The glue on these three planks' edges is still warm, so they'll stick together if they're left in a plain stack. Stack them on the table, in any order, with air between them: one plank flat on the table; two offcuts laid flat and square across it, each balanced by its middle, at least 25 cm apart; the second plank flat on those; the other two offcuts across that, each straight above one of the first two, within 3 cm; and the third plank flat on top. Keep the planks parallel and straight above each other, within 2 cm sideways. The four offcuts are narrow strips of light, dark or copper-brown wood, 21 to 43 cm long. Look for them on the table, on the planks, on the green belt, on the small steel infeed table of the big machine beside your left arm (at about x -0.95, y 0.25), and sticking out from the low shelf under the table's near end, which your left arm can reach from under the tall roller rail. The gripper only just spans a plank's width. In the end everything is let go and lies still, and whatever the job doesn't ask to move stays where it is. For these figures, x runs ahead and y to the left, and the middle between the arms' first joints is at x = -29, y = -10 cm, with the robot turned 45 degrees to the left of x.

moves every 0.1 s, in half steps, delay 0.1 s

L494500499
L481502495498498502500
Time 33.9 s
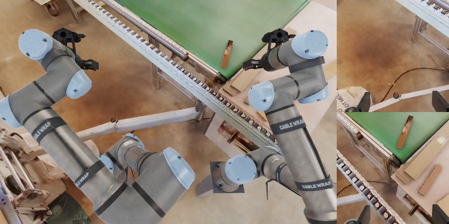C561 R597653389500587550600499500088 L414652386497586550600501503088

L458502487497494504500
L429504474493490507500
L399506460490486508500
L372508443488484512500
L349510423483480513500
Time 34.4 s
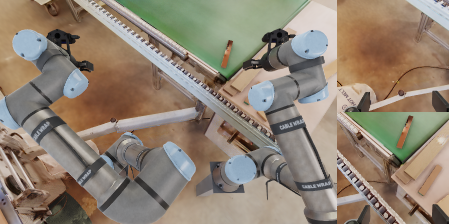C561 R597653389500587550600499500088 L406653383494587548600504506088

L331512400482478513500
L319512375478474512500
L315514350474472512500
L317514324472470509500
L326514297470470507500
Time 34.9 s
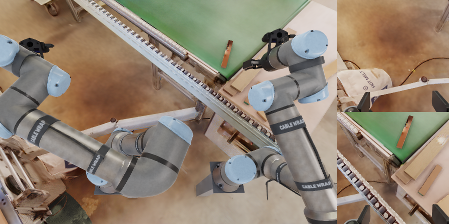C561 R597653389500587550600499500088 L381655368482591538598512517088

L372510338477476504500
L385508320476476500500
L398508302474476498500
L408508271473474493500
L422510245473472491500
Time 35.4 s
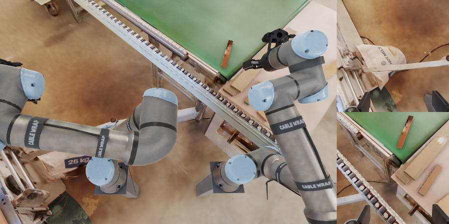C561 R597653389500587550600499500088 L360657340476595522594517528088

L448506298479478492500
L469506292482478489500
L492506288482478487500
L511504273483476483500
L533504262485474481500
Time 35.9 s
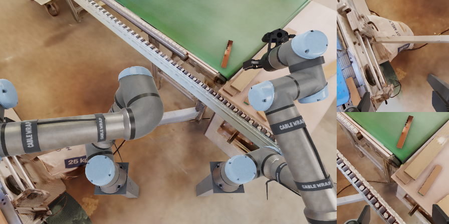C561 R597653389500587550600499500088 L352658307479597508591517538088

L553502266487474480500
L573502279490476478500
L585500300494478479500
L596500322497480479500
L600498347499480480500
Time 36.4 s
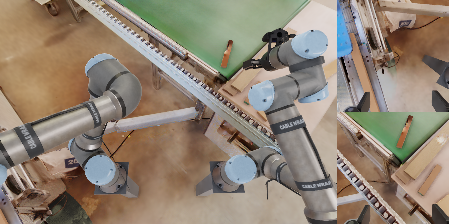C561 R597653389500587550600499500088 L359658273489599499587510549088

L600498369501482482500
L594498392503484484500
L582498415502488488500
L568498435504490490500
L550498456503494494500
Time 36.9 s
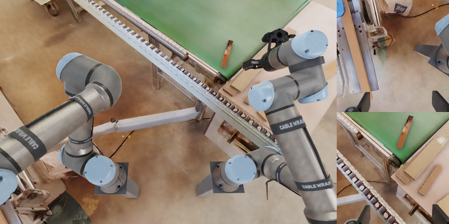C561 R597653389500587550600499500088 L373658254498600499583502556088

L531498471503496496500
L519498485
L510498492
L505500495
hold
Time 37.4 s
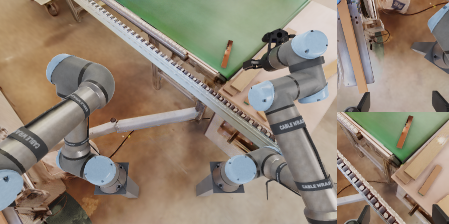C561 R597653389500587550600499500088 L378658250500600500582500558088

hold
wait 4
L485516491504500503500
L450562463518498511500
L403628426536496525500
L359704399556492540500
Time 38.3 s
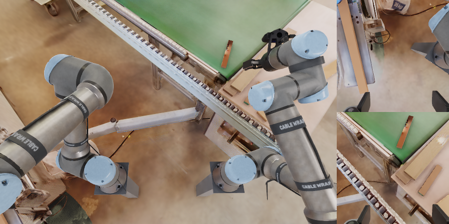C561 R597653389500587550600499500088 L376660248498600503581500558088

L379680412549492535500
L363722409557486544500
L401668438543488534500
L391698439551482543500
L391712449555478548500
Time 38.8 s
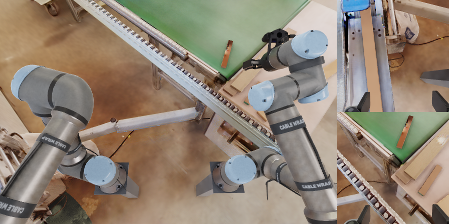C561 R597653389500587550600499500088 L357688234479594528579499562088

L398712458554474550500
L416678471545476544500
L444624484531482532500
L467574492519488520500
L484538497510494510500
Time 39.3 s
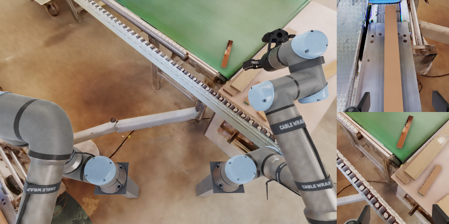C561 R597653389500587550600499500088 L344716228456577545571500570088

L492518499505498505500
L496510501
L498504502
hold
hold
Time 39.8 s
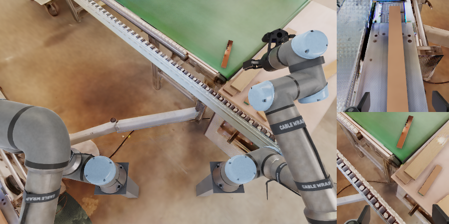C561 R597653389500587550600499500088 L342719228452574547570500571088

hold
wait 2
L493504503500500500482
L485510507500502500482
L482516511500502500473
L480522511500502500473
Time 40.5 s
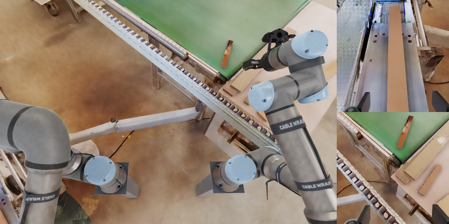C561 R597653389500587550600499500088 L341720228452574547570500571082

L484526509500502500484
L489526506500502500490
L491528505
L496528501
L498526502
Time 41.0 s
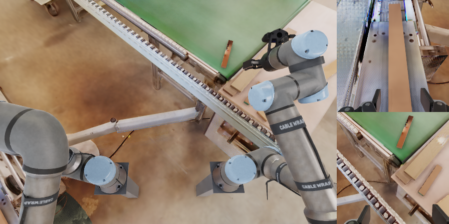C561 R597653389500587550600499500088 L339723230453574548571500570060

L498524500
L498522500
L498520500
L500516500
L500510500
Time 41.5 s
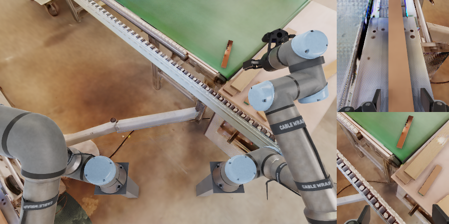C561 R597653389500587550600499500088 L339727230453574548571500570060

L500506502500500500460
L500504500500500500460
L500502500500500500460
hold
L500502500500500500460
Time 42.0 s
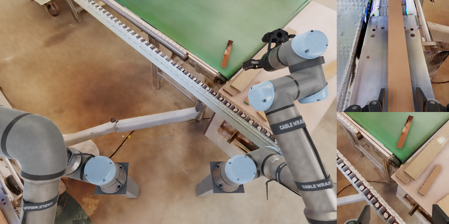C561 R597653389500587550600499500088 L339728230453574548571500570042

L500502500500500498465
L500502500500500498465
L500502500500500498465
hold
hold
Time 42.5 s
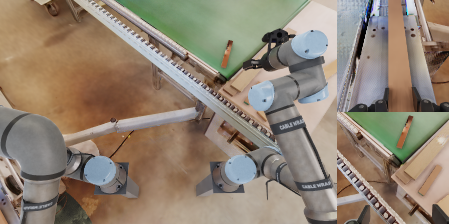C561 R597653389500587550600499500088 L339728230453574548571500570035

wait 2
L500488500
L500476500
L520462516498516498490
L536450527494530497490
L553438546491546494490
L563432560489554494490
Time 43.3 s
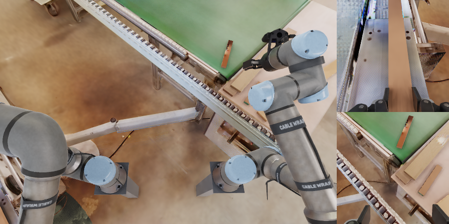C561 R597653389500587550600499500088 L341724231456575550575499566035

L556418587483548491490
L546408609480540488490
L532400629474530485490
L524394644472522485490
L517420615478514488490
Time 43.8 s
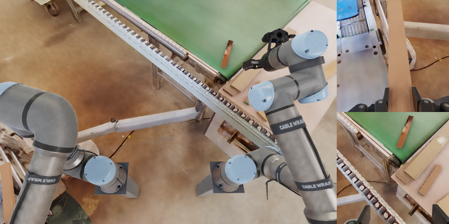C561 R597653389500587550600499500088 L348712245472581551588500548035

L516418620478510488490
L515416624479508490490
L517406637481508491490
L521398648481508491490
L519418615487506494490
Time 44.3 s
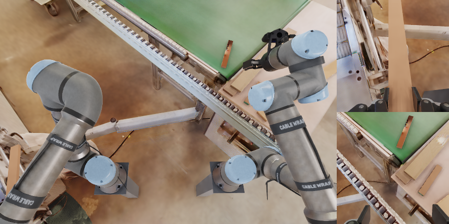C561 R597653389500587550600499500088 L350699264480588543591500542035

L522414618489506496490
L526412620492506497490
L530402633496506499490
L534394644
L527416612
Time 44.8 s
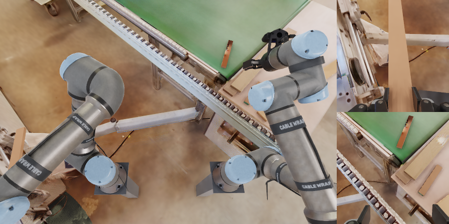C561 R597653389500587550600499500088 L354686283484591539592500539035

L531412617502504500490
L532410619
L534400632504504503490
L538392643504506503490
L531414613
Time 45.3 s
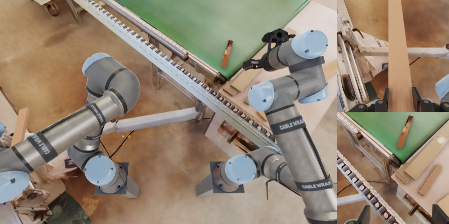C561 R597653389500587550600499500088 L358672301485590540593499537035

L532412617
L534410622502504500490
L536400632502504500490
L538392645504506503490
L531414613
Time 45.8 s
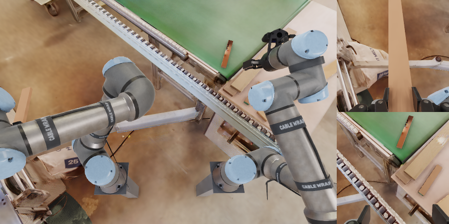C561 R597653389500587550600499500088 L363659320485590541594499535035

L532412617504504503490
L534410620504504503490
L536400632504504501490
L538392643504506501490
L531414613
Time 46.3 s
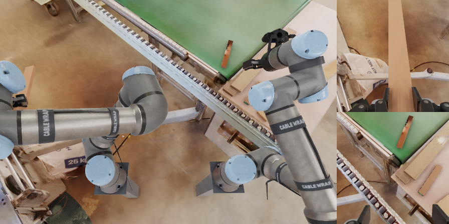C561 R597653389500587550600499500088 L368645338485589543595500533035

L532412617
L532408621504504503490
L526428596
L519446568
L511468541
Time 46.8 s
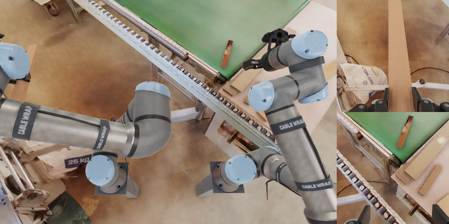C561 R597653389500587550600499500088 L372632356486588545595500530035

L507482519
L505490509
L501494504
L502496502
hold
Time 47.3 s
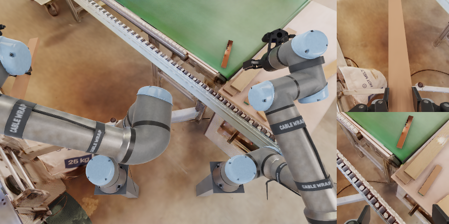C561 R597653389500587550600499500088 L373629360486588546595500530035

hold
hold
L500502502
L500508514500506500490
L502518533502512500490
L508532558502520500490
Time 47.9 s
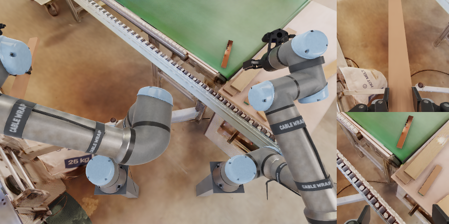C561 R597653389500587550600499500088 L373629360486588546596500529035

L517548588504528501490
L531562617506536503490
L550576643508544503490
L577590666510550502490
L611604682510556502490
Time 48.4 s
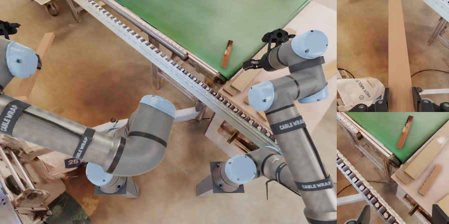C561 R597653389500587550600499500088 L376636374492587549599501515035

L649616692512562500490
L628592650508548499490
L661600648510552500490
L697608642511554498490
L664588610509544497490
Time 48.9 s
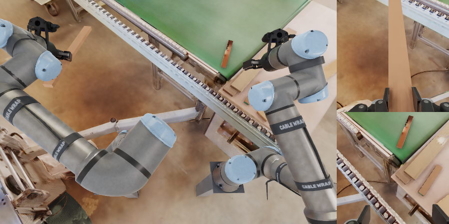C561 R597653389500587550600499500088 L395650399506584554599502487035

L705600606509548497490
L742608593509554495490
L701588567507542497490
L738598555509548495490
L766606532509552493490
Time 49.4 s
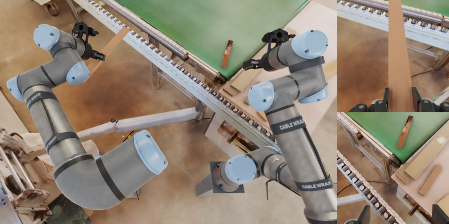C561 R597653389500587550600499500088 L425665415521581555592502462035

L716584519507542495490
L742592497507546493490
L754594475505548493490
L702576472505538493490
L715578454503540492490
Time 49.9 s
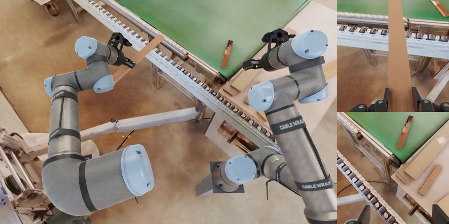C561 R597653389500587550600499500088 L460678418535578551581502441035

L712578437503540492490
L712576423503540492490
L697572416503538492490
L666560419503532492490
L621546434501524494490
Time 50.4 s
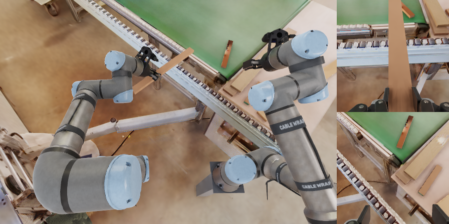C561 R597653389500587550600499500088 L492689409548575545567501426035

L577530452501516496490
L544520471500508498490
L523512484
L512508492
L505506495
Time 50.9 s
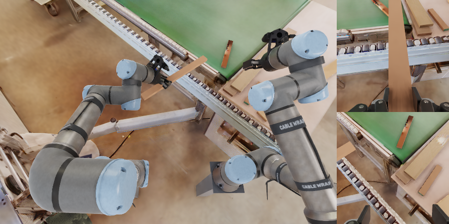C561 R597653389500587550600499500088 L504693403553574541561500421035

L503504496
L500504498
hold
hold
hold
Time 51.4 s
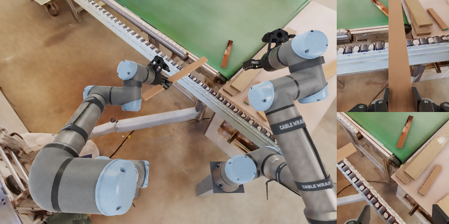C561 R597653389500587550600499500088 L504694402553574541561500421035

R495500503500502502500
R484504511495504505500
R464508522492510511500
R439512538485516518500
R414518552477524525500
R387526564471532529500
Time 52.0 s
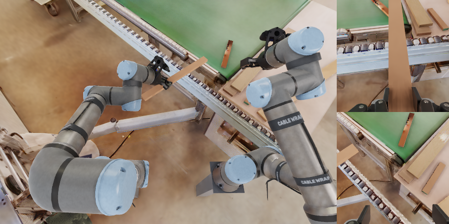C561 R593654391499588547600503497088 L504694402553574541561500421035

R366534572466538533500
R344544579460546534500
R326554579456552533500
R312562577450556530500
R303572571447560525500
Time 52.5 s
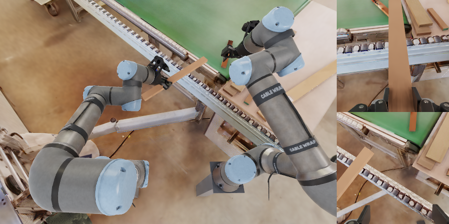C561 R573659402491595531595517474088 L504694402553574541561500421035

R300578565446562521500
R299584557446562517500
R307586546447562511500
R317586535450558506500
R333584526455554502500
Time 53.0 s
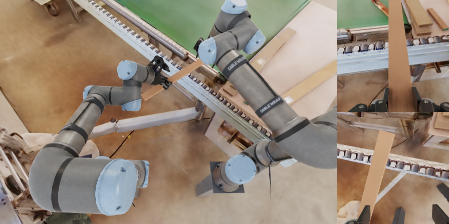C561 R544671412487599508580515442088 L504694403553574541561500421035

R355576519462548499500
R382564512468538498500
R413548507476528498500
R444532505484518497500
R467518502492510499500
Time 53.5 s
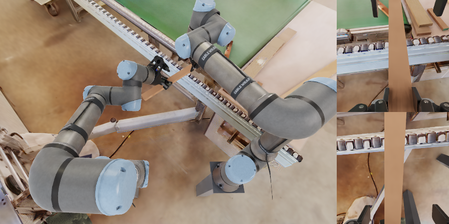C561 R524681415486599492564503423088 L504694403553574541561500421035

R482510501496506499500
R490504500
R494502499
hold
hold
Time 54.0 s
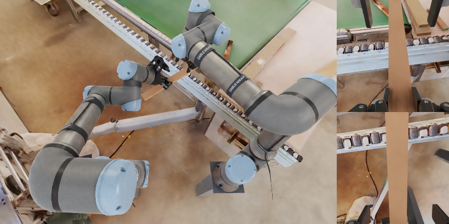C561 R521683415487599490561500421088 L504694403553574541561500421035

hold
hold
hold
R500510502500498500488
R500522502498498500488
R500532502498498502477
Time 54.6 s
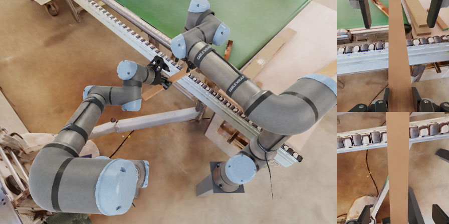C561 R520683415486599490561500421088 L504694403553574541561500421035

R502540500498498502477
R502544500498498502480
R502544500498498502484
R502546498500500500491
R502546498500500500495
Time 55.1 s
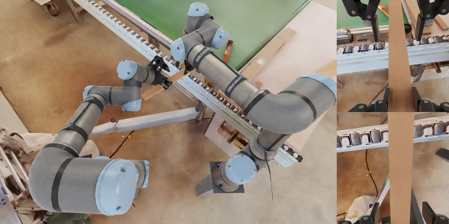C561 R520688415485598489562500421063 L504694403553574541561500421035

R502542498
R502536498
R502530498
R502526500
R502520500
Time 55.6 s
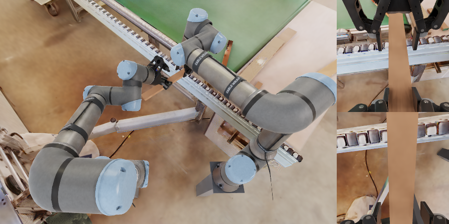C561 R520694415485598489562501421060 L504694403553574541561500421035

R502514500
R504510499498500500460
R504506499498500500460
R504504499498500500460
hold
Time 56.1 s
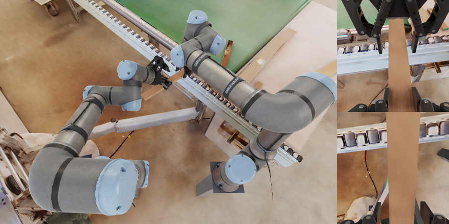C561 R520696415485598489562500421054 L504694403553574541561500421035

R502500498500500500460
R500500500500500500464
R500500500500500500464
R500498500500500500464
hold
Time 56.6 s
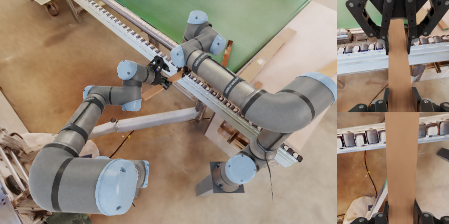C561 R520696415485598488562500421036 L504694402553574541561500421035

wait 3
L500500500500500500524
L500500500500500500524
L500500500500500500524
L500500500500500500524
L500500500500500500521
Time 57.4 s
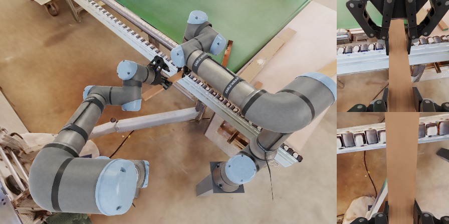C561 R520696415485598488562500421036 L504694402553574541561500421046

L500500500500500500506
hold
hold
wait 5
R504474503500502500490 L480460484500500500515
R507448507500504500490 L461418469500500500515
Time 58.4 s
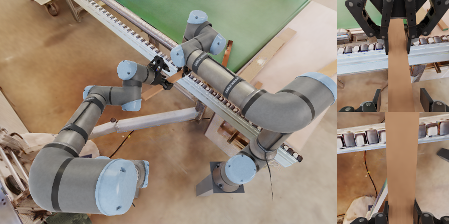C561 R520696415485598488562500421036 L504694402553574541561500421059

R523428530500520498490 L444386458500500500529
R542416552500534498490 L438366451500500500529
R556412573500546498490 L434362448500500500517
R567414585500554500490 L434362448500500500514
R571416592500558500490 L436364448
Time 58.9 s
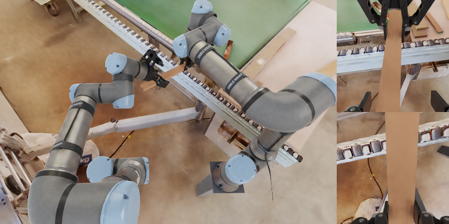C561 R524685421484598491552500415036 L496678397553574541561500421086

R575416594500560500490 L436366448
R575416596500560500490 L436366448
R577416596498560500490 L436366448
R558438573498546500490 L452398459
R540458550498532500490 L468428472
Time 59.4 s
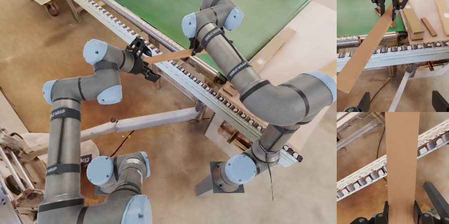C561 R534672435482598496524501403036 L487659390553574541561500421088

R524478526498518498490 L483458483
R514490513498510498490 L492478490
R507498505 L497490495
R506500503 L498494498
hold
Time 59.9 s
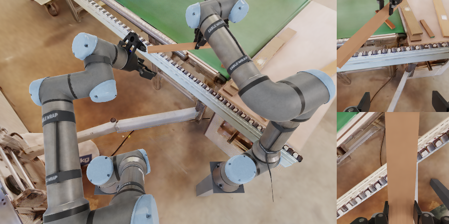C561 R538668440482598498513500401036 L484652387553574541561500421088

hold
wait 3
R508504510502502502490
R536512537502508502490
R584524579502518500490
R647542627500530500490
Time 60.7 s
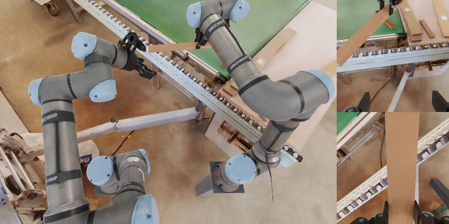C561 R540669441483598498512500401036 L483651387553574541561500421088

R721560668500544500490
R692552643500538500490
R759572658500546500490
R700556614500536500490
R778580627502546500490
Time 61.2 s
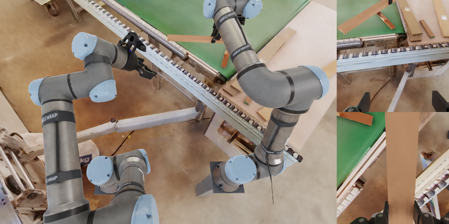C561 R568677462482598501493499400036 L484651387553574541561500421088

R719564593502536500490
R813592601502548500490
R749574572500536500490
R690556551500528500490
R773584543500538500490
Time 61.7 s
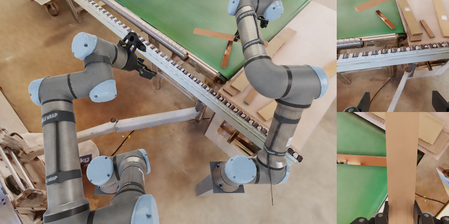C561 R606688478483598505472500404036 L483651387553574541561500421088

R714568529500530500490
R834608517500546500490
R771588508500536500490
R707568501500528500490
R787596474500538500490
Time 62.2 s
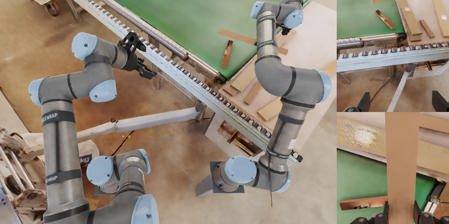C561 R644700482484598507455499411036 L483652387553574541561500421088

R724576474502530500490
R830618435502544500490
R762594442502534500490
R697572451500526500490
R755598412500534500490
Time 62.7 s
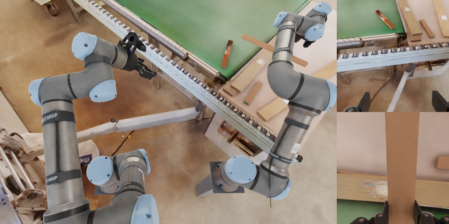C561 R684714477486598510439500421036 L483652387553574541561500421088

R695576428500526500490
R770610380500538498490
R712586401500530498490
R751608365500536498490
R687582392500528500490
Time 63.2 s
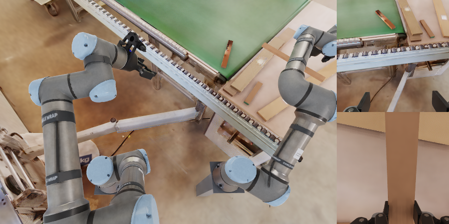C561 R717727464488598512427500431036 L483652387553574541561500421088

R703592369500530500490
R690588364500528500490
R659576379500524500490
R613556410500518500490
R568534445500510500490
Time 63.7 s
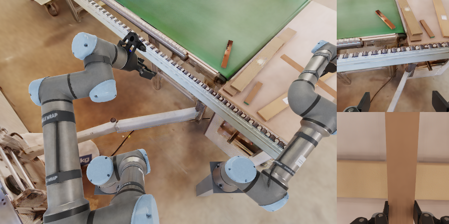C561 R747740445490599514418499443036 L483652387553574541561500421088

R537518472
R518508487
R509504495
R505502497
hold
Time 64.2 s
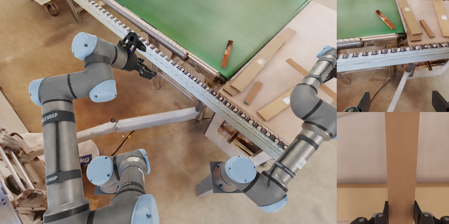C561 R753744440490599514416499446036 L483652387553574541561500421088

hold
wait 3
R497510504
R495520505
R495530507
R495536507
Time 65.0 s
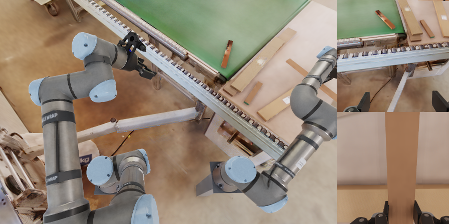C561 R753745439490599514416499446036 L483651387553574541561500421088

R495538505
R497540504
R498538502
R498534502
R498530502
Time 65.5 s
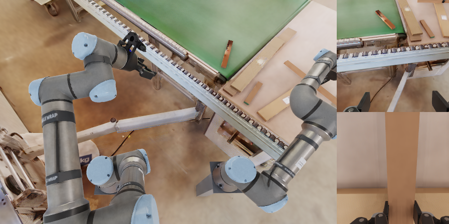C561 R753750440490599514416500446036 L483651387553574541561500421088

R498526502
R498518502
R500514502
R500508502500502500519
R500506500500502500519
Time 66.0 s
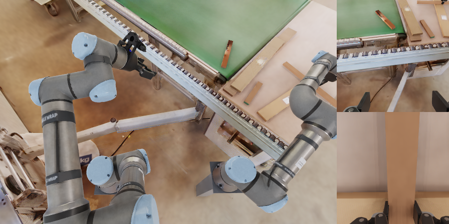C561 R753753440490599514416500446036 L483651387553574541561500421088

R500504500500502500519
R498504500500500500519
R498500500500500500518
hold
R500496502
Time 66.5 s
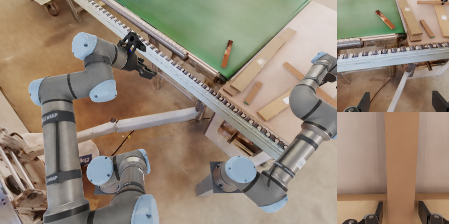C561 R753754440490599514416499446054 L483651387553574541561500421088

R500494502
R502494502
R502496502
R502496500
hold
hold
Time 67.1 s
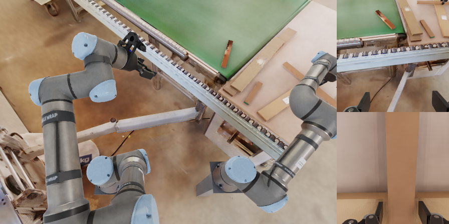C561 R753753440491599514416500446054 L483651387553574541561500421088

R498478500500500500523
R498452500500500500523
R472424507500488500533
R446400517500476500533
R412390529500462500523
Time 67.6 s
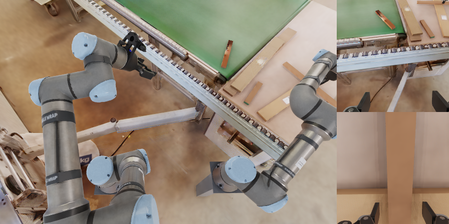C561 R752749441490599514416500445071 L483651387553574541561500421088

R386386539500452500510
R369388544500444500500
R358388546500440500500
R388416535500454500500
R386416535500452500500
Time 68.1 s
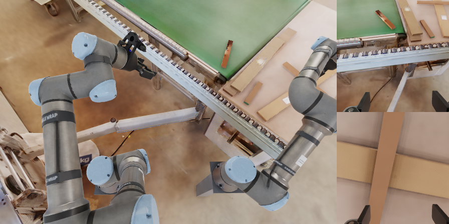C561 R736732446487599511432500427087 L483651387553574541561500421088

R384414537500450500500
R371406541500446500500
R360398545500440500500
R356394546500438500500
R388418535500452500500
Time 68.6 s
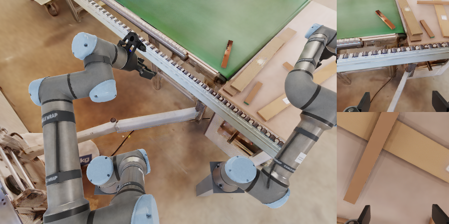C561 R718718453485599508454500411087 L483651387553574541561500421088

R388416535500452500500
R421440525500466500500
R444458517500476500500
R468476511500486500500
R483488505500494500500
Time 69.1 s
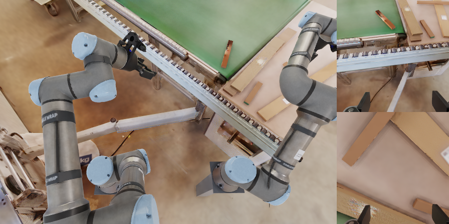C561 R703707457483599504475500403087 L483651387553574541561500421088

R491494503
R496496501
hold
hold
hold
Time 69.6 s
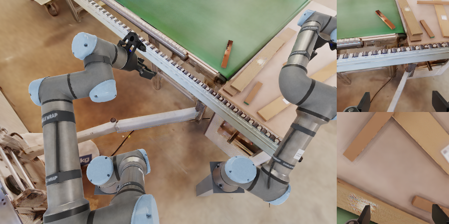C561 R701706458483599504477500403087 L483651387553574541561500421088

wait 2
L502506502
L504522511496500501500
L508548524491500505500
L514584537485500507500
L524622549478500510500
L537660557473498514500
L553698560469498517500
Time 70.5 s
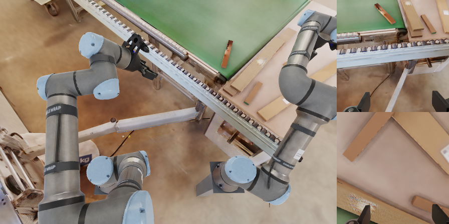C561 R701706458483599504477500403087 L485660391551578537561497421088

L570732555466496521500
L560688539475496518500
L573710525474496522500
L586734509476496524500
L571690502480496521500
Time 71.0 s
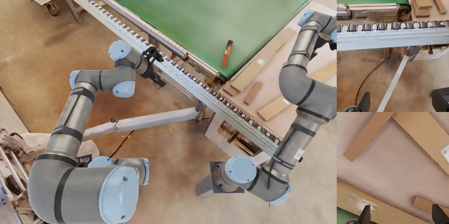C561 R701706458483599504477500403087 L494689398543587525563491423088

L582720484481496525500
L590744461483494529500
L574698462486494524500
L580724439487494528500
L578738414491494531500
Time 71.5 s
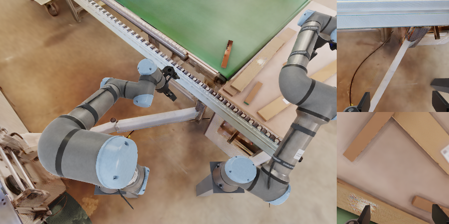C561 R701706458483599504477500403087 L506722396531594517566492425088

L560692425494494525500
L558708400497494530500
L549712381501494531500
L543720359504494533500
L528674383503494527500
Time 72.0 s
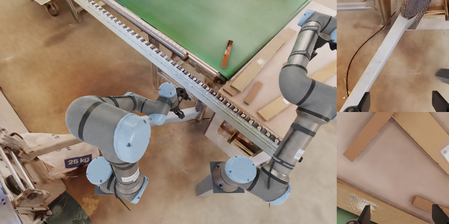C561 R701706458483599504477500403087 L516754383516598514569500428088

L518666375506494525500
L504652373510494524500
L495646367512496524500
L484634369514496523500
L478614381513496518500
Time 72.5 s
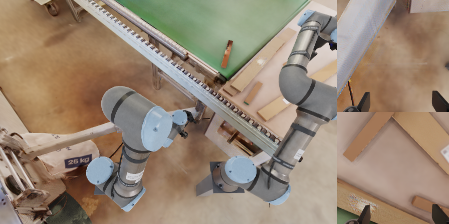C561 R701706458483599504477500403087 L519779364502598518570512430088

L476588403512498514500
L480562428508498512500
L486538453507500507500
L491522472
L495512485
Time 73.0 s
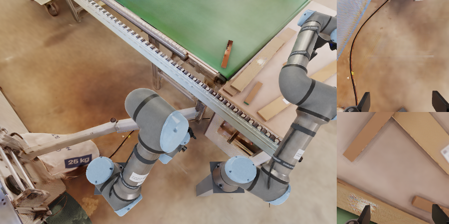C561 R701706458483599504477500403087 L516792351494597524570521432088

L495506493
L497504495
L498502498
hold
L506504503
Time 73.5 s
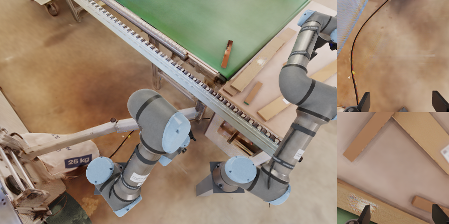C561 R701706458483599504477500403087 L516793350493597525569522432088

L522508514500500498500
L547516533503500494500
L580528554505500493500
L615540575508500489500
L648552593511502486500
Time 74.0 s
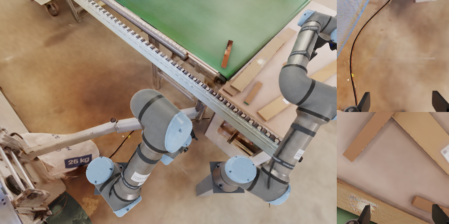C561 R701706458483599504477500403087 L520795353495596526570522432088

L679566606511502482500
L703578614514502480500
L726590616514502476500
L677570590511502482500
L688578585512502480500
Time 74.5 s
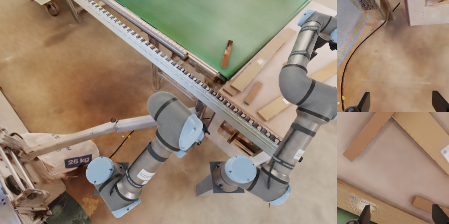C561 R701706458483599504477500403087 L547805368504595532571520433088

L699586583512504478500
L721600583513504474500
L678582563510504477500
L687590557512504476500
L690596549512504476500
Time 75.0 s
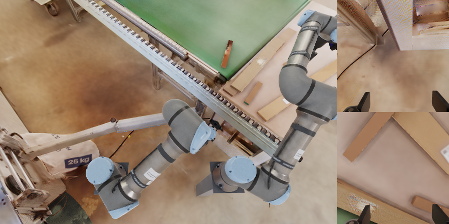C561 R701706458483599504477500403087 L576818380515591538572516433088

L704606541513504472500
L712612533513504470500
L706614519511504469500
L692610507511504469500
L673602495509504469500
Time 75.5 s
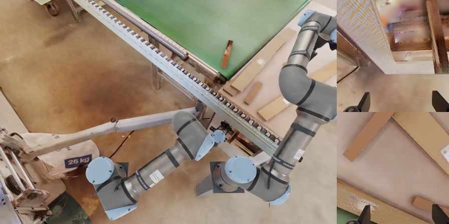C561 R701706458483599504477500403087 L605834386528586543573510432088

L651594485509504473500
L630584478506504475500
L608572474506504477500
L586558472505504481500
L567546475505504485500
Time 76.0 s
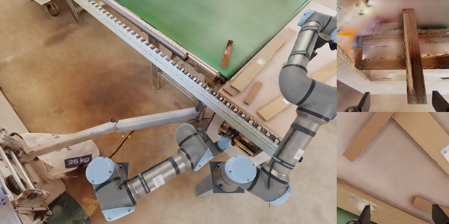C561 R701706458483599504477500403087 L627848384541579546572503431088

L548530482502504488500
L530518489501502492500
L517508495
L511504498
L506500499
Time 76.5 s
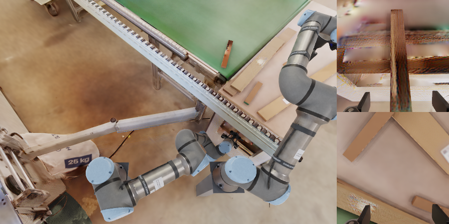C561 R701706458483599504477500403087 L634853381545576547571500430088

L504498501
hold
hold
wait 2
L507504507502500498491
L512506514502502498491
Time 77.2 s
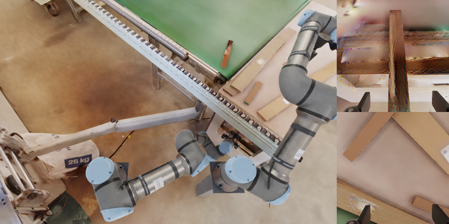C561 R701706458483599504477500403087 L635853381546576547571500430088

L519510521505502497482
L520514526505502497482
L522516526505502495482
L522518524505502495483
L517520519505500497488
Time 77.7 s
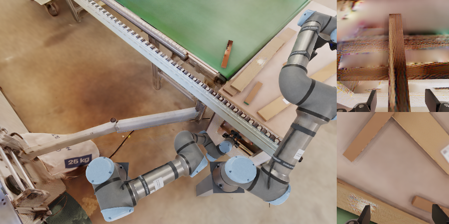C561 R701706458483599504477500403087 L638854384548574548571500429071

L514522515505500497490
L507524509
L503526507
L501526504
L499526504
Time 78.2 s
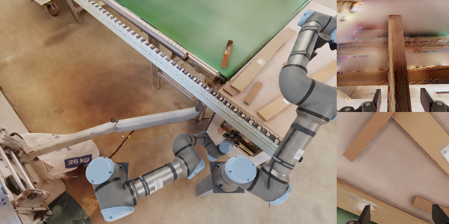C561 R701706458483599504477500403087 L640857386549572549571500429060

L498524502
L498522502
L498520502
L498520502
L498516502
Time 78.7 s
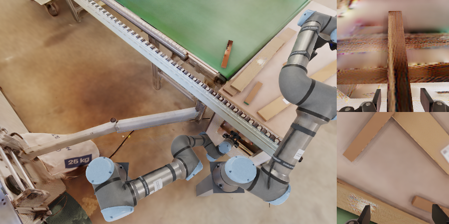C561 R701706458483599504477500403087 L640860386549572549571500429060

L498512502
L498508502500500500460
L498504502500500500460
L498502500500500500460
hold
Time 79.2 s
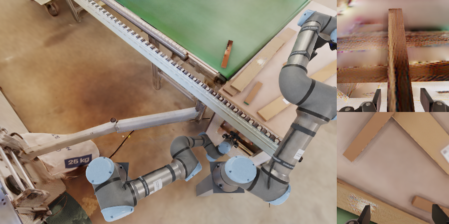C561 R701706458483599504477500403087 L640862387549572549571500429054

L498502500500500500460
L498502500500500502464
L498500500500500500464
L500500500500500502464
hold
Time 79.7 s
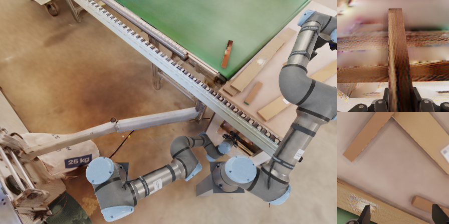C561 R701706458483599504477500403087 L640862387549572549571500429036

hold
hold
hold
L496470497
L490440496
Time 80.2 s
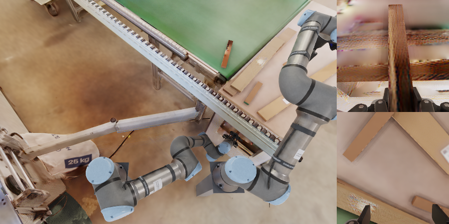C561 R701706458483599504477500403087 L639862386549572549571500429036

L459412481498502502490
L430386468498504502490
L400374454495506503490
L414398459495506503490
L403394453495506505490
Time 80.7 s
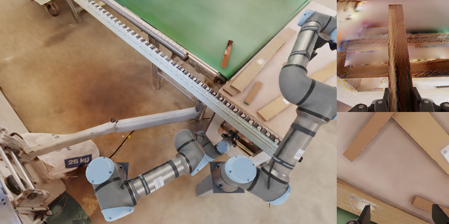C561 R701706458483599504477500403087 L632851383548574547570500428036

L395392449495506505490
L382384445495506505490
L406406457495504503490
L400400454495504503490
L395396451495506505490
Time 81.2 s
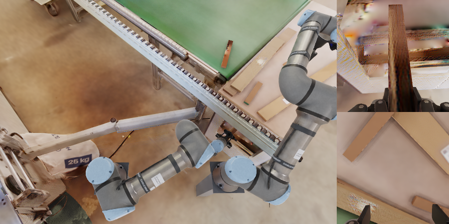C561 R701706458483599504477500403087 L616837376547576544567500426036

L384386445495506505490
L372378441495506507490
L401402452495506505490
L397400452495506505490
L395396449495506505490
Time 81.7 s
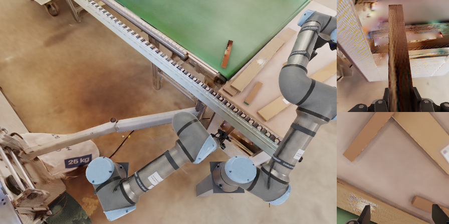C561 R701706458483599504477500403087 L599822368546579540565500424036

L386386444495506505490
L379374436495506505490
L405400451497504504490
L406396447497504504490
L404390443497504504490
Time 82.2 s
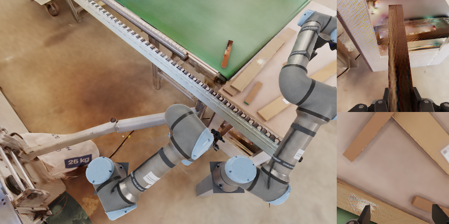C561 R701706458483599504477500403087 L583806360545582537563500422036

L400378434497504504490
L395366427497504504490
L421392442
L421388438
L422384434498502502490
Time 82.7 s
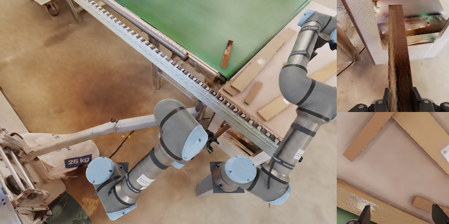C561 R701706458483599504477500403087 L569789350544583535561500421036

L418370425
L415358416
L434388434
L437384430
L438380426
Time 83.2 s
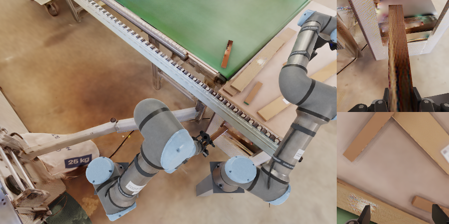C561 R701706458483599504477500403087 L557771340543584533561500421036

L437364418
L434352411
L449384430
L452376435500502498490
L456366440503502496490
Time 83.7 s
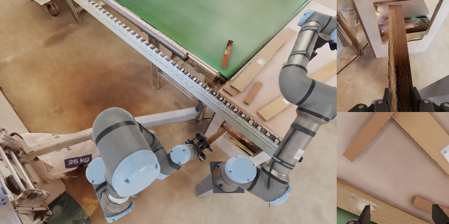C561 R701706458483599504477500403087 L548752328543584533561500421036

L464344451503504494490
L470326460503506492490
L480360474503504494490
L496356497503506492490
L511350516505508493490
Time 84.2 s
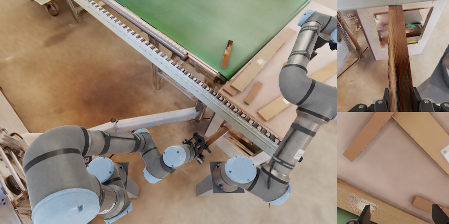C561 R701706458483599504477500403087 L543731322546582533559500419036

L529342544506510491490
L543334566508512489490
L537370557506510491490
L546374573506510489490
L553378582508510489490
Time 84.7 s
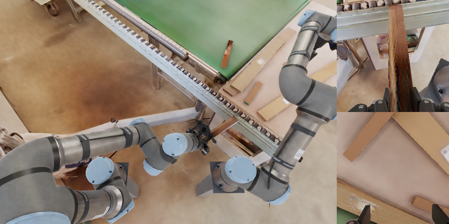C561 R701706458483599504477500403087 L547709328551579533555499417036

L562370598508512487490
L551396580506510491490
L556392587506510491490
L559388591506512489490
L568376601508512489490
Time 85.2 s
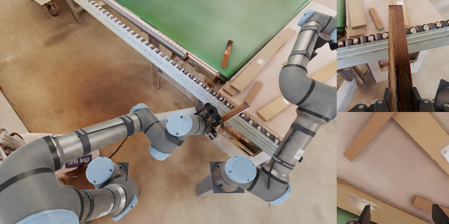C561 R701706458483599504477500403087 L555693340557576533550499414036

L553400582506510491490
L539428557505508493490
L522456534503504496490
L511476516
L505486509
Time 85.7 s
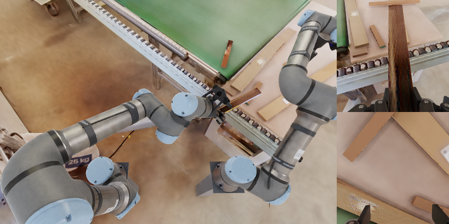C561 R701706458483599504477500403087 L562680351561572532546500411036

L503492505
L502494502
hold
hold
hold
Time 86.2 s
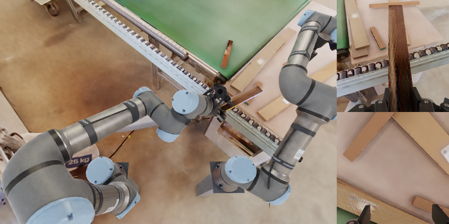C561 R701706458483599504477500403087 L563678352562572532546500411036

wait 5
R492494501
R467474500500496500500
R427446500500490500500
R377410497500484500500
R326378486500478500500
R278352468500472500500
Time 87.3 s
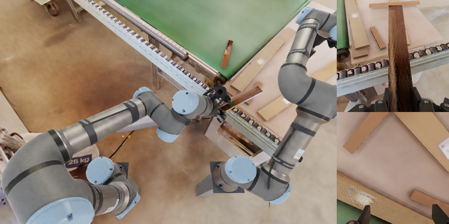C561 R694701458483599503480500402087 L563679352561572532546500411036

R315378468500478500500
R286368445500474500500
R263362416500470500500
R306392426500474500500
R279384395500470500500
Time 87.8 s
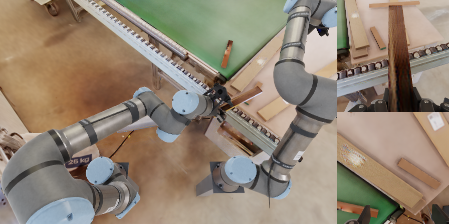C561 R663681452483599501493500400087 L563679352561572532546500411036

R336418415500478500500
R308412379500472500500
R284412339500468500500
R323430362500472500500
R311436323500468500500
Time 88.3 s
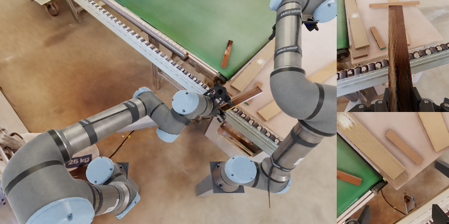C561 R633666436483599499508500400087 L563679352561572532546500411036

R312450295500466500500
R355466331500472500500
R355478304500468500500
R366496288500468502500
R374514269500464502500
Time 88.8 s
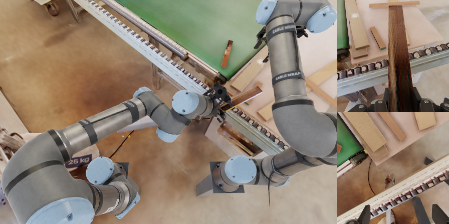C561 R607659410483599496524500403087 L563679352561572532546500411036

R406516315500472502500
R420530320500472500500
R438538333500474500500
R448544343500476500500
R459546361500478500500
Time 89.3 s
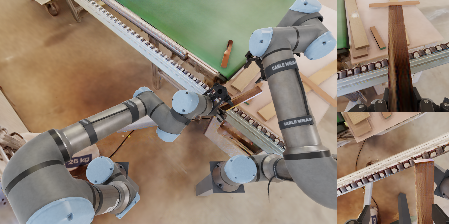C561 R592661381484598494539500408087 L563679352561572532546500411036

R472538394500484500500
R484528430498490500500
R491518460498494500500
R496510479
R498506489
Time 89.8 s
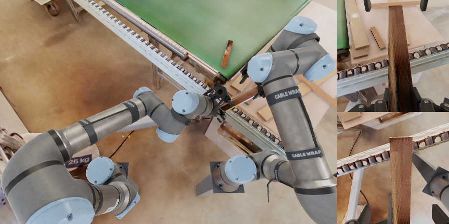C561 R588666366484598492546500411087 L563679352562572532546500411036

R499502494
hold
hold
hold
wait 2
R498510500502500498487
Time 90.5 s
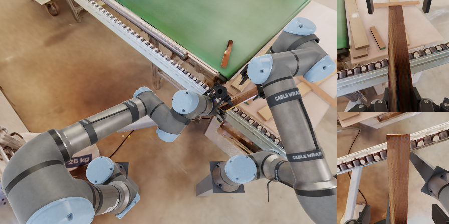C561 R588667365484598491546500411087 L563679352562572532546500411036

R494520499502500498487
R492528499503498496476
R492534499503498496476
R494536499503498496481
R496538499503498496486
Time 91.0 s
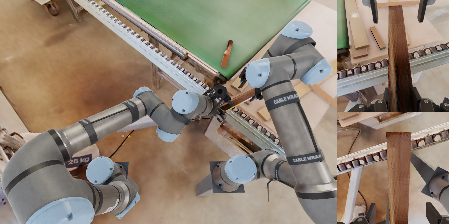C561 R587669365485599492547500412071 L563679352562572532546500411036

R496538499502498498492
R498538500
R500534502
R500530502
R500526502
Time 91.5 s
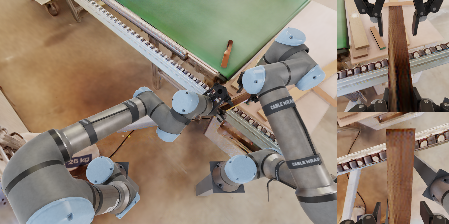C561 R587675364486599493547500412059 L563679352562572532546500411036

R500522502
R500516502
R500510502
R502506502500500500460
R502502502500500500460
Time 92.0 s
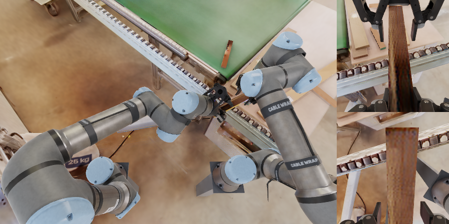C561 R587678364486599493548500412059 L563679352562572532546500411036

R502500502500500500460
hold
R500500500500500500460
R500500500500500500464
R500498500500500500464
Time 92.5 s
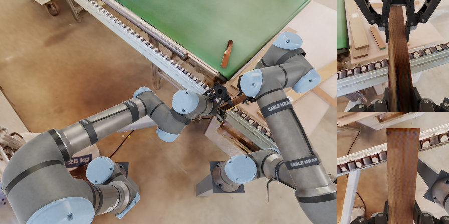C561 R587678364486599493548500412036 L563679352562572532546500411036

R500498500500500500464
hold
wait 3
L500502500500500500524
L500502500500500500524
L500502500500500500524
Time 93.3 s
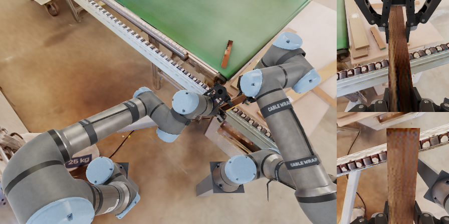C561 R587678365486599493548500412036 L563679352562572532546500411036

L500502500500500500524
L500502498500500500521
L500502498500500500506
hold
hold
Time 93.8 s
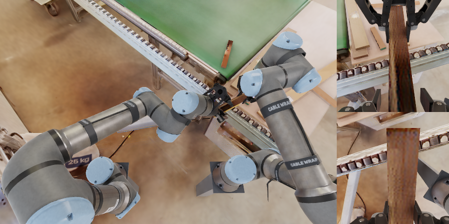C561 R587678364486599493548500412036 L563679352562572532546500411060

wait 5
R502476502500504500490 L477460490500500500514
R503450507 L457420478500500500514
R510436522500520500490 L444398472500500500528
R519430540500532500490 L440386469500500500528
R527432553500544500490 L442390470500500500517
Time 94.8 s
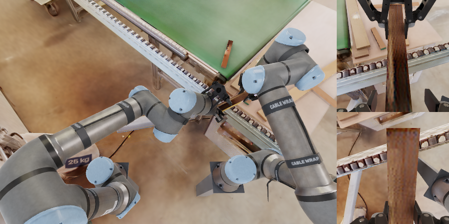C561 R587674365486599493545500411036 L559672350561572532546500411072

R532436562500552500490 L444396472500500500514
R526452551500542500490 L459422479
R518468536500530500490 L472446487
R511482520500518500490 L483468491
R506492511500508500490 L492482497
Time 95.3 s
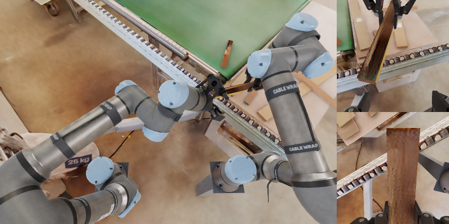C561 R591665373485599497525500403036 L552659346561572532546500411088

R503496505 L496490497
L498492500
L500494500
hold
hold
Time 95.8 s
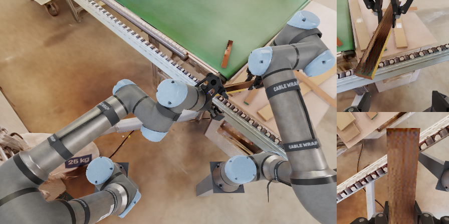C561 R591665374485599497522501403036 L551658346561572532546500411088

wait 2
R505506509500504500490
R520520536500514500490
R546542575500530500490
R583574618500548500490
R630610654500566500490
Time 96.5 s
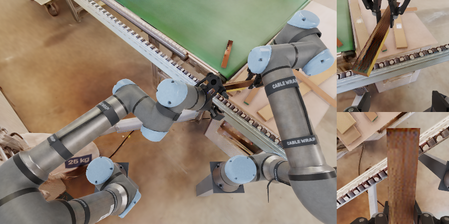C561 R594666378485599498517500401036 L551657346561572532546500411088

R683648674500582500490
R659626639500568500490
R702654632500578502490
R655618590500556502490
R703652584500568502490
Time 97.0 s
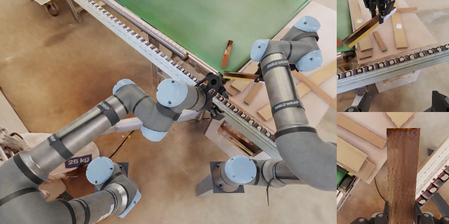C561 R616684400485599503481500402036 L551657346561572532546500411088

R659618556500552502490
R709658548500566500490
R663624530500552500490
R710662516500564500490
R664626504500550500490
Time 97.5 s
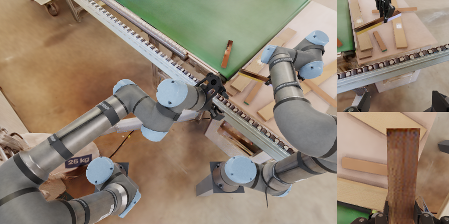C561 R643704410486599508452500412035 L551657346561572532546500411088

R701658486500560502490
R720678463502566502490
R677648464502554502490
R678654447502554502490
R654638441500548500490
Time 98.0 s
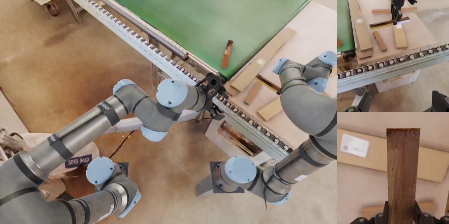C561 R672727408488599512428500431035 L551657346561572532546500411088

R625614445500540500490
R588582458500528500490
R554552471500518500490
R529530485500510500490
R514516490
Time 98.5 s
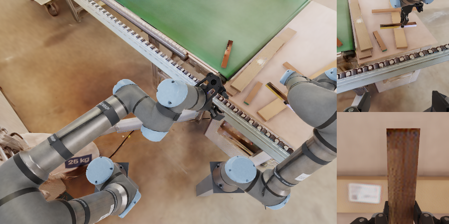C561 R689742402491598515416500445035 L551657346561572532546500411088

R505508495
R503506496
hold
hold
hold
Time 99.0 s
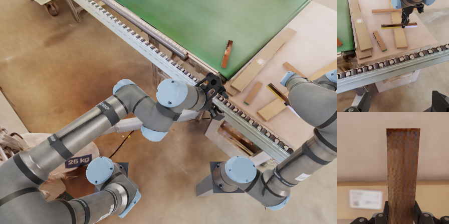C561 R691744401491598515415500447035 L551657346561572532546500411088

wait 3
R500508500
R500518500
R500528498
R500534498
R500538498
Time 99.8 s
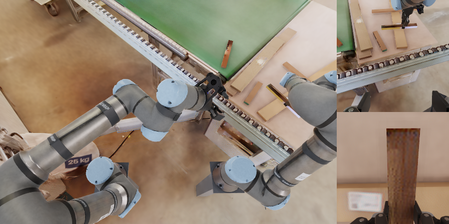C561 R691745400491598515415500447035 L551657346561572532546500411088

R500540498
R500536500
R500532500
R502528500
R502524500
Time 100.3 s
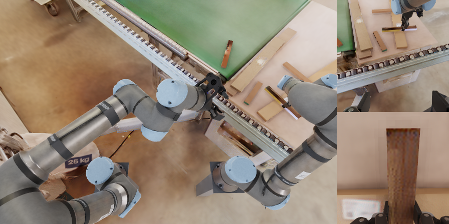C561 R691751400491598515415500447035 L551657346561572532546500411088

R500516500
R500510500
R500506500500500500519
R500504500500500500519
R500502500500500500519
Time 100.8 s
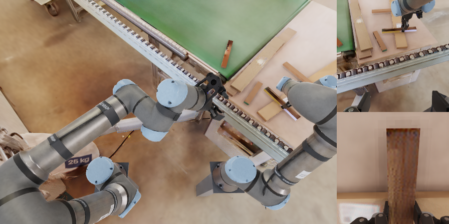C561 R691753400491598515415500447035 L551657346561572532546500411088

R500500500500500500519
R500500500500500500518
hold
hold
hold
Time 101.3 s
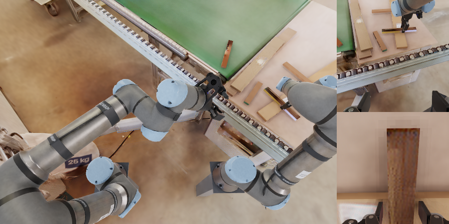C561 R691753400491598515415500447054 L551657346561572532546500411088

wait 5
R500476500500500500522
R500454500500498500522
R503428517501490496533
R508408538501480492533
R509406563502466488523
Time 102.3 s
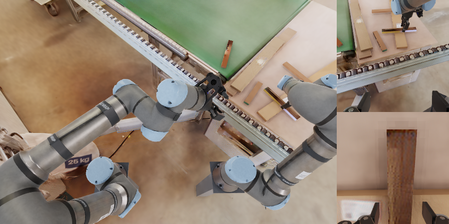C561 R691750400491599514416500446070 L551657346561572532546500411088

R510408581503456484511
R512410593503450482500
R513414602505446483500
R511434579504458487500
R507456556502470490500
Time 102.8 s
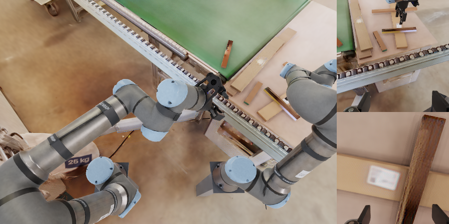C561 R692737412495599514430507429087 L551657346561572532546500411088

R504474533501482494500
R503486517501492496500
R501492508
R501496506
R499498504
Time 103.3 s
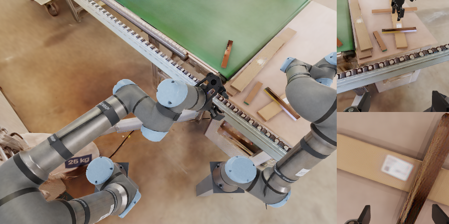C561 R693732417497599514438509422087 L551657346561572532546500411088

hold
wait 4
R501502504500496500500
R501502518501488496500
R502506545501474492500
R501508575500458486500
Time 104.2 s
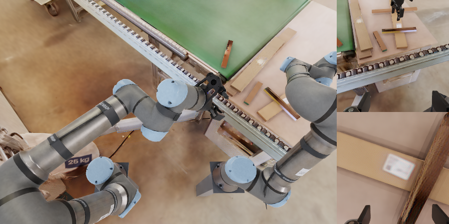C561 R693732418498599515439510421087 L551657346561572532546500411088

R500514608501442480500
R497518637500426476500
R490522665499412469500
R480526685500402465500
R471528700498394463500
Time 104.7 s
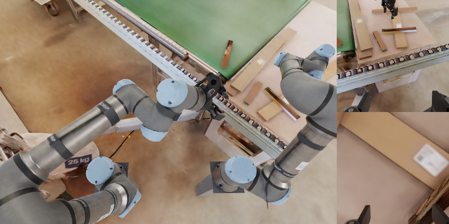C561 R693734435503599515468515407087 L551657346561572532546500411088

R460532708497390461500
R449534710497388459500
R440536707495390459500
R431538699495394461500
R428536684492400462500
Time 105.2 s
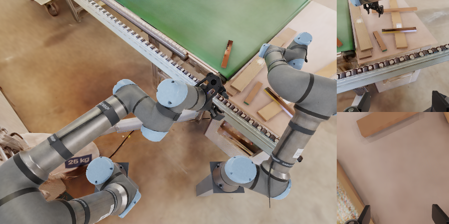C561 R687739465514597519526515405087 L551657346561572532546500411088

R427534666492410464500
R431530642493422468500
R439526615495436473500
R453520583495454481500
R470514554498470487500
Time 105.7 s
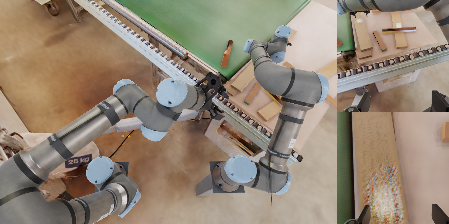C561 R677743489521595524566504425087 L551657346561572532546500411088

R482508531497482491500
R491506517499490496500
R497504508
R497502504
hold
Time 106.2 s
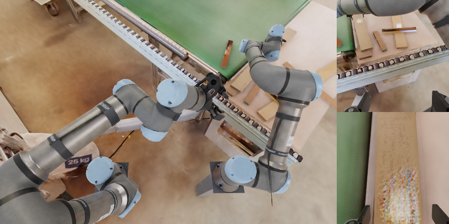C561 R674745494523594525574500432087 L551657346561572532546500411088

hold
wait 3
R500510500
R498520500
R498526502
R498530502
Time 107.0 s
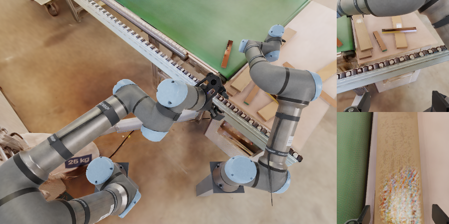C561 R673746495523594525574500433087 L551657346561572532546500411088

R498532500
R498532500
R498530500
R500528500
R500526498
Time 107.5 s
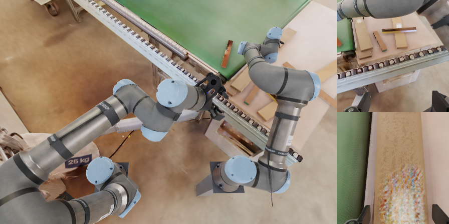C561 R673750495523594525574500433087 L551657346561572532546500411088

R500526498
R500524498
R500522498
R500522498
R500520498
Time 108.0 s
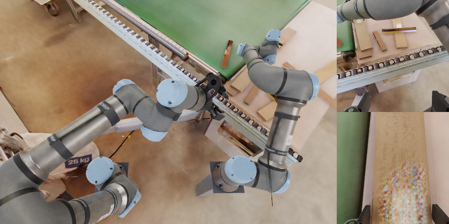C561 R673753495523594525574500433087 L551657346561572532546500411088

R500516498
R500512498
R500508498500502500460
R500504498500502500460
R500502498500502500460
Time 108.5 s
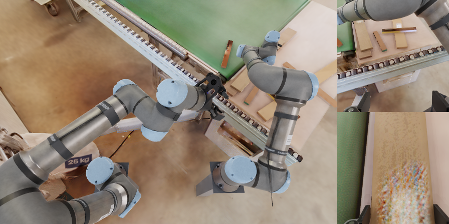C561 R673755495523594525574500433087 L551657346561572532546500411088

hold
R498500498500500500460
R498500498500500500460
R498500498500500500460
hold
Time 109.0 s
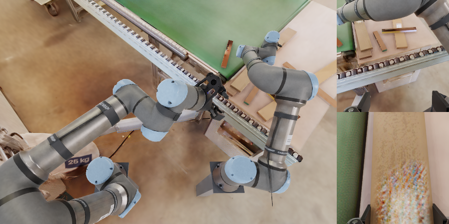C561 R673755495523594525574500432082 L551657346561572532546500411088

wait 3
R500474498
R500448498
R527416482498508502490
R555388473500516500490
R591370457502524500490
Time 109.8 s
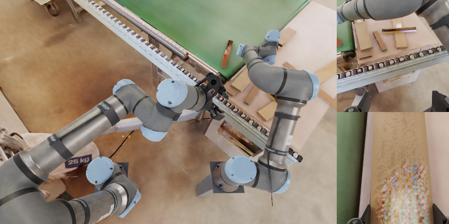C561 R674752494523594524573499432082 L551657346561572532546500411088

R615368443502532500490
R596394452502526500490
R569422465502520498490
R540448481502512498490
R522466492502506498490
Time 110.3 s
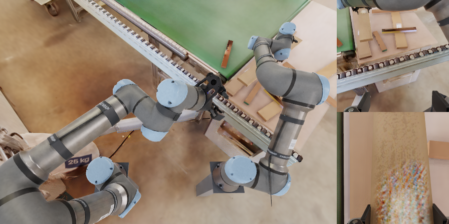C561 R687738487526594521564499423082 L551657346561572532546500411088

R511476498
R506480499
R504484501
R502488502
R502494502
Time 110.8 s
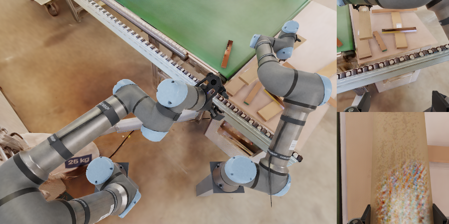C561 R689735486527594521562500422082 L551657346561572532546500411088

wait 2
R498504500
R498506500
R534510478
R620520419500506502490
R725534338500512502490
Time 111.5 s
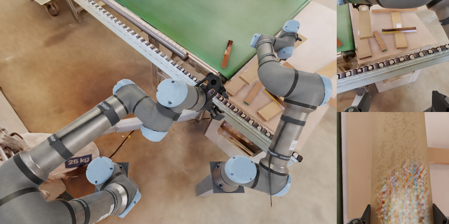C561 R690734486527594521562500422082 L551657346561572532546500411088

R709532345500512502490
R664524376500510500490
R696528331500512500490
R717532292500514500490
R686526319500512500490
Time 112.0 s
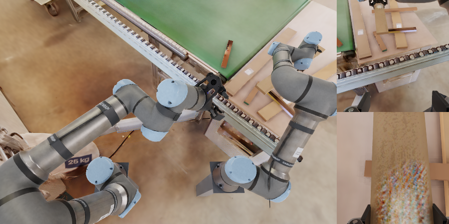C561 R718738465528594520558500419082 L551657346561572532546500411088

R663524329500510500490
R605516386500506500490
R563510428
R533504459
R516502480
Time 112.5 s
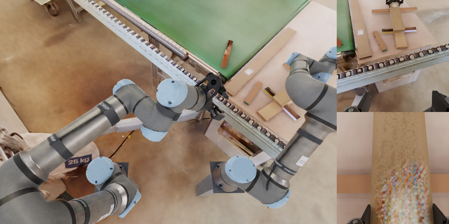C561 R740741443528594518554500416082 L551657346561572532546500411088

R508500491
R503500496
hold
hold
hold
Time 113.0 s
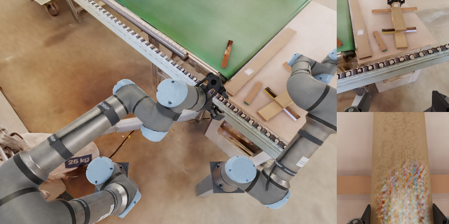C561 R742741441528594518554500416082 L551657346561572532546500411088

hold
R498510502
R500520502
R500530500
R500540500
R498548500
R498550500
R498544500
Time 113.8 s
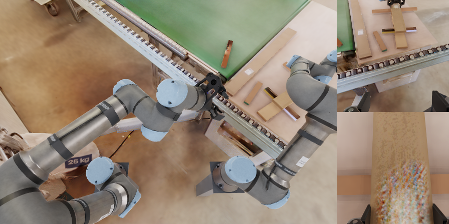C561 R742745441529594519554500416082 L551657346561572532546500411088

R498540500
R498534500
R498530500
R498524500
R498518500
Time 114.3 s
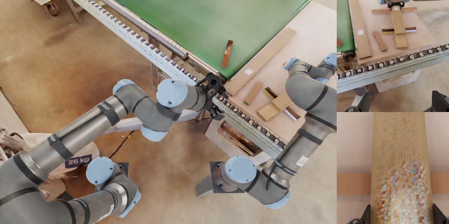C561 R742749441529594519554500416082 L551657346561572532546500411088

R498514500500500500514
R500512500500500500506
R500510500500500500506
R500506500500500500506
R500504500500500500506
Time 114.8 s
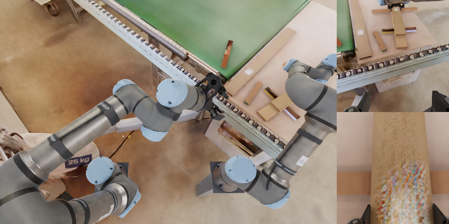C561 R742751441529594519554500416085 L551657346561572532546500411088

hold
hold
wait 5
R500478500
R500458500
R483432503497496504500
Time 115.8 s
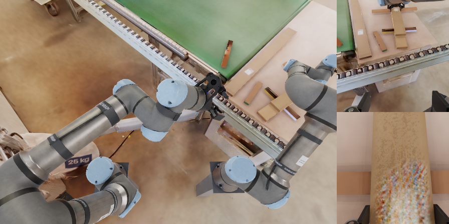C561 R742752441529594518554500416087 L551657346561572532546500411088

R470406507495490507500
R443402512489480514500
R420402515484474522500
R404404518481468525500
R393406518479464529500
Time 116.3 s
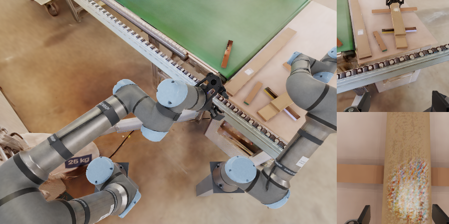C561 R736741442522596516559499419087 L551657346561572532546500411088

R414426514484472522500
R441448510489480514500
R466466506494490509500
R483478505499494504500
R493486505
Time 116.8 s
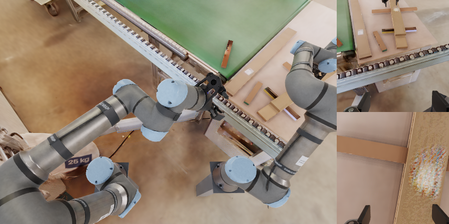C561 R724732443510599510569500428087 L551657346561572532546500411088

R497488504
R500490502
R502494502
hold
hold
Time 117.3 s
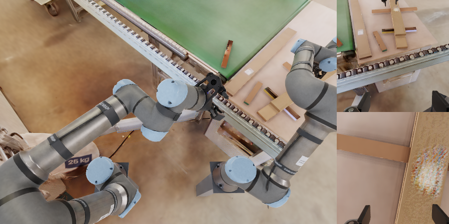C561 R723730444509599510570501429087 L551657346561572532546500411088

hold
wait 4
R488506500
R453514504498498502500
R401524507495496505500
R340534509493492507500
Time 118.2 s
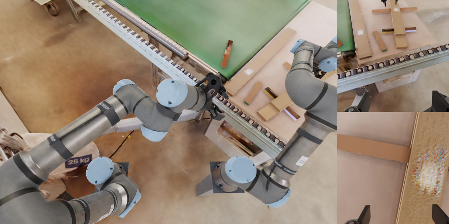C561 R722731444509599510570501429087 L551657346561572532546500411088

R285546501492490509500
R241558486490488510500
R288548484492490509500
R273552463490490508500
R268556444490488508500
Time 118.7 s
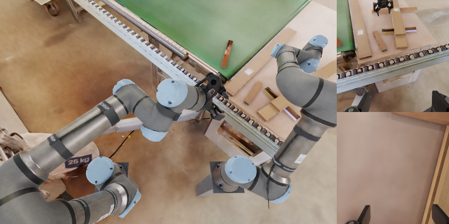C561 R693737444505600507573501432087 L551657346561572532546500411088

R257560424488488508500
R309548432491490505500
R322546425491490505500
R351540425493492505500
R381532437495494503500
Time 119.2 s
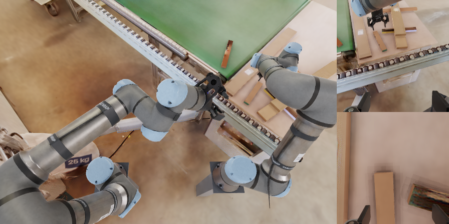C561 R662745435501600502577500436087 L551657346561572532546500411088

R417522453495496503500
R448514471
R472508483
R485504491
R493502495
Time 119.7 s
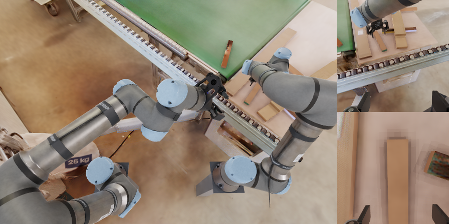C561 R650748429500600500578500437087 L551657346561572532546500411088

R494500497
hold
hold
hold
hold
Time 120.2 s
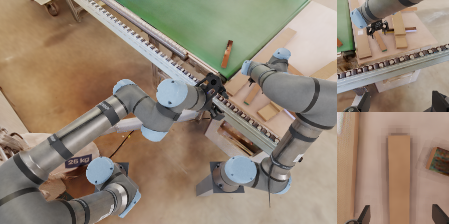C561 R649749428500600500578500438087 L551657346561572532546500411088

hold
R502510500500500500480
R502520500500500500480
R502528502500500500473
R502534500500500500473
R502536500500500500482
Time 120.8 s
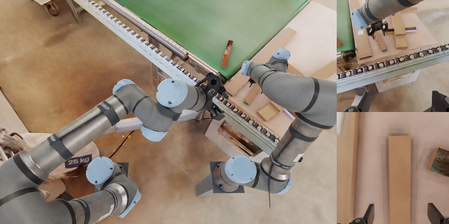C561 R649750429500600500578500438072 L551657346561572532546500411088

R500534498500500500492
R500532498
R500532498
R500530498
R500528498
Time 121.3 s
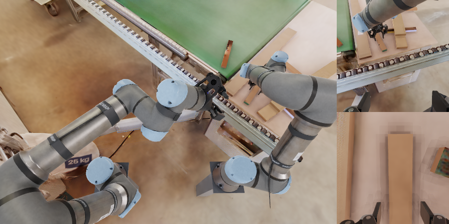C561 R649754429500600500578500438060 L551657346561572532546500411088

R500526498
R500524498
R500520498
R500514498
R500510498500500500460
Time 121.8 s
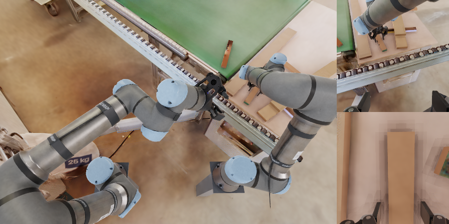C561 R649757429500600500578500438060 L551657346561572532546500411088

R500508498500500500460
R500506498500500500460
R500506498
R500504498500500500460
R500504500500500500464
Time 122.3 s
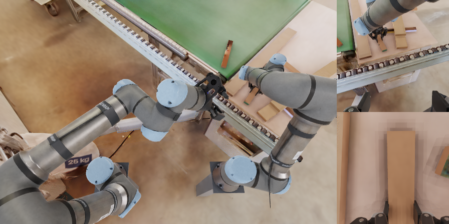C561 R649758429500600500578500438036 L551657346561572532546500411088

R500504500500500500465
R500504498500500500465
hold
hold
hold
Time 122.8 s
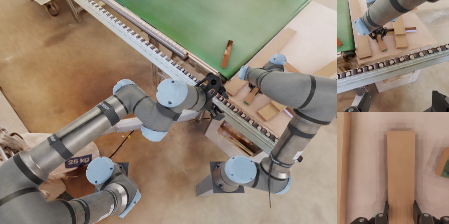C561 R649758429500600501578500438035 L551657346561572532546500411088

R500504498
R500478498
R500454498
R518430489498488500490
R537408486500476500490
R559404476500460500490
R576408471500450500490
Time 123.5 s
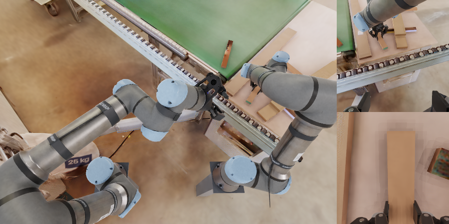C561 R650752427500600500581500441035 L551657346561572532546500411088

R585412464500444500490
R592416463500440500490
R572436470500454500490
R550454480500468500490
R528472489502482498490
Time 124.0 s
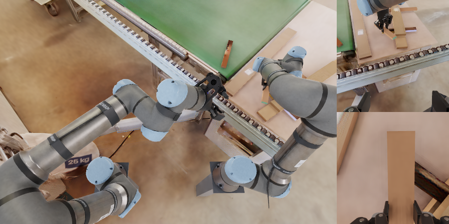C561 R662740423499600499594500465035 L551657346561572532546500411088

R515484495502490498490
R508490499
R504492501
R502496500
hold
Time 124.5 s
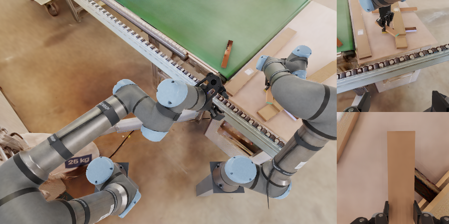C561 R665737422500600500596500471035 L551657346561572532546500411088

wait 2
R500500498498498500490
R507500495498492500490
R516500491498482502490
R527498484500470502490
R538496478500460500490
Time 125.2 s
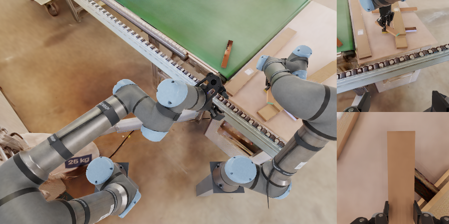C561 R666737421500600500597500474035 L551657346561572532546500411088

R548498472500448500490
R554498467500440500490
R561496462500432500490
R566496459500428500490
R567496455500426500490
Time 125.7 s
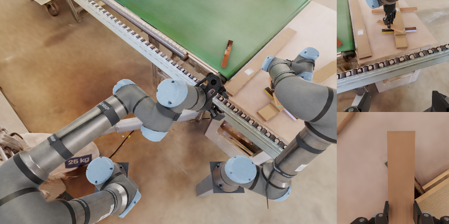C561 R673736417500600500600500501035 L551657346561572532546500411088

R567496455500426500490
R563496454500428500490
R558498457500434500490
R551498462500442502490
R542498469498452502490
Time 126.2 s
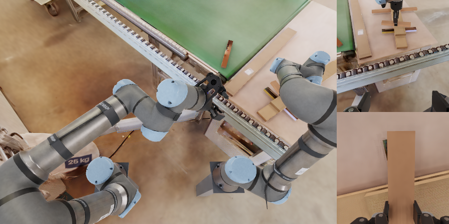C561 R682736410500600500593500537035 L551657346561572532546500411088

R530500477498464502490
R519500485500478500490
R512502492500486500490
R505502497500494500490
hold
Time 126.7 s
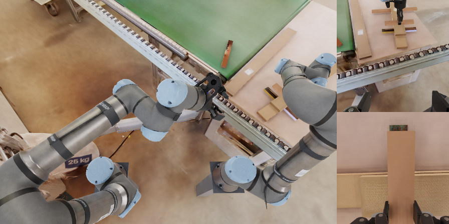C561 R687735406500600500585500553035 L551657346561572532546500411088

hold
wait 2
R500512500
R500522500
R500530500
R500536500
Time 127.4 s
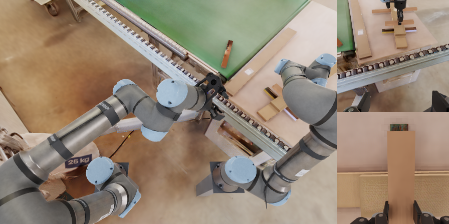C561 R687736406500600500584500554035 L551657346561572532546500411088

R500540500
R500540500
R500536500
R500532500
R500526500
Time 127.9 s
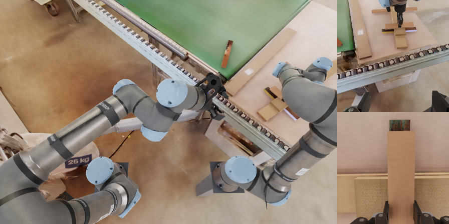C561 R687742406500600500584500554035 L551657346561572532546500411088

R500522500
R500516500
R500510500
R500506500500500500519
R500504500500500500519
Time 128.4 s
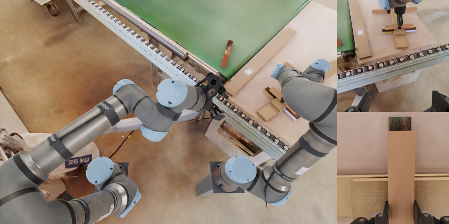C561 R687745406500600500584500554035 L551657346561572532546500411088

R498504500500500500519
R498504500500500500519
R498504500500500500518
hold
hold
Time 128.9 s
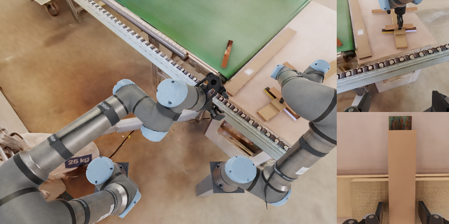C561 R687745406500600500584500554054 L551657346561572532546500411088

hold
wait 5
R500474500500500500523
R500450500500500500523
R497426520505510497534
R495408540511520494534
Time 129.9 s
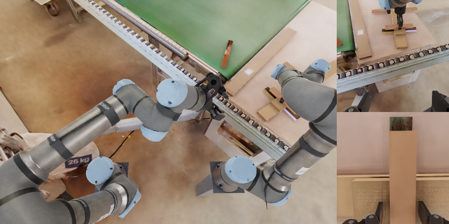C561 R687744406500600500584500554059 L551657346561572532546500411088

R491406563516532491524
R488408581522542488511
R486412595525548486500
R484416603527552484500
R488436581522540488500
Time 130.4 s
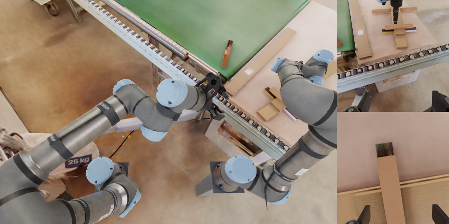C561 R685731415506600507592492539087 L551657346561572532546500411088

R492454556516528491500
R497472532509516493500
R499482516505508497500
R501488508
R501492506
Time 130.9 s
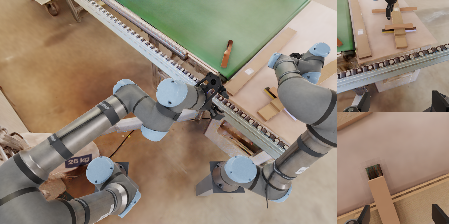C561 R684725423512598513596485524087 L551657346561572532546500411088

R501494504
R500496502
hold
hold
hold
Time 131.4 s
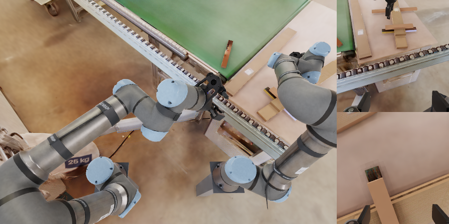C561 R684724424512598514596485523087 L551657346561572532546500411088

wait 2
R499504508
R490506535504506499500
R478510577509512497500
R459516629513520498500
R438522680519526497500
R411530722525534498500
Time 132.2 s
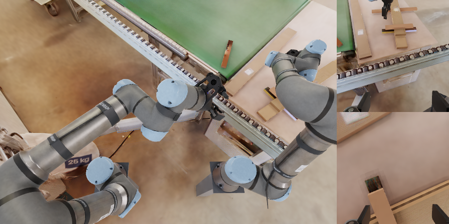C561 R682724432513598516597484519087 L551657346561572532546500411088

R381538755529540499500
R400532704524532500500
R375538716528534503500
R352544724529536507500
R378536680525528506500
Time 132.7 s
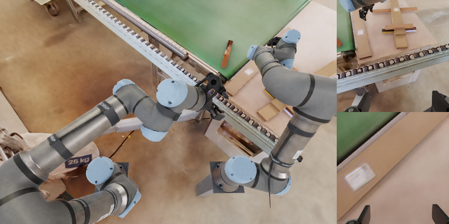C561 R667729464518595526598482500087 L551657346561572532546500411088

R349542693527532509500
R328548696531534511500
R360540654525526510500
R341544657526528513500
R334546648526528515500
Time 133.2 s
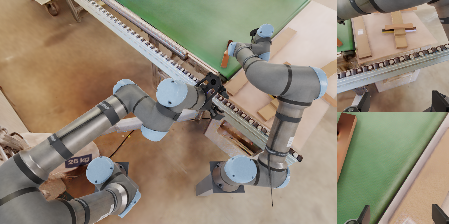C561 R645735493518591537598488482087 L551657346561572532546500411088

R330546639526526515500
R341544623524524514500
R373536592518518511500
R414526560513512508500
R449518536507508505500
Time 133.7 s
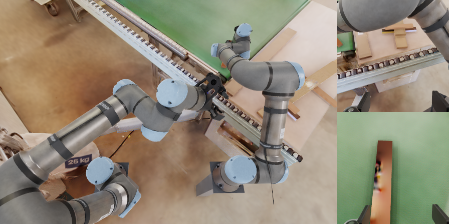C561 R622740512517587545595497469087 L551657346561572532546500411088

R473510518504504503500
R486508510
R493506505
R497506504
R500504502
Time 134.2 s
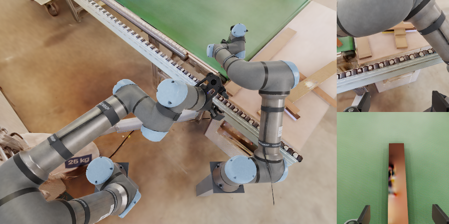C561 R617742515517587547594500467087 L551657346561572532546500411088

hold
hold
hold
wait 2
R500510498500500500481
R498520498500502500481
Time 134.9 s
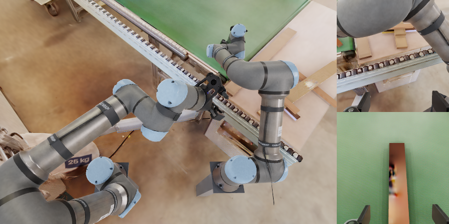C561 R617742516517587547594500466087 L551657346561572532546500411088

R496528499500502500473
R496534497500502500473
R496534497500500500482
R496532497500500500491
R498532498
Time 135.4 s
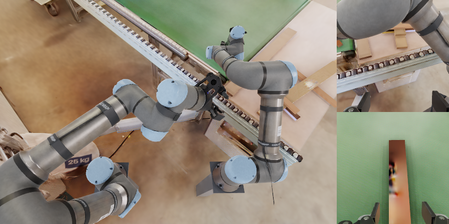C561 R616745516517586547594500466062 L551657346561572532546500411088

R498530498
R498530498
R498528498
R498526498
R498524498
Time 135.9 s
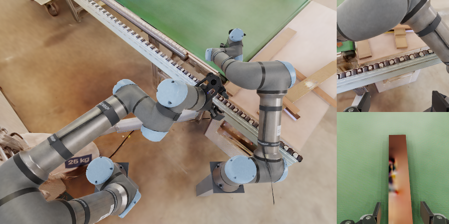C561 R616749516517586547594500466059 L551657346561572532546500411088

R498518498
R498514498
R498508498498500500460
R498506500498500500460
R500504500498500500460
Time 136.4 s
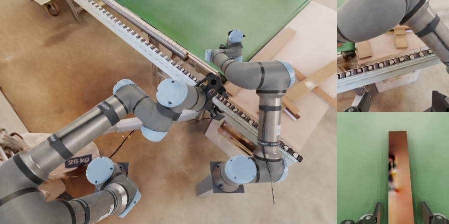C561 R616752516517586547594500466059 L551657346561572532546500411088

hold
R500498500500500500460
R500498500500500500464
R500498500500500500465
R500498500500500500465
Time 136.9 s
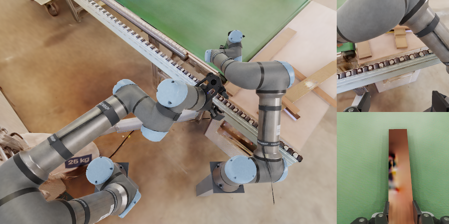C561 R616752515518587547594499466035 L551657346561572532546500411088

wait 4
R500474500
R500450500
R512432500498488502490
R522416502496478501490
R536422500491464503490
R547430498487456504490
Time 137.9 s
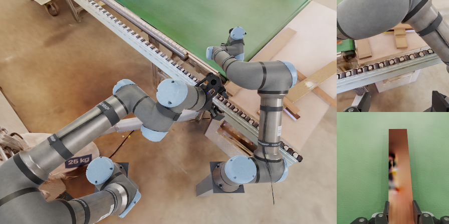C561 R617746515516588546595499469035 L551657346561572532546500411088

R553440497485448504490
R558446496483444503490
R560448496483442503490
R562450496483442503490
R562456494483442503490
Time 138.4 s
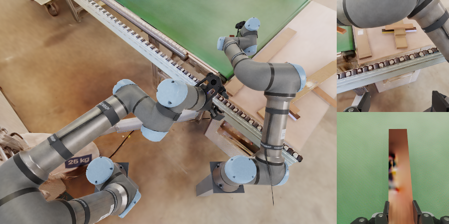C561 R625737515503591541600499495035 L551657346561572532546500411088

R562458494483442503490
R547468496487456502490
R533480498491470503490
R519488497496484501490
R510496500498492502490
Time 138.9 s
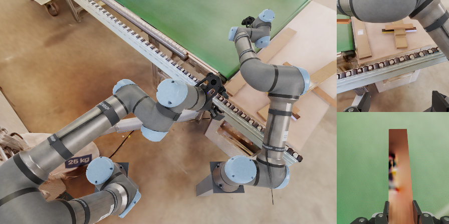C561 R632731514492594533598501521035 L551657346561572532546500411088

R506498499
R504500501
hold
hold
hold
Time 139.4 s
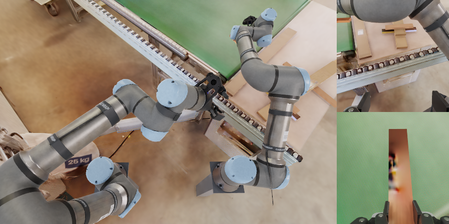C561 R633731514491594532597502524035 L551657346561572532546500411088

R511502498
R544504489500496500490
R593506478500492500490
R655510460500486502490
R714512438499482504490
R767514410501478504490
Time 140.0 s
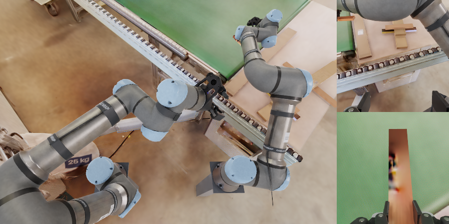C561 R643732512489594532596502526035 L551657346561572532546500411088

R720510422501482504490
R747510399503480505490
R769510374505478507490
R717508393505482505490
R744508366509480506490
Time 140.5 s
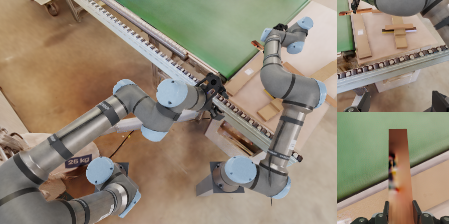C561 R680733498484594531593504537035 L551657346561572532546500411088

R676504397507486505490
R706504367511484504490
R725504338515482505490
R684502365513486504490
R696502343516484503490
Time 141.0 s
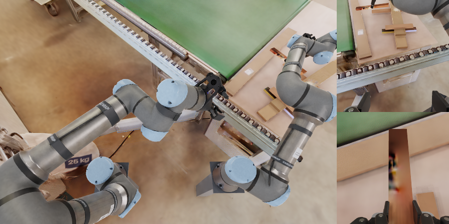C561 R713734479478591534589505545035 L551657346561572532546500411088

R689500336516486503490
R682500330518486501490
R661498341516488501490
R623498373514490500490
R582498415510494500490
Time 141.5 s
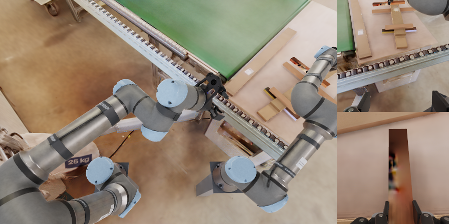C561 R740734456474588540585502552035 L551657346561572532546500411088

R547498449506496501490
R523500474
R510500488
R503500494
hold
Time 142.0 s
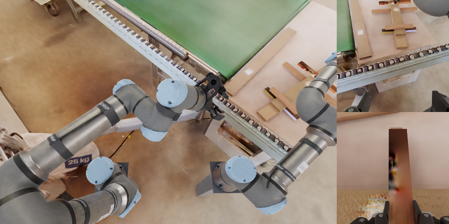C561 R748734447473587542584500554035 L551657346561572532546500411088

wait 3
R500510502
R500520502
R500530502
R500538500
R500542500
R500544500
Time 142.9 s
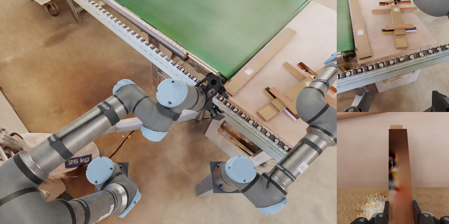C561 R748737447473586542584500554035 L551657346561572532546500411088

R500540500
R500536500
R500530500
R500526500
R500518500
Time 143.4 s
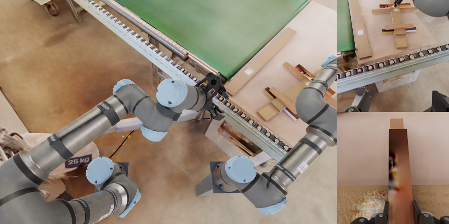C561 R748742447473586542584500554035 L551657346561572532546500411088

R500512500
R500508500500500500519
R500506500500500500519
R500504500500500500519
R500502500500500500519
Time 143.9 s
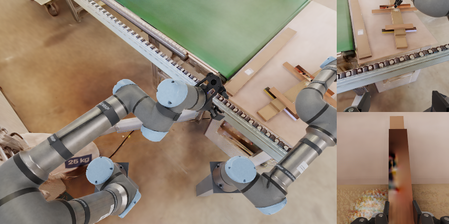C561 R748744447473586542584500554036 L551657346561572532546500411088

R500502500500500500518
R498500500
hold
hold
hold
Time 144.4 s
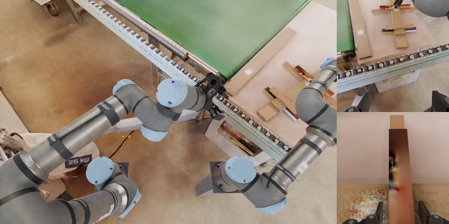C561 R748745447473586542584500554054 L551657346561572532546500411088

R500494502
R502494502
R502494502
R502494502
R500470502500500498525
R500446500500500500525
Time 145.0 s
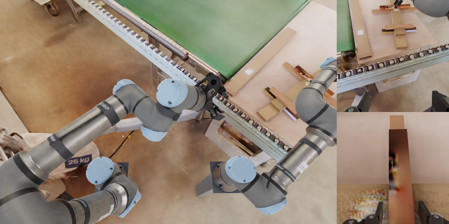C561 R748744447473586542584500554054 L551657346561572532546500411088

R495434507494514499534
R489428514490526500534
R482438523484540499524
R476448530480550499510
R474458534478558500500
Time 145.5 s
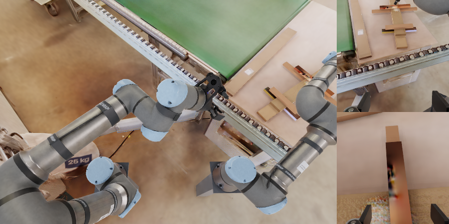C561 R747735449477588541589502546086 L551657346561572532546500411088

R473464536478560500500
R473466538478562500500
R471468538478564500500
R471468538476564498500
R471468538476564498500
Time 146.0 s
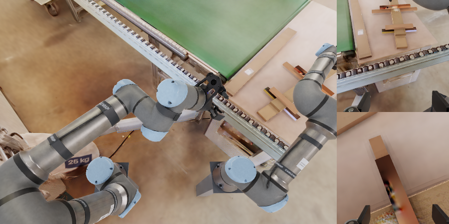C561 R743729454489593536599506516087 L551657346561572532546500411088

R472470536476564498500
R472470536476564500500
R479474527482548499500
R485482518488534500500
R492496511492520501500
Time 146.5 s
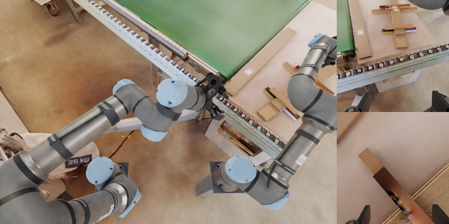C561 R739723460500596527599505484087 L551657346561572532546500411088

R495506505496510501500
R498508502
R500510500
R500510500
R500508498
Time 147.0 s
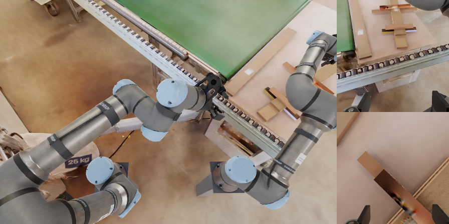C561 R738722461501597524597505478087 L551657346561572532546500411088

R500506500
hold
hold
hold
hold
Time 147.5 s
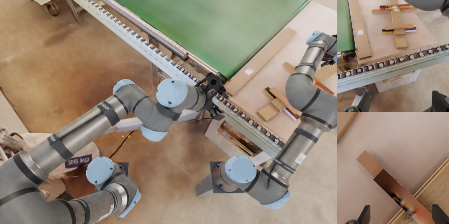C561 R738723461501597524597505478087 L551657346561572532546500411088

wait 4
R497500506
R484508522498506498500
R466522545498514498500
R442538575497522495500
R419556604497530493500
R395570628497538493500
R374580645499544492500
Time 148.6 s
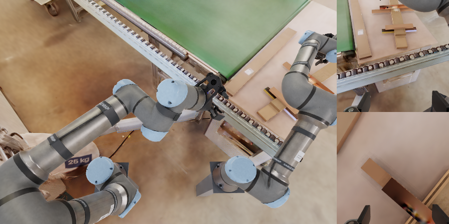C561 R732727469504597523595503470087 L551657346561572532546500411088

R354584653502548490500
R341586657506552491500
R333586654508552489500
R331582645510550490500
R337576632512546490500
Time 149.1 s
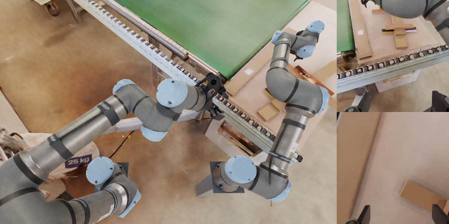C561 R711739491514596522585499447087 L551657346561572532546500411088

R351566612512542492500
R373554590511534494500
R404540565509526495500
R436526542507516497500
R463516524502510498500
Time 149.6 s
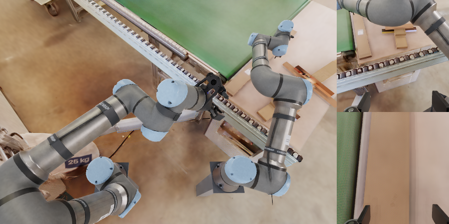C561 R690748507523594524573500431087 L551657346561572532546500411088

R482510513
R491506507
R495502503
hold
hold
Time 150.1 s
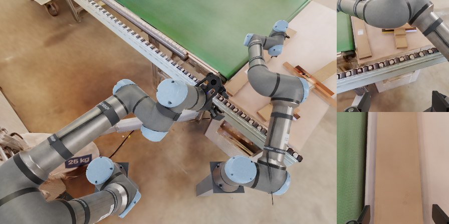C561 R687749509524594524571500429087 L551657346561572532546500411088

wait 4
R500510500
R500520500
R498526502
R498532502
R498532500
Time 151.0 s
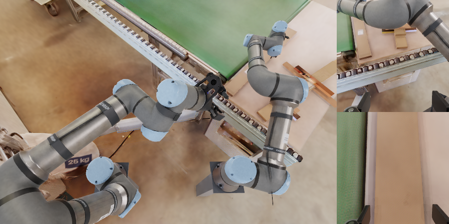C561 R687751510524594524570500429087 L551657346561572532546500411088

R498532500
R498530500
R500528500
R500528500
R500526500
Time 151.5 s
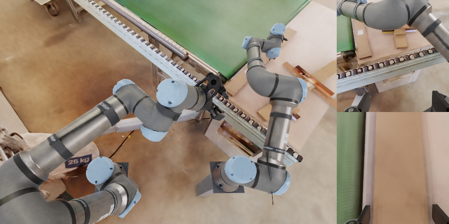C561 R687755510524594524570500429087 L551657346561572532546500411088

R500524500
R500522500
R500522500
R500520498
R500516498
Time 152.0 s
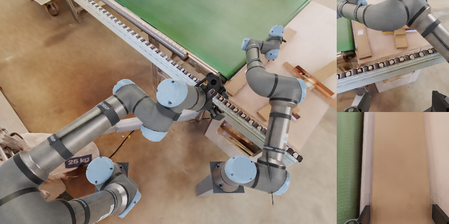C561 R687758510524594524570500429087 L551657346561572532546500411088

R500512498
R500508498500502500460
R500504500500502500460
R500502500500502500460
hold
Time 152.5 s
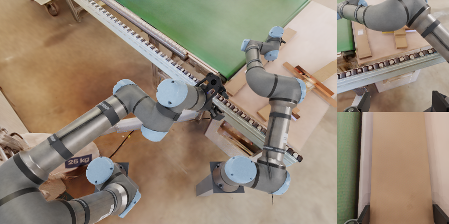C561 R687760510524594524570500429085 L551657346561572532546500411088

R498500500500500500460
R500500500500500500460
R500500500500500500460
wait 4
R500474498
R500446498
R526416478500506500490
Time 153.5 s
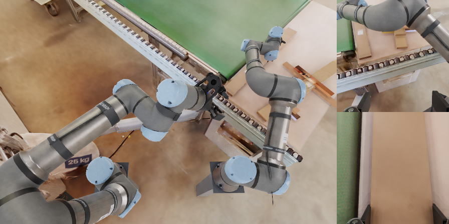C561 R687760510524594523570500428082 L551657346561572532546500411088

R552386460502512500490
R581368441504520499490
R574392448502518498490
R587396434502522498490
R563422450502516500490
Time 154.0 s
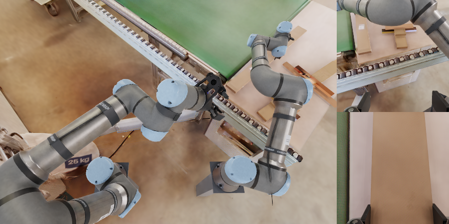C561 R694747504526594521565499424082 L551657346561572532546500411088

R547442465502512500490
R528458480502506500490
R516472491
R509478497
R506480501
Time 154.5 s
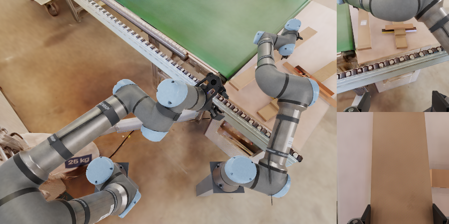C561 R700741498527594520561499421082 L551657346561572532546500411088

R504482503
R502486502
R500492502
hold
hold
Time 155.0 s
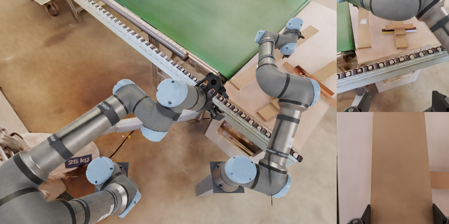C561 R701739498527594521561500421082 L551657346561572532546500411088

R498504502
R498506500
R498506500
R522502477
R581494421500504500490
R652482338500508500490
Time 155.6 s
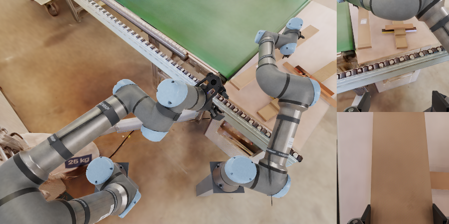C561 R701739498527594521561500421082 L551657346561572532546500411088

R644480346500508500490
R685472278500510500490
R638478323500508500490
R657476271500510500490
R616482323500508500490
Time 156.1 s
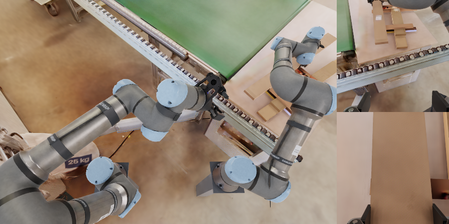C561 R723736473528594519558500418082 L551657346561572532546500411088

R618482297500508500490
R598484320500508500490
R571488362
R547490407
R523494449
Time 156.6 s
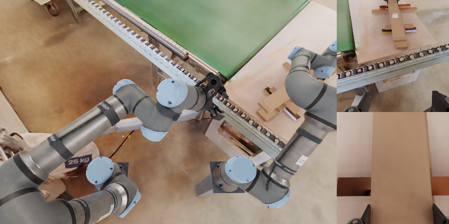C561 R740734446528594518554500416082 L551657346561572532546500411088

R513496474
R506498489
R503498494
hold
hold
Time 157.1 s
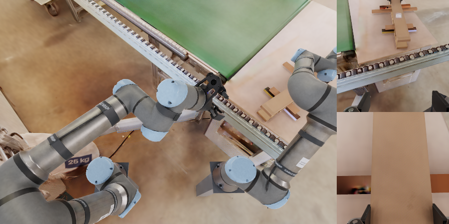C561 R742733441528594518554500416082 L551657346561572532546500411088

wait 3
R500510502
R500520502
R500530500
R500540500
R498548500
R498550500
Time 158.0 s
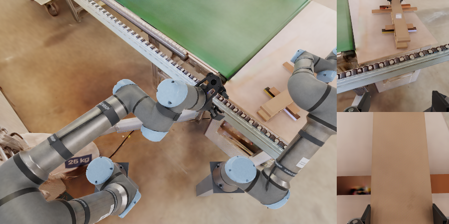C561 R742735441529594518553500416082 L551657346561572532546500411088

R498546500
R498542500
R498536500
R500532500
R500524500
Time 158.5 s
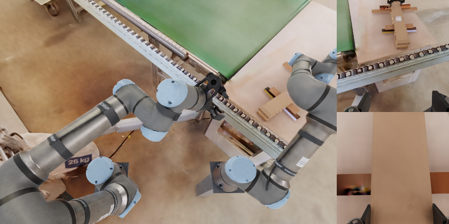C561 R742740441529594518553500416082 L551657346561572532546500411088

R500518500
R498514500500500500514
R498512500500500500506
R498510500500500500506
R498508500500500500506
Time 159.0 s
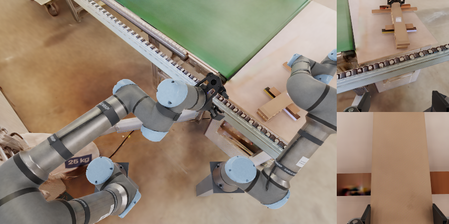C561 R742742441529594519553500416082 L551657346561572532546500411088

R498504500500500500506
R498504498
hold
hold
hold
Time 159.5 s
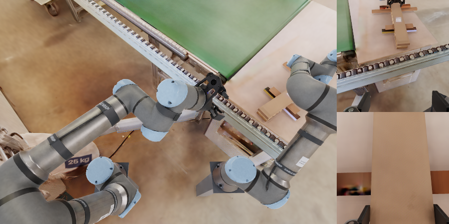C561 R742743441529594519553500416087 L551657346561572532546500411088

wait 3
R500472500
R500446500
R493414472
R483386446503500496500
R473376412505500495500
R463376384505498493500
R458376367506498491500
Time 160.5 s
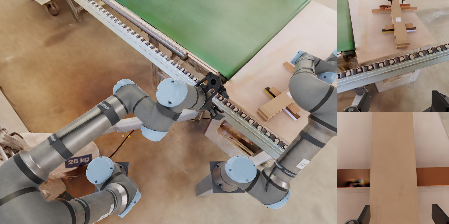C561 R740732436529594519554500416087 L551657346561572532546500411088

R466404393505500493500
R465406388505500493500
R463404384505500493500
R459396373506500491500
R457388363506500491500
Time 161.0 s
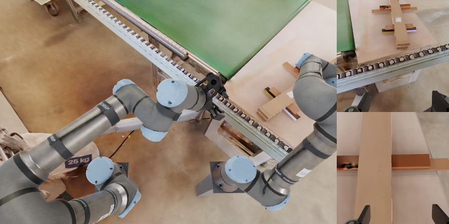C561 R734716418532592521554500416087 L551657346561572532546500411088

R466410393505500493500
R465408388505500493500
R475434421505500495500
R481454444
R489472468
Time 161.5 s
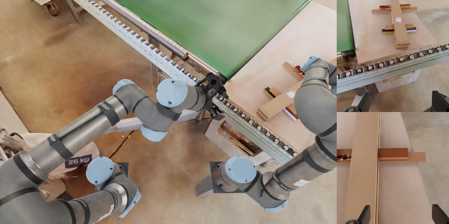C561 R729703401536591523554500416087 L551657346561572532546500411088

R495484483
R497490491
R499492496
R500494498
hold
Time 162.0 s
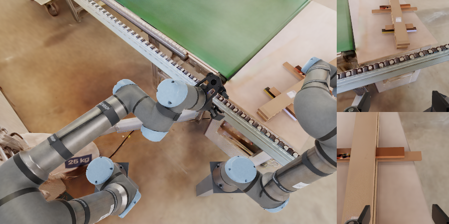C561 R728700398536590524554501416087 L551657346561572532546500411088

hold
hold
hold
hold
hold
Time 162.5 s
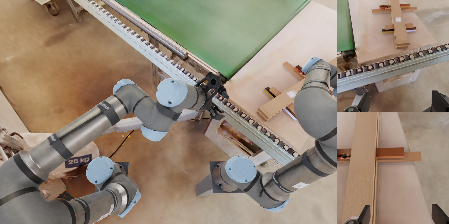C561 R728700398536590524554501416087 L551657346561572532546500411088

hold
hold
hold
hold
hold
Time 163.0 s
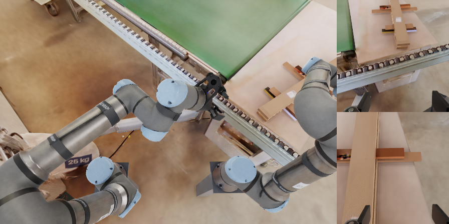C561 R728700398536590524554501416087 L551657346561572532546500411088

hold
hold
hold
hold
hold
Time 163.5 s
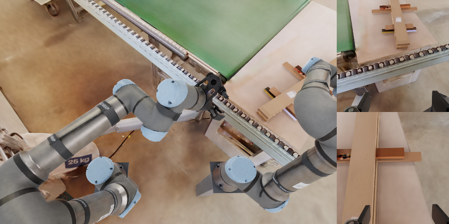C561 R728700398536590524554501416087 L551657346561572532546500411088

done
